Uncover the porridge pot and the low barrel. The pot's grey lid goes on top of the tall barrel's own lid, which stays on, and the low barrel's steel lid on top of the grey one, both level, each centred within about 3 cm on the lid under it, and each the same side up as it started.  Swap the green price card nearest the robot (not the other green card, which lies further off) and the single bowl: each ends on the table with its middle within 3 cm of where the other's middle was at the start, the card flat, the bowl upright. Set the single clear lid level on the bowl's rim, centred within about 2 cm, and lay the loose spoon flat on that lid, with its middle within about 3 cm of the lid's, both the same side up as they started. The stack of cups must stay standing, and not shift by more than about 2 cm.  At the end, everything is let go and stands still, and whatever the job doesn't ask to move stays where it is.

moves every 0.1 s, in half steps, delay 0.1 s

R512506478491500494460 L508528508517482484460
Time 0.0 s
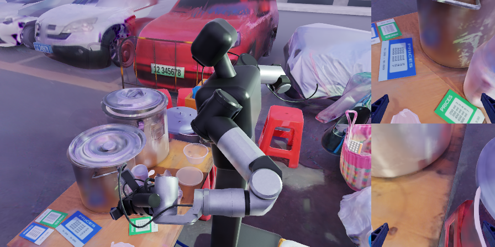C532 R513712574419558507510501600104e622627562 L447682408440556558568497573103e553632369

R526510457480500489460 L516556519534466466460
R531510446477502486460 L523570523539462461460
R530512448477502486461 L522570520537460460476
R528510448477500486474 L523568523537460460489
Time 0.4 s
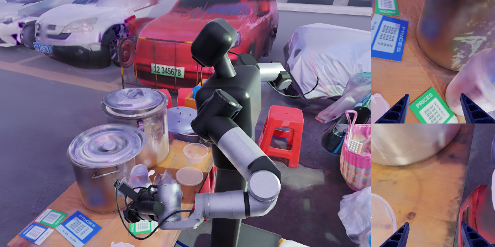C532 R518714566424565500511513599050e622623565 L450693411440556556544465583054e554633370

R530512448477500486490 L523568523537462460500
R531512446477502486500 L521568522539462461500
R531512446477502486500 L519568522539460461500
R516506469486500492500 L519568522539460461500
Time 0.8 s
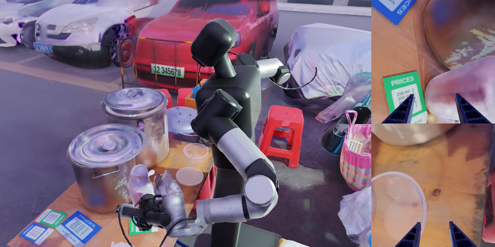C532 R524716555431572489514528595033e620618569 L454707416440558555504434575048e554636371

R506502491 L521568522537462460500
L521568522537460460500
L521568524539460461500e499538520
L513542514522478479500e502526517
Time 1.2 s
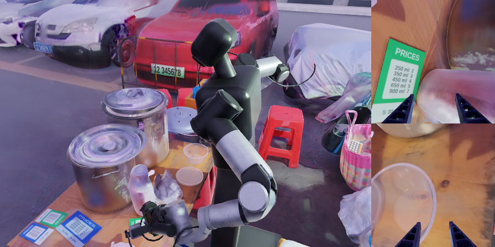C532 R526717553433572486514532594033e619617571 L458720420441560554463420548048e553641373

L503512505505494495500
hold
hold
hold
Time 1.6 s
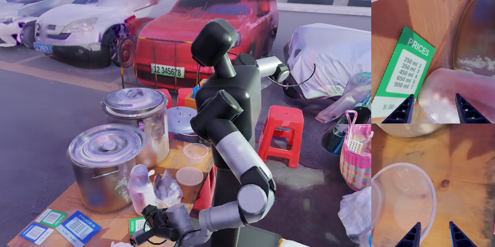C532 R526717553433573486514532594033e619617571 L459724421441560554456420540048e551644375

L463510509
L425520517
L408524519
L412526518
L419526518
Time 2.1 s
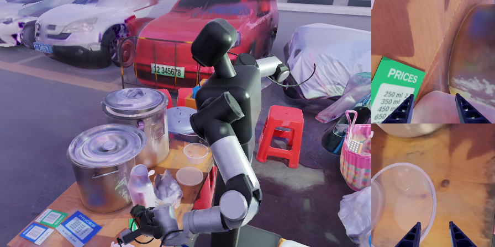C532 R526717553433573486515532594033e619617571 L445728425441560554455420540048e540649374

L424524515
L463520507
L498516501
L515518500
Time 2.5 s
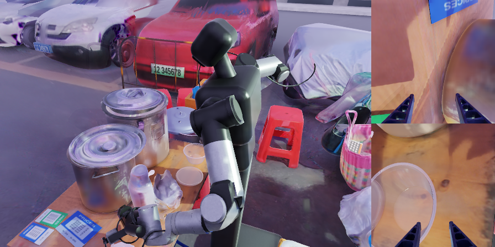C532 R526717553433573486515532594033e619617571 L433732427441560554456420541048e528655375

L515516498
L511510497
L503504497
L521506497
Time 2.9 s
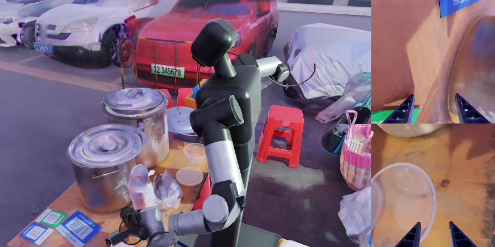C532 R526717553433573486515532594033e619617571 L435734427441560554456420540047e530656377

L542508497
L553508495
L555508496
L555508496
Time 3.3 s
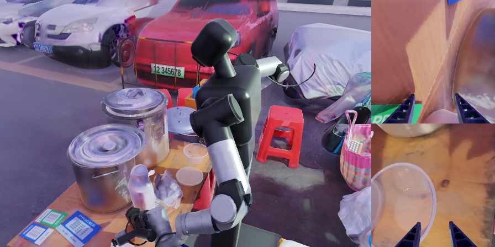C532 R526717553433573486515532594033e619617571 L442734427440559554457419540046e536655377

L555508496
L530496498
L502484499
L490490499
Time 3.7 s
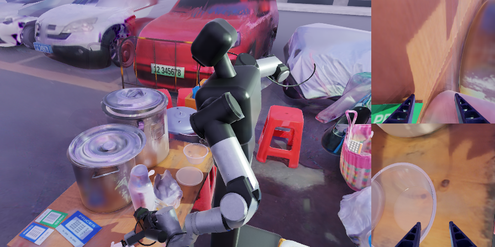C532 R526717553433573486515532594033e619617571 L449733427441560554455420540046e542653377

L492504500
L494514500
L494514500
L496508501
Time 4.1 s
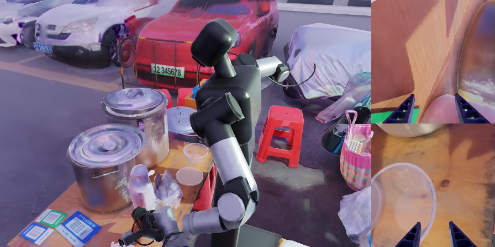C532 R526717553433573486515532594033e619617571 L447733427441560554456420541046e540653376

L500504500
L523506498
L544506497
L557508496
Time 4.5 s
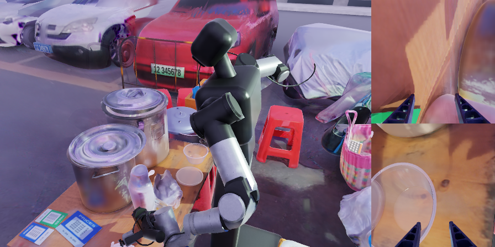C532 R526717553433573486515532594033e619617571 L449734427441559554457420540046e542653377

L557508496
L559508495
L561508496
L559508495
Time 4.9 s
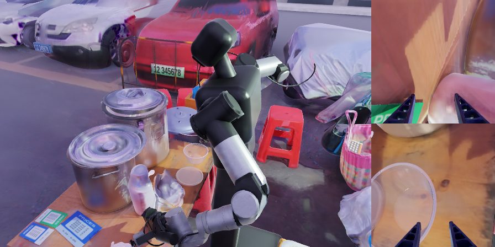C532 R526717553433573486515532594033e619617571 L459734427440559554457419540045e551651380

L559508495
L541510494
L520510495
L507488496
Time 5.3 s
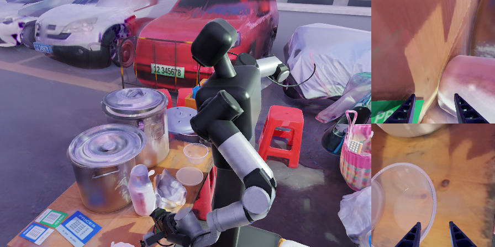C532 R526717553433573486515532594033e619617571 L466733426440559555457419540045e558649382

L503466495
L539470479503502505500
L581488461506502510500
L603508447509496506500
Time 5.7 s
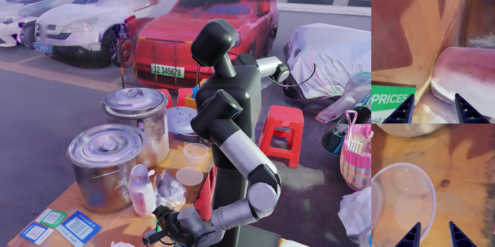C532 R526717553433573486515532594033e619617571 L472728424440557557459418540046e562646383

L601508446508496508500
L601512446509496506500
L601512448509496506500
L601510448508498508500
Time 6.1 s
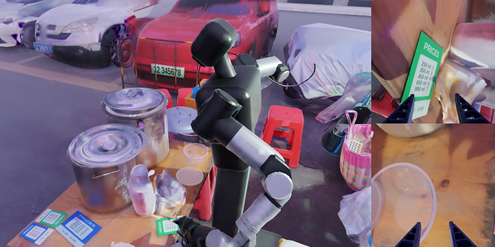C532 R526717553433573486515532594033e619617571 L493729415436548560466412534046e572646393

L603510449509498506500e489508495
L558508468506496502500e490504491
L518508488
hold
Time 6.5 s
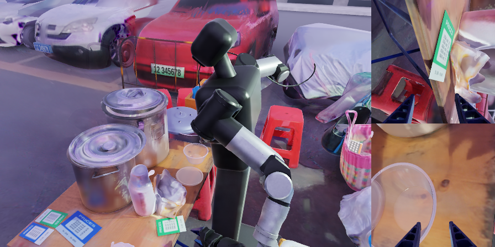C532 R526717553433573486515532594033e619617571 L509731407434543561468410529046e571647394

hold
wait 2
R485514496 L485510519
R470530494 L467520537499502502500
R465534493 L461522546
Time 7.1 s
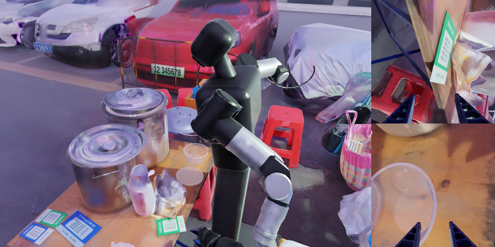C532 R524719552433573486515532593033e618620571 L507732409434543561468410529046e571648394

R469532494 L463522538
R470530494 L466522534
R470530496 L466520534
R482516497 L480510522
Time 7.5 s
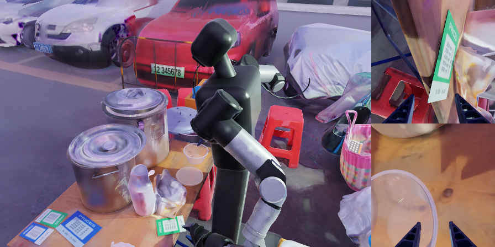C532 R518726551433573486515532593033e616631570 L499737417434543562469410530046e569652396

R494504500 L494502509
R500502500502500501467 L501502502500500500460
R500500500502500501467 L501502502500500500460
R500500500500498500482 L501502502501500498469
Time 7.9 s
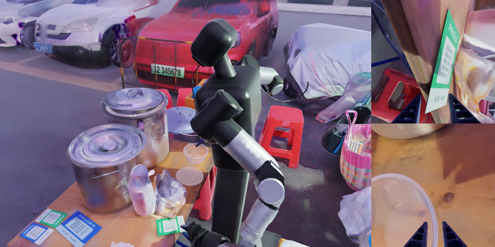C532 R516727551432572486515532593011e615634570 L498738418434542562470409529023e568653397

L502500501501500498488
L500500500500500500495
hold
hold
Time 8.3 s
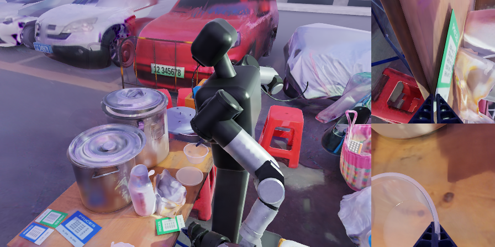C532 R516727551433572486515532594003e614633570 L498738419434542562470409529006e568652397

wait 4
R500482500 L516462494
R500464500 L530422487
R497456505 L537402485
R495456509 L534400488
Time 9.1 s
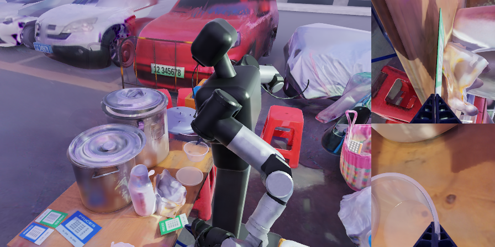C532 R516722551433572485514532594003e615630571 L502728417434543562468410529003e574645396

R492460516 L556404498506510508500e532424488
R490464520 L579408507511520511500e519436482
R487466526 L582436549509534506500
R486468527 L570454587505542505500
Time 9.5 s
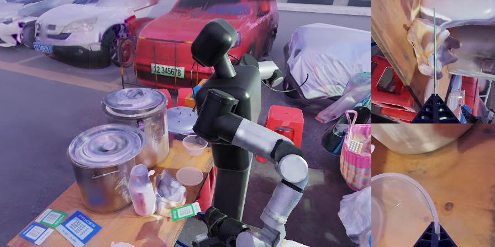C532 R515715554433573485514532594003e614624575 L515710418439537570476407528002e581631395

R492480516 L542470621503546503500
R497494503 L523484632499546502500
L508488641498546501500
L506492640496544499500
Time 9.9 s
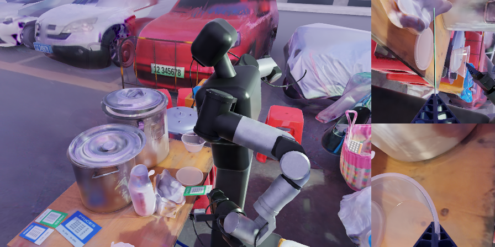C532 R513711557433572486514532594003e612620578 L524706442465538586486407535002e581628393

L495494642498542501500
L492498641497540503500
L484504639499538504500
L479508635501534502500
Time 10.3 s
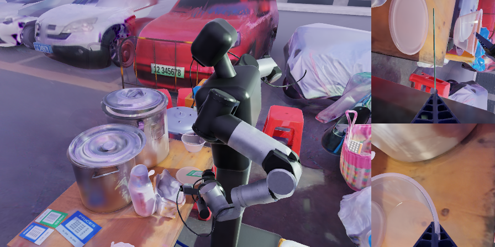C532 R513711557433572486514532594003e612620578 L524709470492543590495410543002e572637388

L471516631501530504500
L468520628499528504500
L469526626499528504500
L469528626499528504500
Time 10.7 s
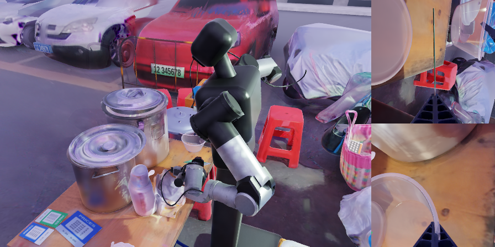C532 R513711557433572486514532594003e612620578 L518715496511546588505411545002e554660393

L478538606493524502500
L485544589489518503500e403550563
L495548557484510504500e428528537
L502548532484506506500
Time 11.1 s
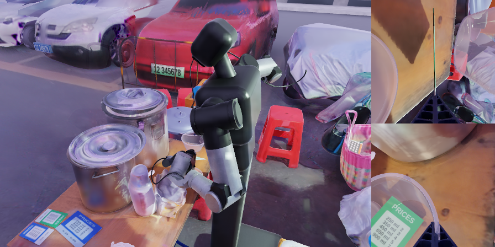C532 R513711557433572486514532594003e612620578 L513724516522552583513414550002e536675408

L509552521482504506499
L510556517480502505498
L509532506487502501500e476504506
L506510500e475500491
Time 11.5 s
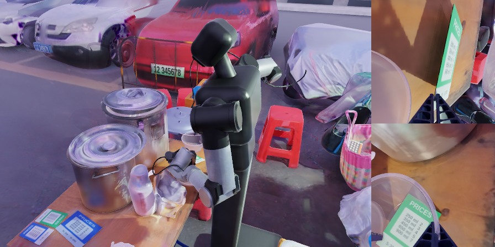C532 R513711557433572486514532594003e612620578 L514733521521562576517422560005e531677414

L503504495
L503504495
L503504495
L503504495
L503504497
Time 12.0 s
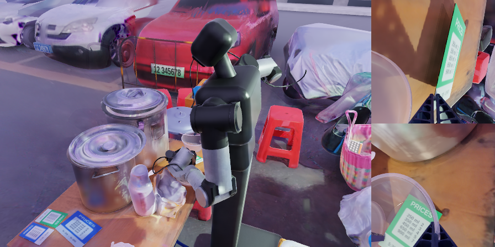C532 R513711557433572486514532594003e612620578 L514734521521563575517422560005e529677413

L503502497
hold
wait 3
L500500500500500500514
L500500500500500500512
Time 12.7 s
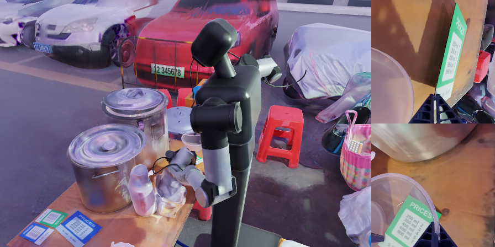C532 R513711557433572486514532594003e612620578 L515734521522563574517422561007e529677413

L497498503502500501508
L497496505
L497496503
L499496504
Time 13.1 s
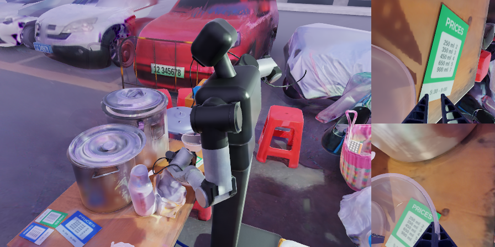C532 R513711557433572486514532594003e612620578 L515734520522563574517422561016e529677413

L495478488
L491460473
L475450471501506519519
L461442481500514537519e468492467
L455434492501520550510e455494476
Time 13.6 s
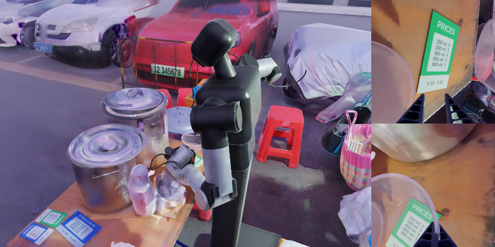C532 R513711557433572486514532594003e612620578 L511727516518565574526425560029e527676408

L451432499501526558500
L452432502501528560500
L450432501502526561500
L450434501502526561500
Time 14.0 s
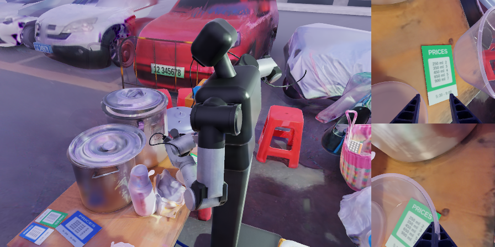C532 R513711557433572486514532594003e612620578 L500714515502570572565444552034e518675405

L451434499501526560500
R486502476 L473460501501516533500
R472504449 L498486501500504508500
R462500432 Le509504505
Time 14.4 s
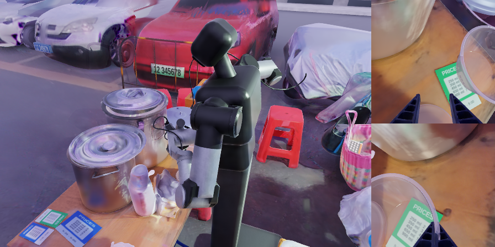C532 R512712554433573486515531594003e613625576 L492704514490568572585468542034e511674404

R464502433 L501498502
R478500459
R493498488
hold
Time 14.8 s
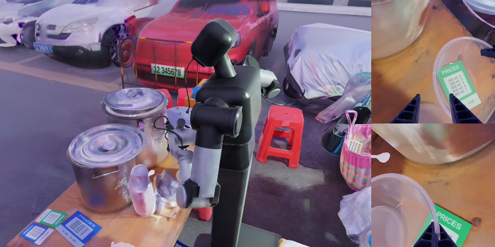C532 R506712544433572485514532594003e612638570 L492704515489568572585469542034e512674405

hold
L498514514
L499528529
L500530533
L498528531
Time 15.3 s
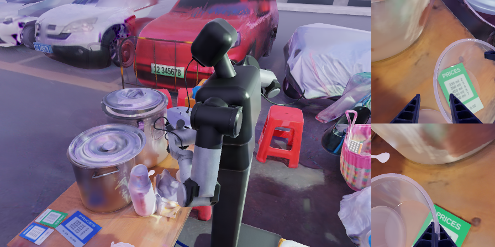C532 R506712544433572486514532594003e612638570 L492707518489568572585469542034e512675408

L497526528
L497526528
L500516516
L501504504
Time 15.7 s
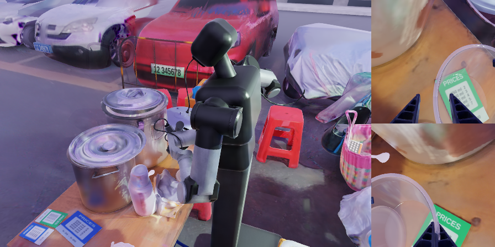C532 R506712544433572485514532594003e612638570 L491712523490568572585469542034e512676412

L499500502502502501466
L499500502502502501466
L498502499500500500481
hold
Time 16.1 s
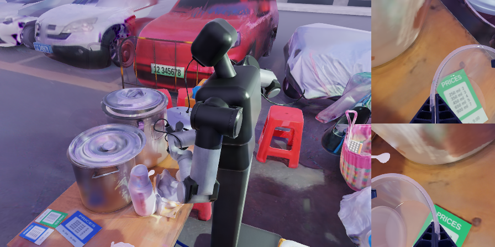C532 R506712544432572485514533593003e612638570 L492713524490568573585468541004e512676412

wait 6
R500500500502500499532
R500500500502500499532
R499498498500500500522
R499500498500500500505
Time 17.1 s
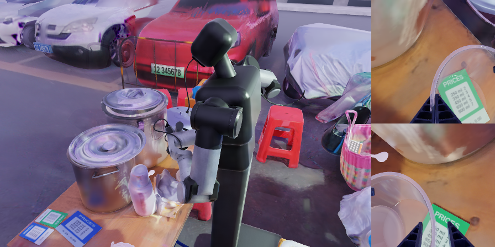C532 R506713544433573486515531594031e612638570 L491713524490568573585468542003e512676412

hold
hold
hold
R508474502502508523500
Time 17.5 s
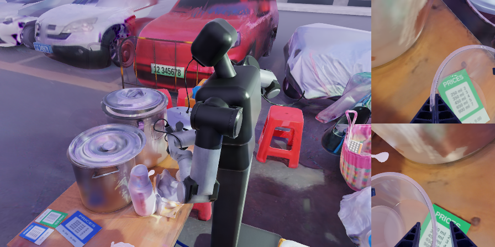C532 R506712544433573486515531594034e613638568 L491713524490568573585468542003e512676412

R515448504507516545500
R524474502504512526500 L514498446502498501498
R515500504 L529496392504496501498
R472526480517482492486 L535496369506494502498
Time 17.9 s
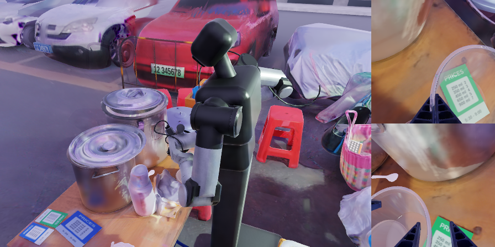C532 R508706544419558493515533593034e621634557 L493713516489567573585468542003e515673404

R444552454531466483486 L535492375507494504498
R425554441533462486492 L534496370503496503498
R427556439531462483500 L534496370504496501498
R436558429528462474485 L526496370504492501498e556356405
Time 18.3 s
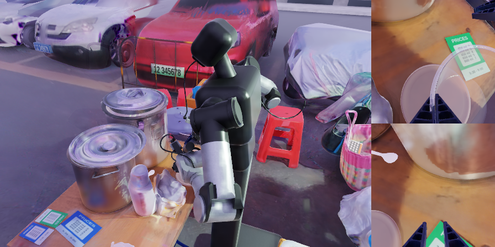C532 R498717536428569489497512599020e607652559 L499712490485563576585469543003e527654376

R445558419527464468485 L521498367502490501498e546352429
R462554411520472464494 L507500363500486500498
R479552409513480460500 L499506363498484499498
R486552436507488475505 L489506363499482498498
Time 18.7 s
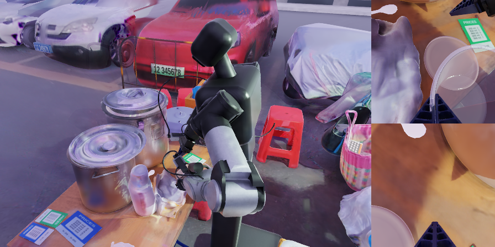C532 R489729519451587488476500597001e580671556 L502710463477560577581468549003e533625361

R487552463502494492505 L483506363499480498498
R499534487501498498505 L476508365496478499498
R501510496500498500505 L471510366495476497498
L462512372495476497498
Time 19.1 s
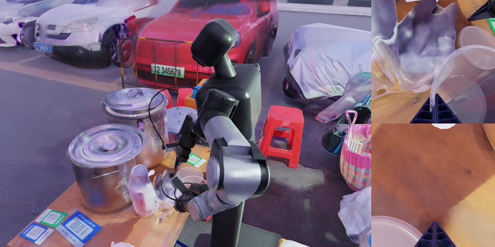C532 R487737512458590488473500596001e570675550 L497710435466560572572467561003e531606359

L456512377495476497498
L453512382493474494498e469478500
L448514385493474494498e467486500
L447514389495474495498
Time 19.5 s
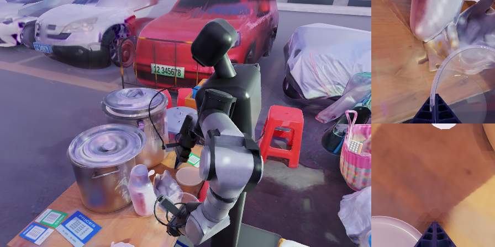C532 R487737512458590488473500596001e570675550 L487713410455564563558467575003e527601359

L445514386493474496498
Re494498509 L426514412493478496498
Re492498508 L406514440495480497498
L395512499498488499498
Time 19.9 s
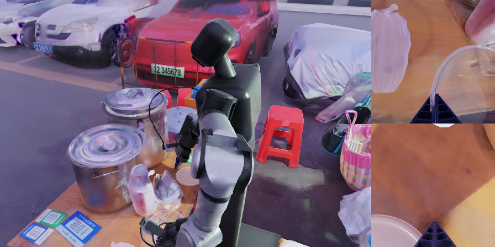C532 R487737512458590488472500596001e570675551 L473715390447568551542468585003e521601359

L396514543
L404514564
L418518561
L456528542
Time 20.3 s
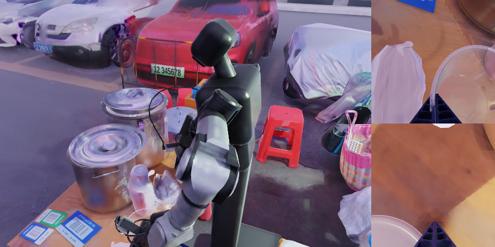C532 R487737512458590488472500596001e569675551 L452719397446568549538469587003e514607359

L483536524
L498532516
L497516520
L498510522
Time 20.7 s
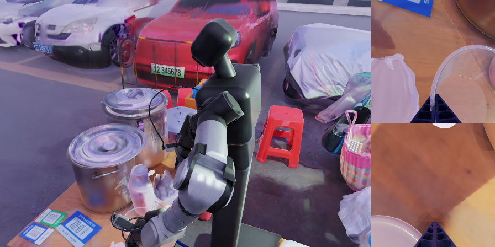C532 R487737512458590488472500596001e569675551 L448725403445568549538469587003e513615360

L499508527
L502504517
L502500509
hold
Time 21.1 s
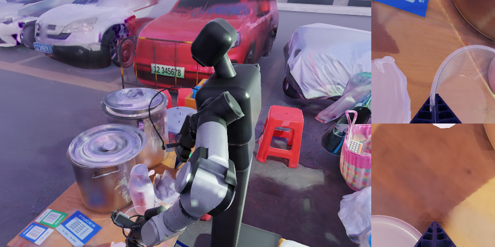C532 R487737512458590488472500596001e569675551 L447726406445568549538469587003e514618360

hold
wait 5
R501500498 L500500500500500500532
R500502494 L500500500500500500532
R500502494 L500500500500500500522
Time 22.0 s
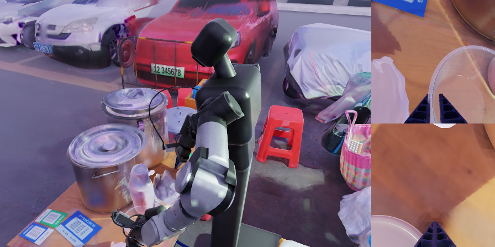C532 R487737512458590488472500596001e569675551 L448726406446568549539468587021e514618360

R498502493 L501500498500500500505
R499500496
R499502496
R499504496
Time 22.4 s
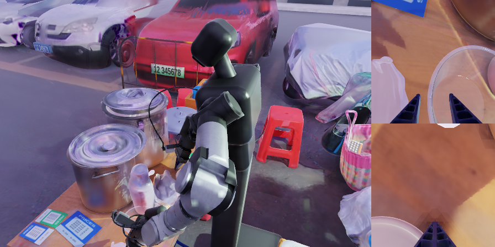C532 R487737511458590488472500596001e569675550 L448726406446568549539468587034e514618360

R499504496
R501504498
R500506500
R500508500
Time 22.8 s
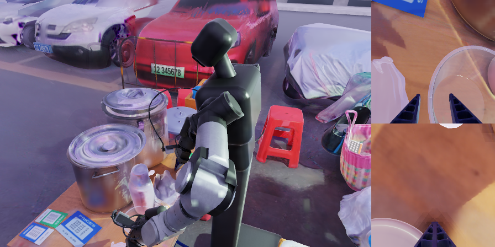C532 R487738510458590488472500596001e569675550 L448726406446568549539468587034e514618360

R500508500e494498507
R500508500e494498509
R500500500
R500500500500500500500
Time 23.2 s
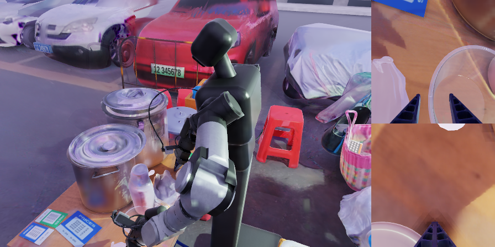C532 R486739510457590488472500596001e568675551 L448726406446568549539468587034e514618360

hold
hold
hold
hold
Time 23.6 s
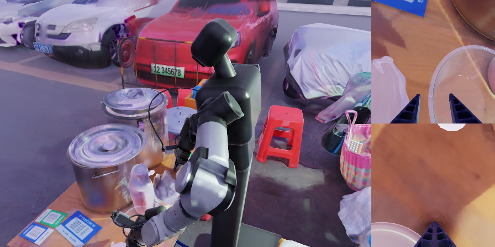C532 R486739510457589487472500596001e568675551 L448726406446568549539468587034e514616360

R511498499501500498500 L519478482
R522496495502500494500 L538458467
R540496484504500485500 L564462455
R548498474506500479500 L580472447
R548496469506500477500 L593484438
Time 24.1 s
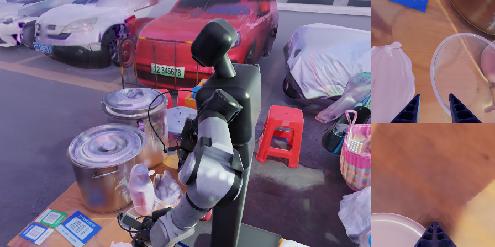C532 R493739508465593490473500596001e567675549 L457719399445568549539468586034e518608359

R545494473509500475500 L594486436
R506478493502498492533e465500505 L602488453503498497500
R470462513497498510533e472492536 L605486470506496493500
R434466530490494537519 L600482522516494486500
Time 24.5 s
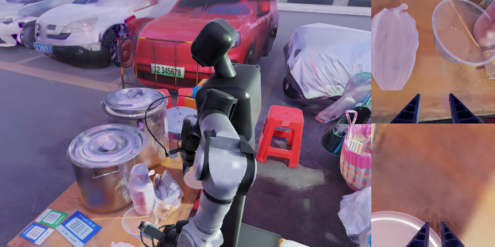C532 R498736505475597492472500596023e564676547 L478716389446567551538466586034e524601359

R414474529483490557500 L590480567524492479500
R414486519486488554500 L577484599529492477500
R411488493488486546500 L574492604532494473500
R413494479492488539500 L567508607537496470506e491538494
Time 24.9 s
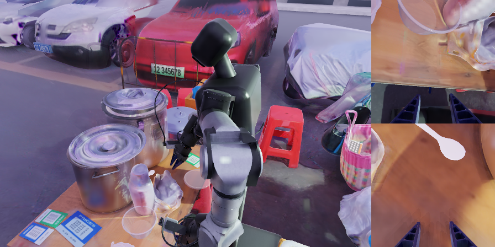C532 R480730507443579479465500594033e570672558 L496713402454566559527446580034e527599360

R418500472495488534500 L561520607539498471506
R417500461496486532500 L554532608541500471500
R417500463496488530500 L551542605541500470500
R451500481498494516500 L545544603538502473500
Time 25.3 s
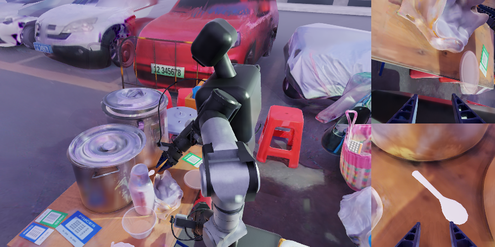C532 R462729501427561469458495591033e567673557 L510717424467555577509421561040e527613359

R488502497 L543544604533502478500
L539540603525504484500
L537534603520504489500
L534532604513504491500
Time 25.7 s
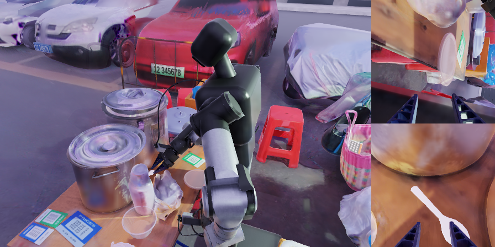C532 R458730499425558468457494590033e565673556 L520726446476541588497409542040e530633363

L534532606510504494500
L531530608509504496500
L532530606509504496500
L517516560507504498500
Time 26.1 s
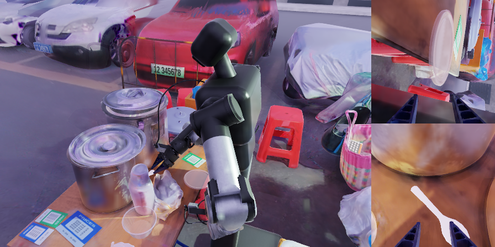C532 R458730499425558468457493590033e565673556 L527733468481536591494407535040e533648371

L504506518
hold
hold
hold
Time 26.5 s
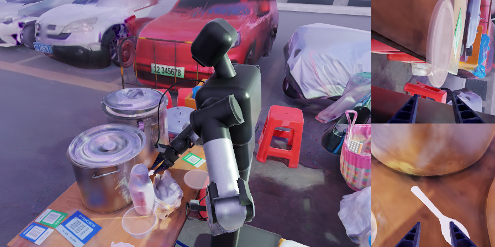C532 R458730499425558468457493590033e564674555 L529734473482534592493406533040e534653375

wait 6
R484518490499498502507 L495506519
R469534477499498502507 L490512537
R468544481 L489514543
R471542486 L490516539
R485528496 L490514537
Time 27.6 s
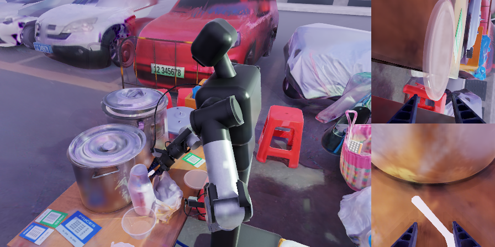C532 R452735495424556467456494590040e559675551 L527736480482534592493406533040e533657378

R498510501 L493514535
R501502502502500501460 L497508518
R502502501502500501460 L499502504
R502502501501500498475
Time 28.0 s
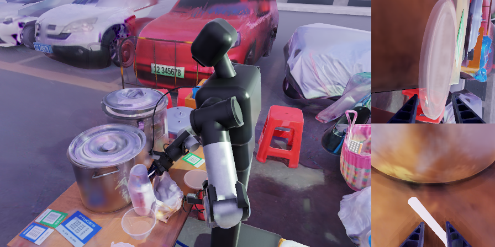C532 R451737495424557467456493590017e557675550 L526738486482533593494406533040e533660382

R502502501501500498491
R501502502502500501491
R501502502502500501491
L501502498498498499461
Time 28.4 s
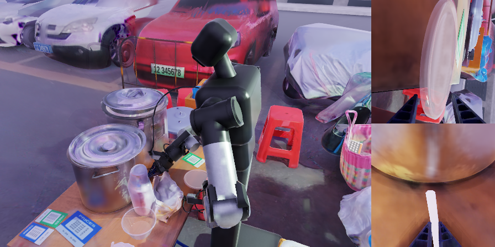C532 R451737495425557468456493589010e557675550 L526738485482534592494406533040e533660381

L500500500498498499461
L500498500500500500476
L499504498500500500486
L499504498498500499487
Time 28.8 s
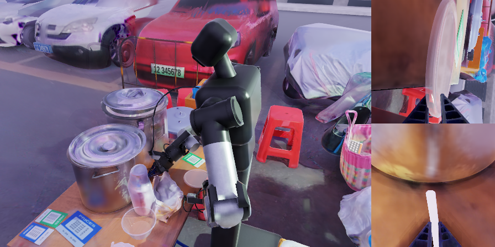C532 R451737495425557468456493589010e558675550 L526738486482534592493406533015e533660381

L501506498498500499487
L501506496
L501506496
L501506496
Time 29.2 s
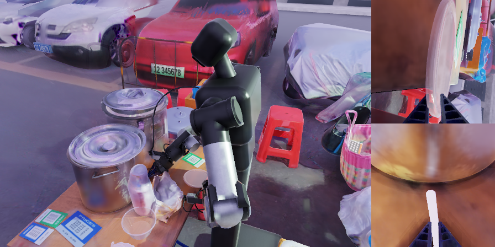C532 R451737495425557468456493589010e558675550 L525738486482533593493406533014e533660381

L501506496
L501506496
L501506496
L501506496
L501506496
R513486506498498499491 L501482496502500501490
R527472514498496499491 L502460494506500502490
R552474524496482499491 L498422485508500502490
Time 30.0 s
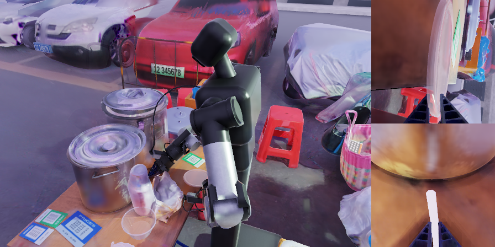C532 R453736497425558467455493589009e558673554 L525735486482532593494405531012e533658380

R572482532490468497491 L492396477508500502491
R576490543494458498491 L487394455508492502494
R575490538496450499491 L483398440508486502494
R570494533498446499491 L483428409506478502494
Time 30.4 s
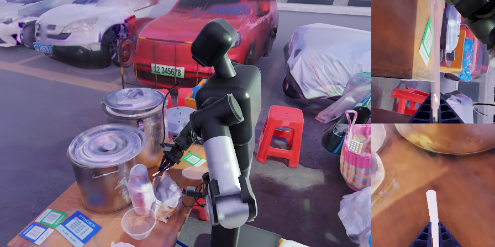C532 R468734504438557447435500576009e557660575 L524716478479528594495404527007e534646370

R539500525502466501491 L486464443506484502494
R542504530504462501491 L492482430502482501494e508460486
R563502527498446499491 L480472397504472501494
R571510552502436501491e395414491 L486482372502468501494
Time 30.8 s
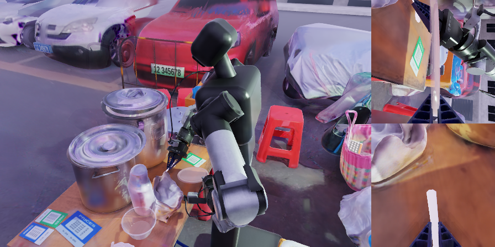C532 R479734507457556429415501553009e540641587 L520707461464524590492403522007e538634365

R547520540504456501491e452468487 L478484374501464502494
R515528521504488499491 L473488375501460502494
R505510495498498499514 L462492384501454502494
R503500497498498499514 L454496393501450502494
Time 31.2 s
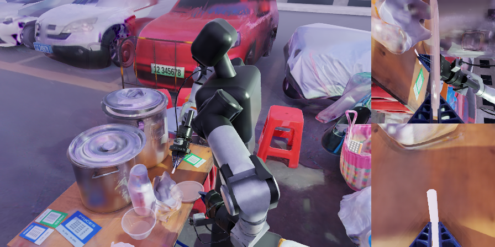C532 R487737514474558423405499531010e529633586 L514704435440521577487402517007e543627364

R508468510498500499510 L446500407503450503494
R510436523e531452537 L443504419501450502494
R525434552503524495540e586446558 L440504428501448502494
R535442569506548491540 L439504432501448504494e554512531
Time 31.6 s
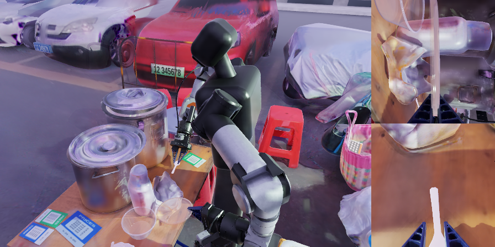C532 R488730519472559424406499535029e536627591 L502705415415520549483402511007e552628367

R554452576506562487540 L422504450503452505494e549518534
R547456571507564489521 L405506460503452505494
R535472540504540493509 L440498484503474505494
R525474531501532496500 L438496525503492503494
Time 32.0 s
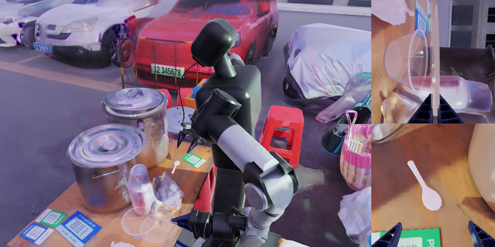C532 R497723536449567446428502570075e565620599 L487708405403518519482402504007e560632373

R520478541503532497500 L455500523
R534474567504550493500 L433492536503496505494
R537468593506566493500 L416508550
R545464618508578494500e632478446 L400504566
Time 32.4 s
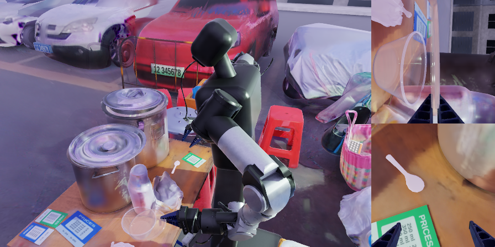C532 R502719547439571464451502587076e585619595 L475710411403519515481402504007e559636375

R542464637507586498500e625482436 L440518548
R537466649504586501500e607494431 L475528531
R529474638503576505500 L496524514
R519478631502572507500 L498504506
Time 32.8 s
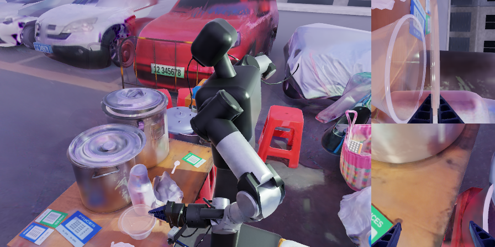C532 R510713575431572506507498600076e607619584 L465714420403518515482402503007e557646379

R516478633502570509500
R515478632502570509500
R516480635502572509500
R510476633501570511500
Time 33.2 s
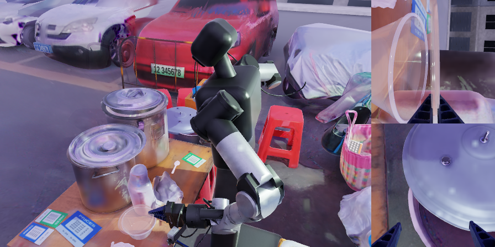C532 R516710603442569543558498582076e613627575 L464715420403518515482402503007e556647379

R503484575500540508500
R493492519501508504500
R494500498
R494498498
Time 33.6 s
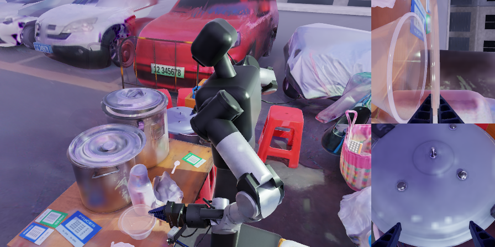C532 R517707617452567556575499566076e611634574 L464715420403518515483402503007e556647379

R494496498
R495498497
R497498497
R497498497
hold
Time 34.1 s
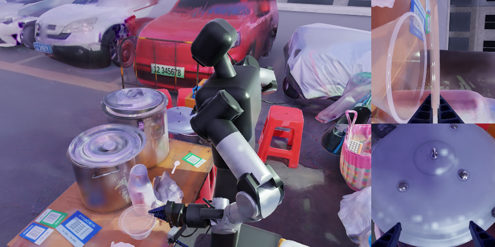C532 R517707617451567556575500566076e611634574 L464714420403517515483402503007e556647380

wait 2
R511504513484522506500 L499506504
R520508526468542512500 L500512506
R523504537465548514500 L501514504
R523504537463550513500 L503514505
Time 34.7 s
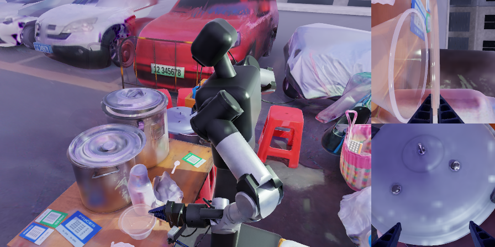C532 R519709619458573553586514548076e610635575 L464716421403517515483401503007e556648380

R523506537463550513500 L501510502
R523504539465548514500 L500506500
R527506538466550512500 L501502498500500500514
R527506538466550512500 L501502498500500500514
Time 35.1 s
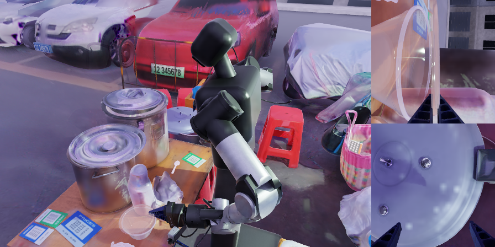C532 R524711625468584544595532508076e607635577 L465717422403517515483401503008e556649381

R525508538466552510500 L524502496500500500511
R527510538469556508500 L548500492
R524510535474556505500 L563502488
R524514533475558500500 L562500485
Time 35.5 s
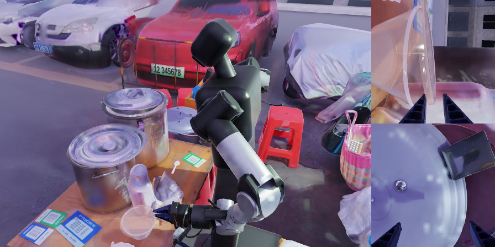C532 R530713632478592534586534463076e602637580 L471716421403516515484401503020e558647381

R522516533476558496500 L576490462
R522516533479558494500 L592482442
R525516531479560492500 L601482440493506496500
R523518529480560490500 L599480446488512497500
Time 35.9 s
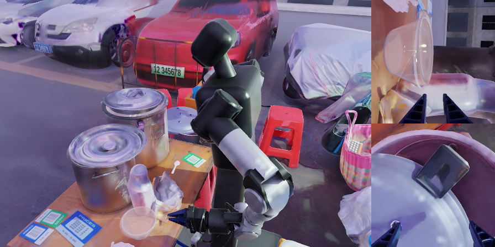C532 R535716639494597524561523424076e593639585 L487713413403516516484401503020e562640378

R523518529482558491500 L571486482472532497500
R523518529481558493500 L547494519459550497500
R525518529480560490500 L523494537457554499500
R523516529480560490500 L513496543457552499500e468442465
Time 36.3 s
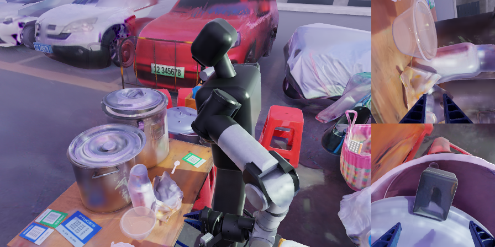C532 R540720645507599510523508403076e581640590 L500710412410524537487405530020e559629372

R512508516489536495500 L508492548459554499500e464438466
R505502503496510499500 L508494548457554499500
L506492549458554501500
L506492553460554502500
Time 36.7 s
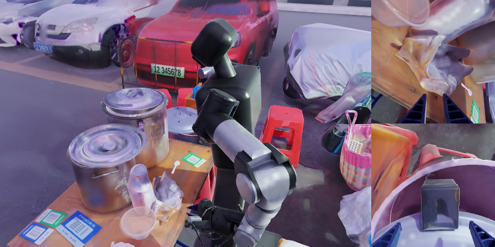C532 R542721648511599501502501400076e570638593 L503710422431541559506421561020e551616365

L506494562462554504500
L504492569463556509500
L501494581467558514508
L499494591472558519508
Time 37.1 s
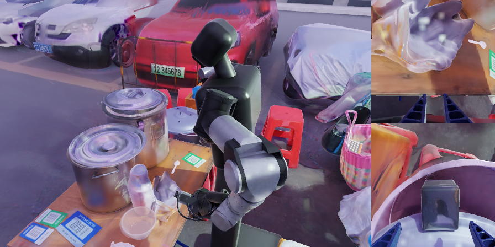C532 R542721648512599501502500400076e570638593 L505711435456558568538443573022e542608361

L494496602479558525505
L489496613484560529500
L489498619485560531500
L489498621489560534500
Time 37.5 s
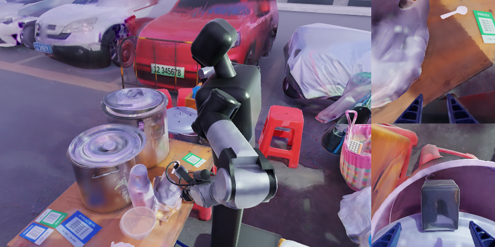C532 R542721648512599501503500400076e570638593 L505712456476565572576466555028e536619361

L490500624491560533500
L487502625489562532500e413638554
L478512622488554528500e411644584
L468520620486544521500
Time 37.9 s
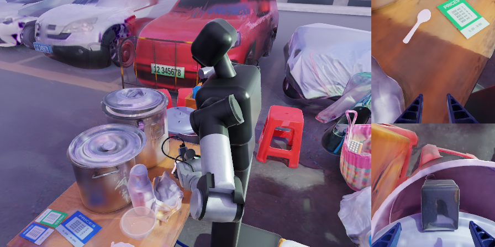C532 R542721648512599501503500400076e570638593 L503714480493569572598491518028e521645370

L452540601482528514500
L440546592483514508500
L436558578481506503500
L433562573479502501500e454544620
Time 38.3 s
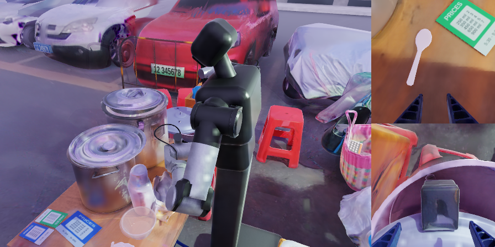C532 R542721648512599501503500400076e570638593 L493722501500577564600500501028e503665392

L458538541487500501500e482524570
L485510510
L499504496
hold
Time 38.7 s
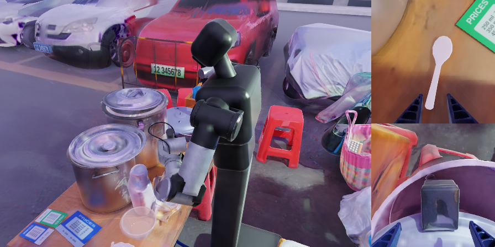C532 R542721648512599501503500400076e570638593 L486728509500581559600500500028e498670406

hold
R506518493 L500518508
R513538489499498498500 L503534519
R513546489 L506536524
R507542496 L503532519
R504540499 L501532519
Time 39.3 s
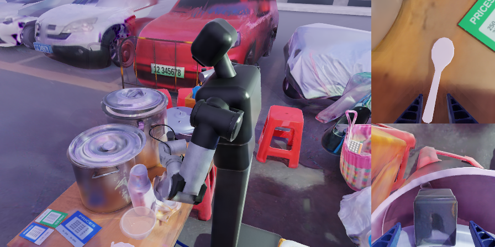C532 R544728646513599500504500400076e570641592 L487734512500581558600500500028e499672409

R504540499 L501532519
R502524499 L501518511
R501508498 L499504504
R499500502502500501460 L499502502500500500472
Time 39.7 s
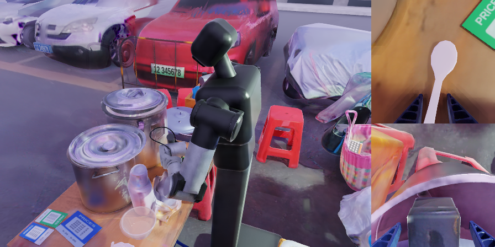C532 R545734646513599500503499400076e567643591 L487739515500581558600500500029e500673412

R499500502502500501460 L500502500500500500472
R499502502502500501460 L500502500500500500486
R499502502500500500460 L501500498500500500492
R499502502500502500460 L501500498500500500492
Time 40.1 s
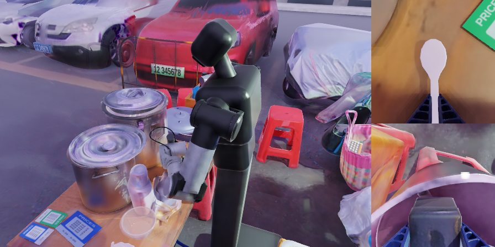C532 R545734646513599500504500400053e568643591 L487739515500581559600500500009e500673412

R500502500500500500460 L501502498500500500492
hold
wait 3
R502486501 L502472494
R504470501501496498490 L501442488
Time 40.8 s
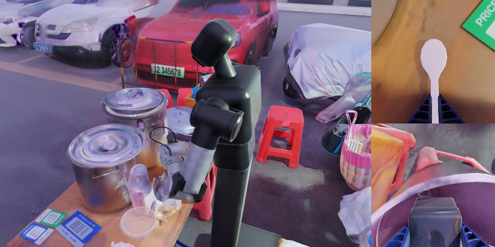C532 R545734646513599500504500400053e567642591 L487738514500581558600500500009e500673411

R509474506502486492490 L519418468512500501493
R510488511503478490490 L536414443520500501493
R517494515502470484490 L551424416523498500493
R522494520503466480490 L554426407525496498493
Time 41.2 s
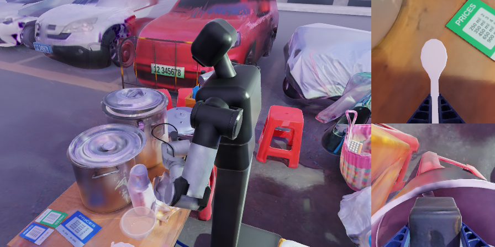C532 R547731647518598503515500401053e568641592 L491724504499576565600501501009e504667397

R520494526506464479490 L542446389519488499493e596408366
R518494527506462479490 L529456382513480499493e604386381
R508494531508462479490 L515474372506472500493
R504494532509462482490 L506484369502468499493
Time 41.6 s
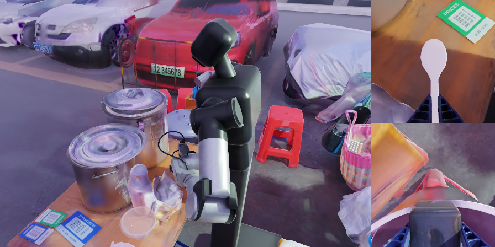C532 R549730653529595514541501409053e564640592 L498713481491568573599501512009e522647371

R494496530505460489490 L502494366501466498493
R489498526502460494490 L499496365500466500493
R482496522501462498490 L495500362497466497493
R476496521501462498490 L489500361495466497493
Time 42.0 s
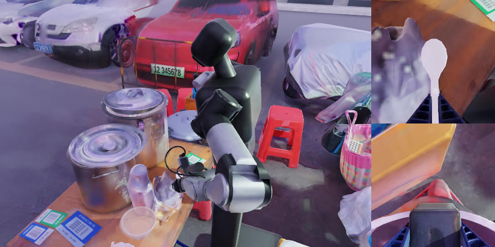C532 R547730658529592525565500424053e563641592 L498711453473566570593500536009e537619361

R474496514501464498490 L478500366491468495493
R469494508500464500490 L470500370489470493493
R470496502500464500490 L460496380487472493493
R473496499502468499490 L453498382486474490493
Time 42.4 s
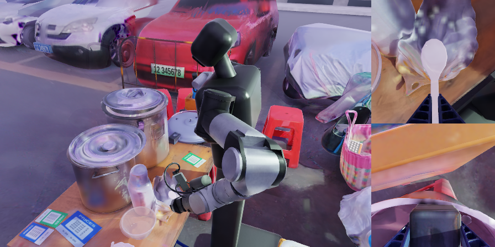C532 R541730660521592532583500444053e564641592 L493711426461572558582499557009e541601361

R474494495502470499490 L438496392486476490493
R475494493500470500490 L428498398484476490493
R480502490500472500490 L407500459489484493493
R482510491501474498490 L391502514492494498492
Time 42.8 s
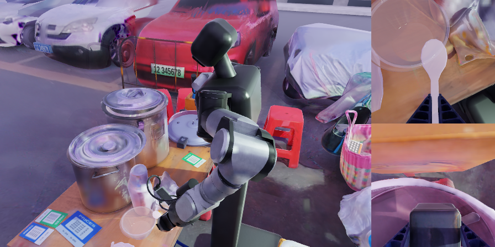C532 R536730658514592536593500463053e568641592 L480711405458580543570499571009e533594361

R487512493501478498490 L384500556
R491510494502484501490 L388502572
R500506494501490498490 L428522551e467578493
R505502497 L464538528e492576498
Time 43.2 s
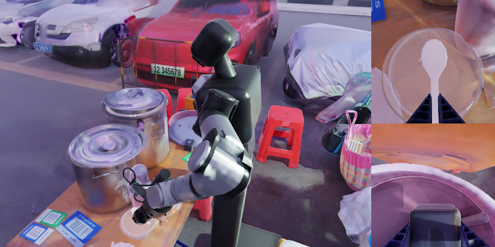C532 R533732657509592538597501475053e570642591 L458713414458582540570501572009e521604359

L489528510
L492506506
hold
hold
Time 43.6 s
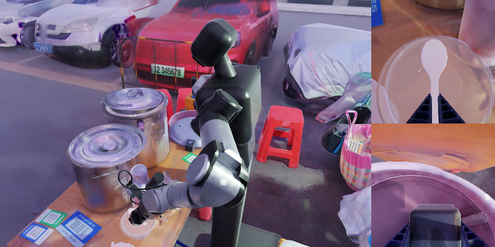C532 R533732657509592538597501476053e571642591 L455718416458581540570501572009e520612359

hold
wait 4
L504512501
L506524500502498499492
L505516497
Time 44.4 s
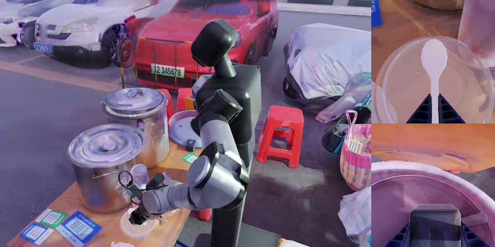C532 R533732657509592538597500477053e571642591 L456719416458581541569500572009e520613359

hold
L500500500500500500514
L500500500500500500514
L500500500500500500511
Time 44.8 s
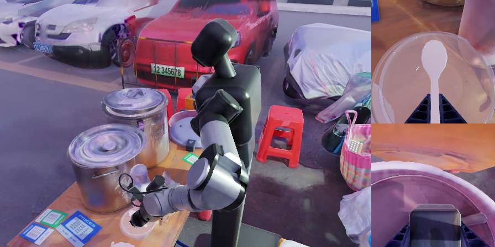C532 R533732657509592538597500477053e571642591 L456720416458581541569500572016e521614359

hold
hold
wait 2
L514476487
L528452474
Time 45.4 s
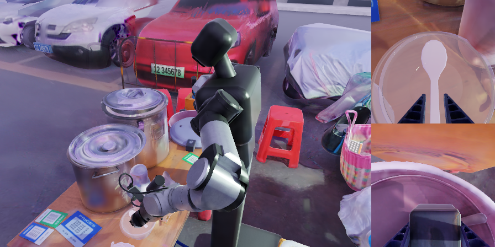C532 R533732657509592538597500477053e571642591 L457720415458581541569500572022e521613359

L559458458
L582472447
L599488437
L603494438
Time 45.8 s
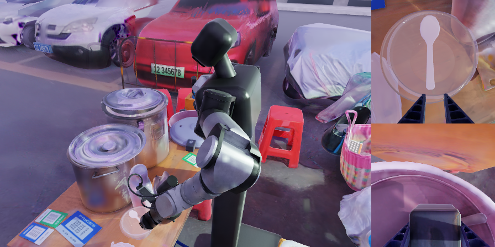C532 R533732657509592538597500477053e571642591 L469712406457580541569500572022e527598360

L601498487505512503500
L599500541511522507500
L573500590514528508500
L548498622516532508500e508540492
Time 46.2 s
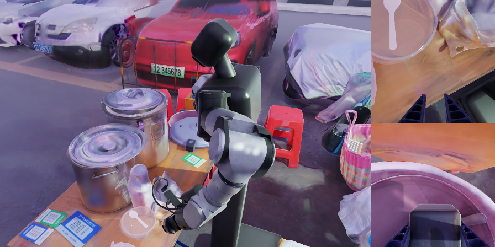C532 R533732657509592538597500477053e571642591 L489711408460577550577500563022e533593362

L534496635514534510500
L536496636513536507500
L531496639509540505540e478566490
L528496636505542503540
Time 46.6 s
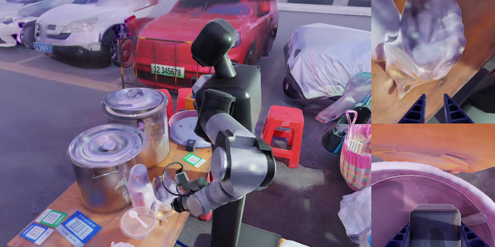C532 R533732657509592538597500477053e571642591 L497712434471570565591500541029e533604360

L525494639504544501540
L523494639500546500525
L516492641499548502512
L516492641499546502500
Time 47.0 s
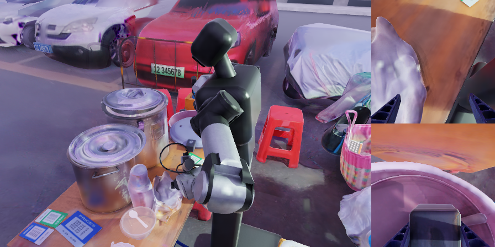C532 R533732657509592538597500477053e571642591 L503713462494571570600499510078e523625362

L508494641501538502500e435660582
L502496641506532502500e439646606
L493504637506522500500
L485510633508516500500
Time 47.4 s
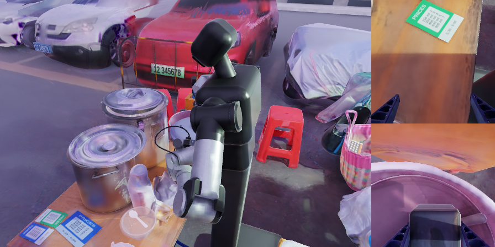C532 R533732657509592538597500477053e571642591 L505712491512570570599499484080e510655378

L487516627511510499500
L490522622511508497500
L499526614513504497500
L500530608515502498500e510536586
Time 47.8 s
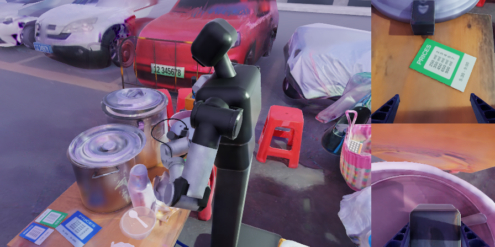C532 R533732657509592538597500477053e571642591 L503715518518563575597500477080e502670401

L506536603516502496500e516530581
L504536600516498494500
L507538599516498494500
L508538602518500494500
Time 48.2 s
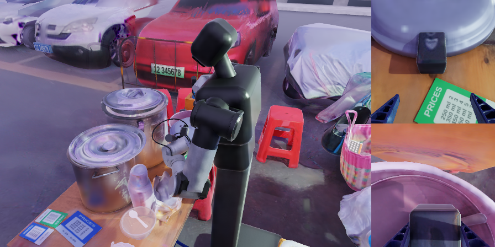C532 R533732657509592538597500477053e571642591 L505721540520552583597500476080e504675418

L502526556509500498500
L497516510
L499504498
hold
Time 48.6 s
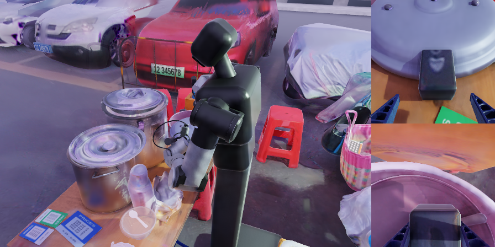C532 R533732657509592538597500477053e571642591 L505725550521546586597500476080e503676428

hold
L507516512
L516528527
L516528533
L510526532e472488536
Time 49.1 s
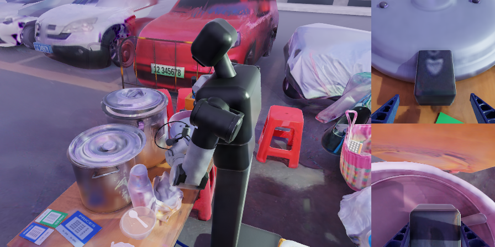C532 R533732657509592538597500477053e571642591 L507728554521547586597500476080e503676431

L508524531e463484538
L507526529
L506516518
L499506504
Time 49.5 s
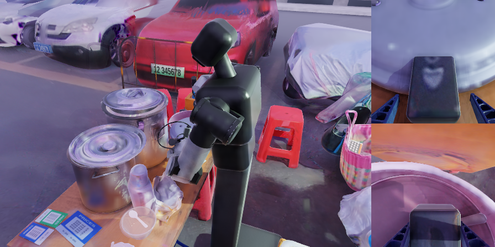C532 R533732657509592538597500477053e571642591 L509733560521547586597500476080e500674438

L498502499500500500460
L498500499500500500460
L498500499500500500460
L499500498500500500460
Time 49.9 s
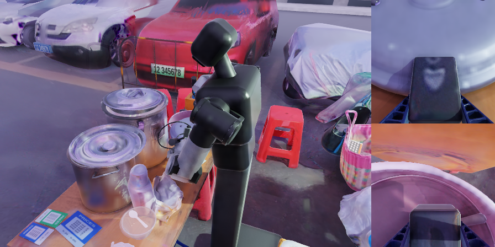C532 R533732657509592538597500477053e571642591 L509733561521547586597500476051e499674439

L499500498500500500460
L498500499500500500460
hold
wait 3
R498478501 L498480499
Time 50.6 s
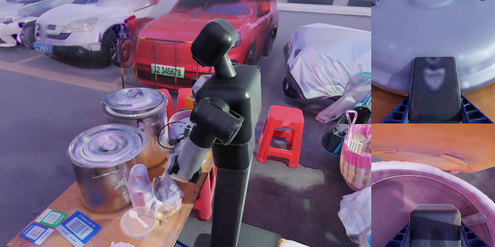C532 R533732656509592538597500477053e571641591 L509733561521547586597500476051e499674439

R498456499 L498458499
R498412499503502503490 L496412499
R500384494 L495382495503502503490
R500370494503502505490 L493364494505502503490e477494477
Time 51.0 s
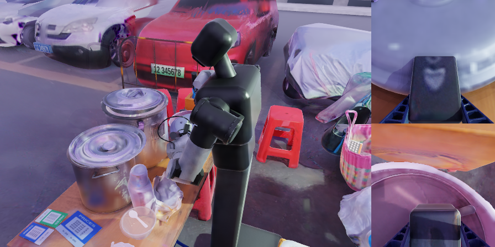C532 R534721655510592537597499476053e576636593 L510722559522548585597499475051e500674436

R498370491502502507490 L491364494505502505490e468488487
R500370492505502505490 L493364494505502505490
R500370492505502505490 L494362492507502504490
R501372490503502505490 L492362492507502504490
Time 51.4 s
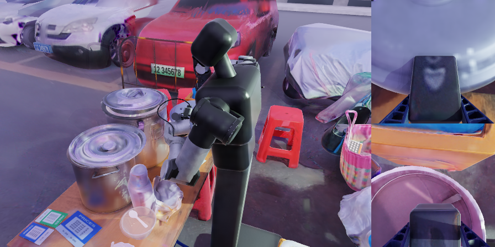C532 R535695651508592537596502474053e585622595 L509697556522549584596502473051e494672434

R500372492503502505490 L492362492505502505490e444466524
R500370492505502505490 L491362494505502505490e435456533
R501370490505502505490 L491362494507504506490
R499372489505502505490e502440499 L492364492507502506490
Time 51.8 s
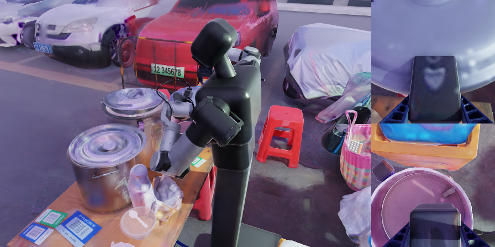C532 R537669648507592538596505472053e588610595 L508671553523549584596504471051e484665439

R499372489505502505490e499436498 L494362492505502505490
R492374483 L485366486505502503490e433418536
R481380478 L474368481507502504490e428408520
R441412464503500505490 L437402465507500506490
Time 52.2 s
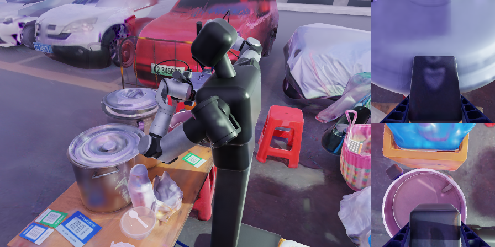C532 R536643644506592539595506470053e586598595 L506645550524548584595505470051e473653446

R412446450 L410436451505500505490
R398476442 L395470443
R393492443 L391486442
R394502441 L391494442
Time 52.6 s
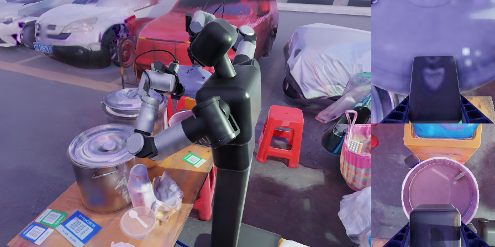C532 R518633633504592540595509470053e575583593 L488635539524548585595509469051e465645437

R393500443 L391494442503496497490
R393500443 L391492442
R393500443 L391492444
R391500442500498500490 L389490444
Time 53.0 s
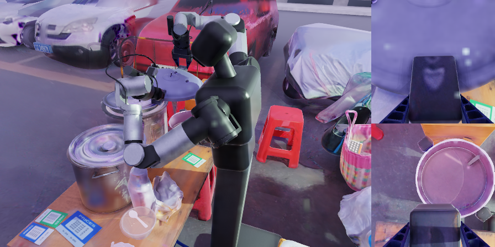C532 R495634621505592540595508471053e556568586 L466635526523548585595508469051e463644424

R392500440 L389490442
R390500440 L387490441
R389498442 L387490441501496496490
R389498442 L389490442
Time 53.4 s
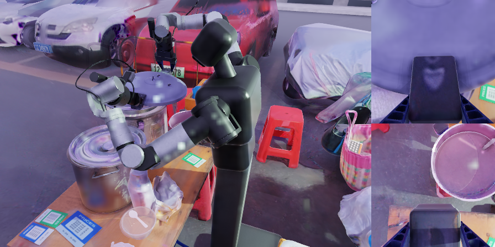C532 R473634608505591540596507471053e533565575 L443636513524548585595508469051e462639418

R389498442498500499490 L389490444
R420516458494500500490 L418496459499496498490
R451534475489500501490 L448502476494496498490e486456498
R480542490489500501490 L475506493492498498490e490466497
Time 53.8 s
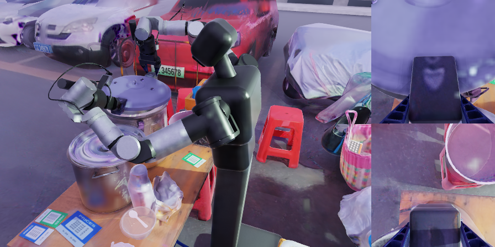C532 R454637598506592538596506472053e514573564 L425636503523550584595506470051e458631418

R492544498489500501490 L487506501492498498490
R499526502494500500490 L495500505
R498506499 L495494503
L495496503
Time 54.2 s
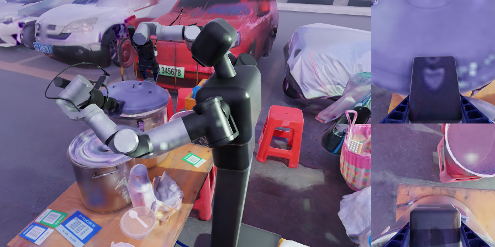C532 R452644597506594533596504472053e511577564 L424638502524553581595504469051e457627418

L495496503
L495496503
L495496503
L495496503
L495496503
L496496501
L496496501
L498496501
L498496501
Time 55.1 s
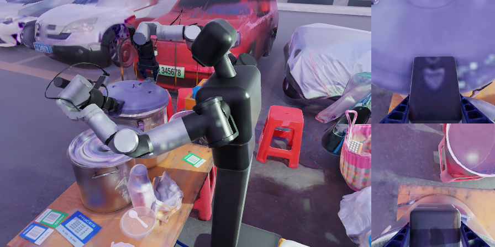C532 R452643597505594533596505472053e511577565 L423638502524553581595504470051e457627418

hold
R500500500498500499528 L498498501501498502532
R500500500498500499528 L498498501501498502532
R501502498500500500523 L505502497498502501526
R503506497501500498505 L507508498496504499507
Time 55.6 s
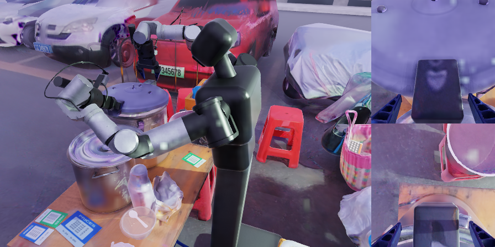C532 R452643597505594533596505472077e511577565 L422636503522552583596505472078e457627418

R501502502 L504506499
L502504499
L504502501
R510494525 L496488476
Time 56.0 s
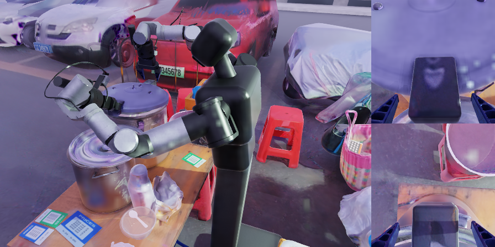C532 R452643597505594533596505471080e511577565 L422637502523553582596504471082e457626417

R519486553 L490474454500498500500
R539486562502498499500 L483486433494484500500
R553492551504494499500 L489510425488474499500
R565500530505486497500 L495538426484466498500e536514404
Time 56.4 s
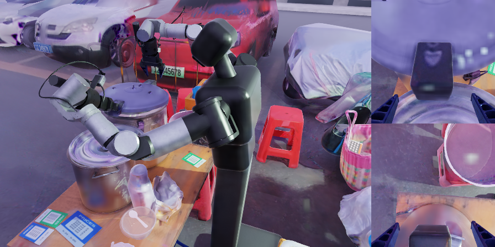C532 R458641607506594534596504473080e516576569 L421635492517556581597502478082e459625410

R573508513507484496500 L498554431482462499500e545514400
R577510508508484494500 L506568431478462498500
R577510508508482494500 L503564433478460498500
R575510507507482496500 L503560433480460499500
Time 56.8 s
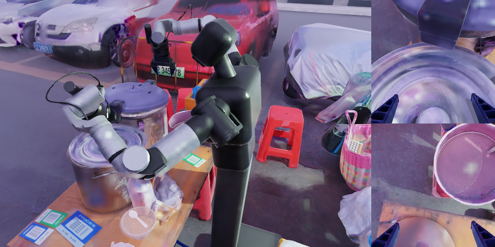C532 R473642611505592540599502484080e533568578 L420646478495566575600499507082e467628392

R575510507505484495500 L503560433480460499500
R543506503503492497500 L504536462487478501500
R513502497 L505508491
hold
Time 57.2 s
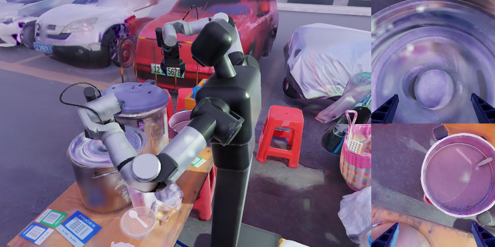C532 R485644613504590543600499493080e545567583 L421655468481574564596500528082e475628383

L497498497
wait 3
L497520503
L496542507
L501550513
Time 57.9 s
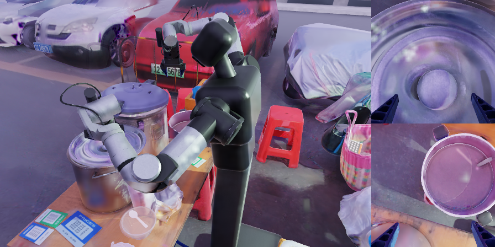C532 R485644613504590543600500492080e545567583 L420658468480574564596501529082e475629383

L500544515
L498540516
L498540516
L502524509
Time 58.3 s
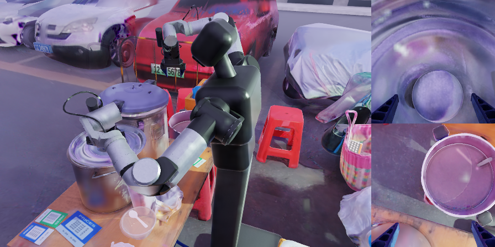C532 R485644613504590543600500492080e545567583 L419666471480574564596501529082e476634384

L503508503
L501500502501502498460
L501500502501502498460
L501500502500500500460
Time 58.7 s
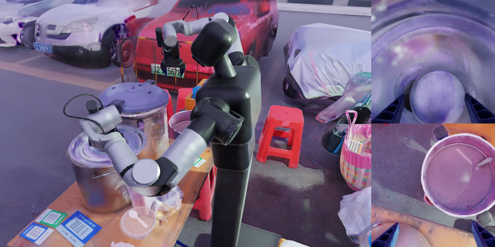C532 R485644613504590543600500492080e545567583 L419668471481574564596500528060e476635385

L501500502500500500460
L501500502500502500460
L501500502500502500460
hold
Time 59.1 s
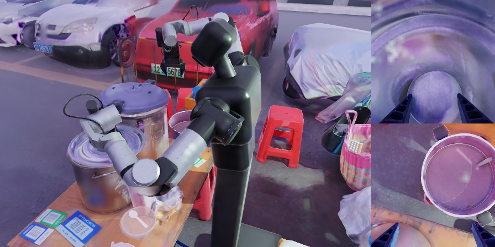C532 R485644613504590543600500492080e545567583 L419668471481574564596500528051e475635385

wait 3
L501482490
L501464480
L492440444
L493430415
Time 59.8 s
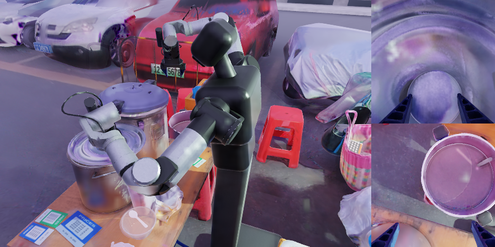C532 R485644613504590543600500492080e545567583 L420664468483575564596499527051e476632383

L488424404
L491420409
L491400442
L493384471
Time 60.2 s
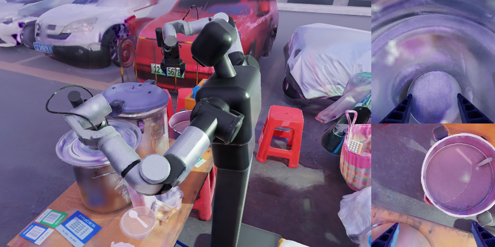C532 R485644613504590543600500492080e545567583 L419649450483575564596499527051e479623377

L496374501
L496378515
L506418564e472434526
L513454605e467458537
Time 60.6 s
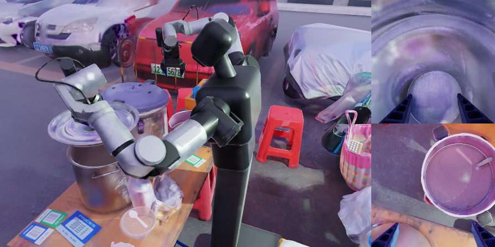C532 R485644613504590543600500492080e545567583 L419626452482575564596499528051e474610380

L523486622
L524492628
L524496628
L524492628
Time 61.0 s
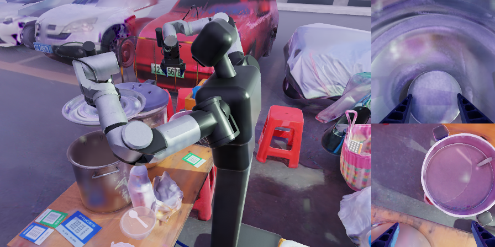C532 R485644613504590543600500492080e545567583 L423624477482575564596499529051e465606391

L524492628
L524494628
L522494626
L520494625
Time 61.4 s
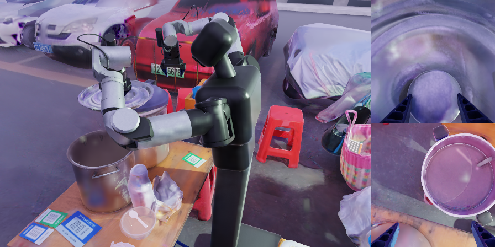C532 R485644613504590543600500492080e545567583 L428624503482575564596500528051e457606410

L520494627
L520494627
L520494625
L519494625
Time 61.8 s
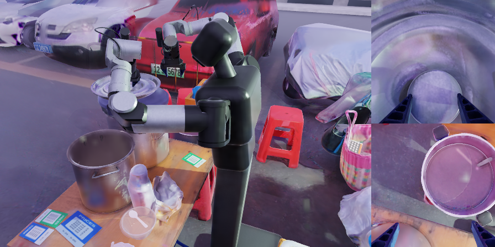C532 R485644613504590543600500492080e545567583 L433624530482575564596500527051e455603432

L512508586498498501490
L506522549493498502490
L497532520493498504490
L498532506492500506490
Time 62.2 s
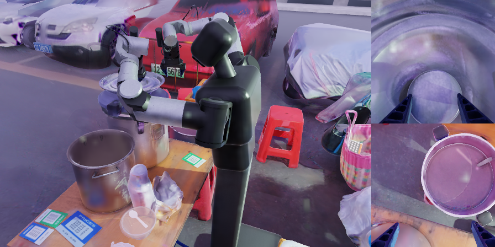C532 R485644613504590543600500492080e545567583 L436628546481577561596502528051e458601448

L496516501
hold
L499496502
L500496500
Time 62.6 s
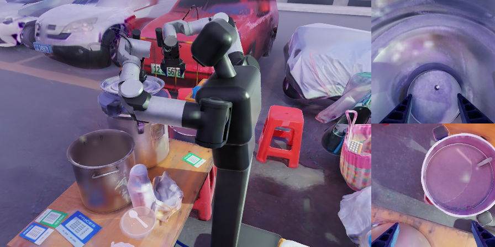C532 R485644613504590543600500492080e545567583 L436631546479578559596505528051e458602449

L500496500
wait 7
L499500502500500500530
L500500500500500500530
L500500500500500500525
L501504498498500499506
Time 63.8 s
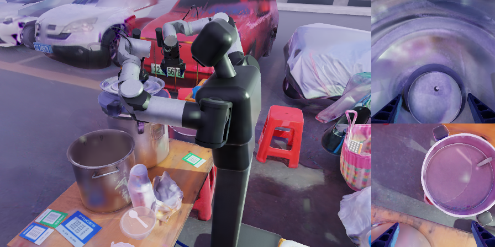C532 R485644613504590543600500492080e545567583 L436631546479578559596505528077e458602449

hold
hold
hold
L505480489
L509456475
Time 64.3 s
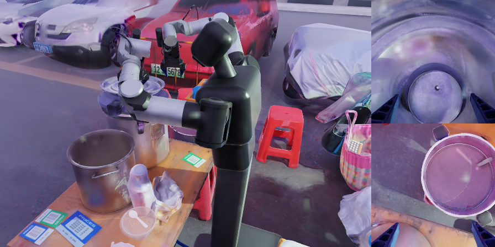C532 R485644613504590543600500492080e545567583 L436631545479578558596505528080e458601448

L509442465504498501500
L513448458
L520462441506498500500
L523472428511496499500
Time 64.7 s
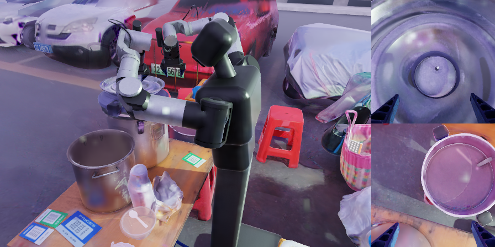C532 R485644613504590543600500492080e545567583 L438621537478577560596504529080e457598442

L524484419512496501500
L525486420512496501500
L525488420512496501500
L524486419512496501500
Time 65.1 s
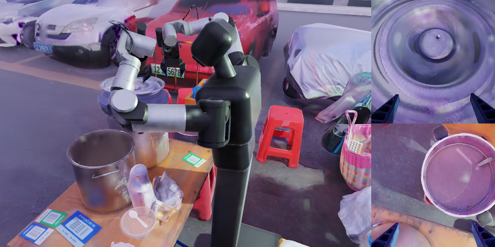C532 R485644613504590543600500492080e545567583 L443617521476572565594501533080e455600425

L514492454506498500500
L505498489
hold
hold
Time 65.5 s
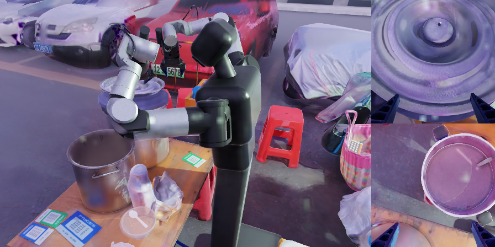C532 R485644613504590543600500492080e545567583 L445615513475569568594500535080e456602416

hold
hold
hold
hold
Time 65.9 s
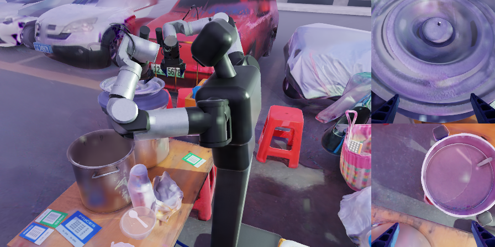C532 R485644613504590543600500492080e545567583 L445615513475570568594500534080e456602416

hold
hold
hold
hold
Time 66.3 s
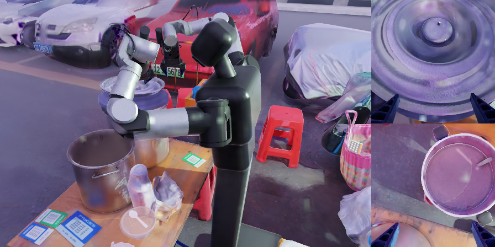C532 R485644613504590543600500492080e545567583 L445615513475569568594500534080e456602416

hold
hold
hold
hold
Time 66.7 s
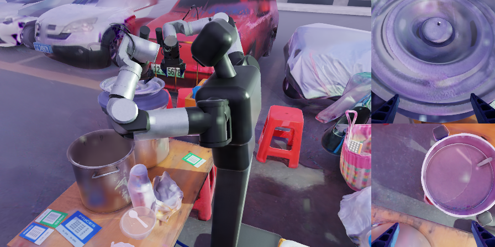C532 R485644613504590543600500492080e545567583 L445615513475569568594500534080e456602416

done
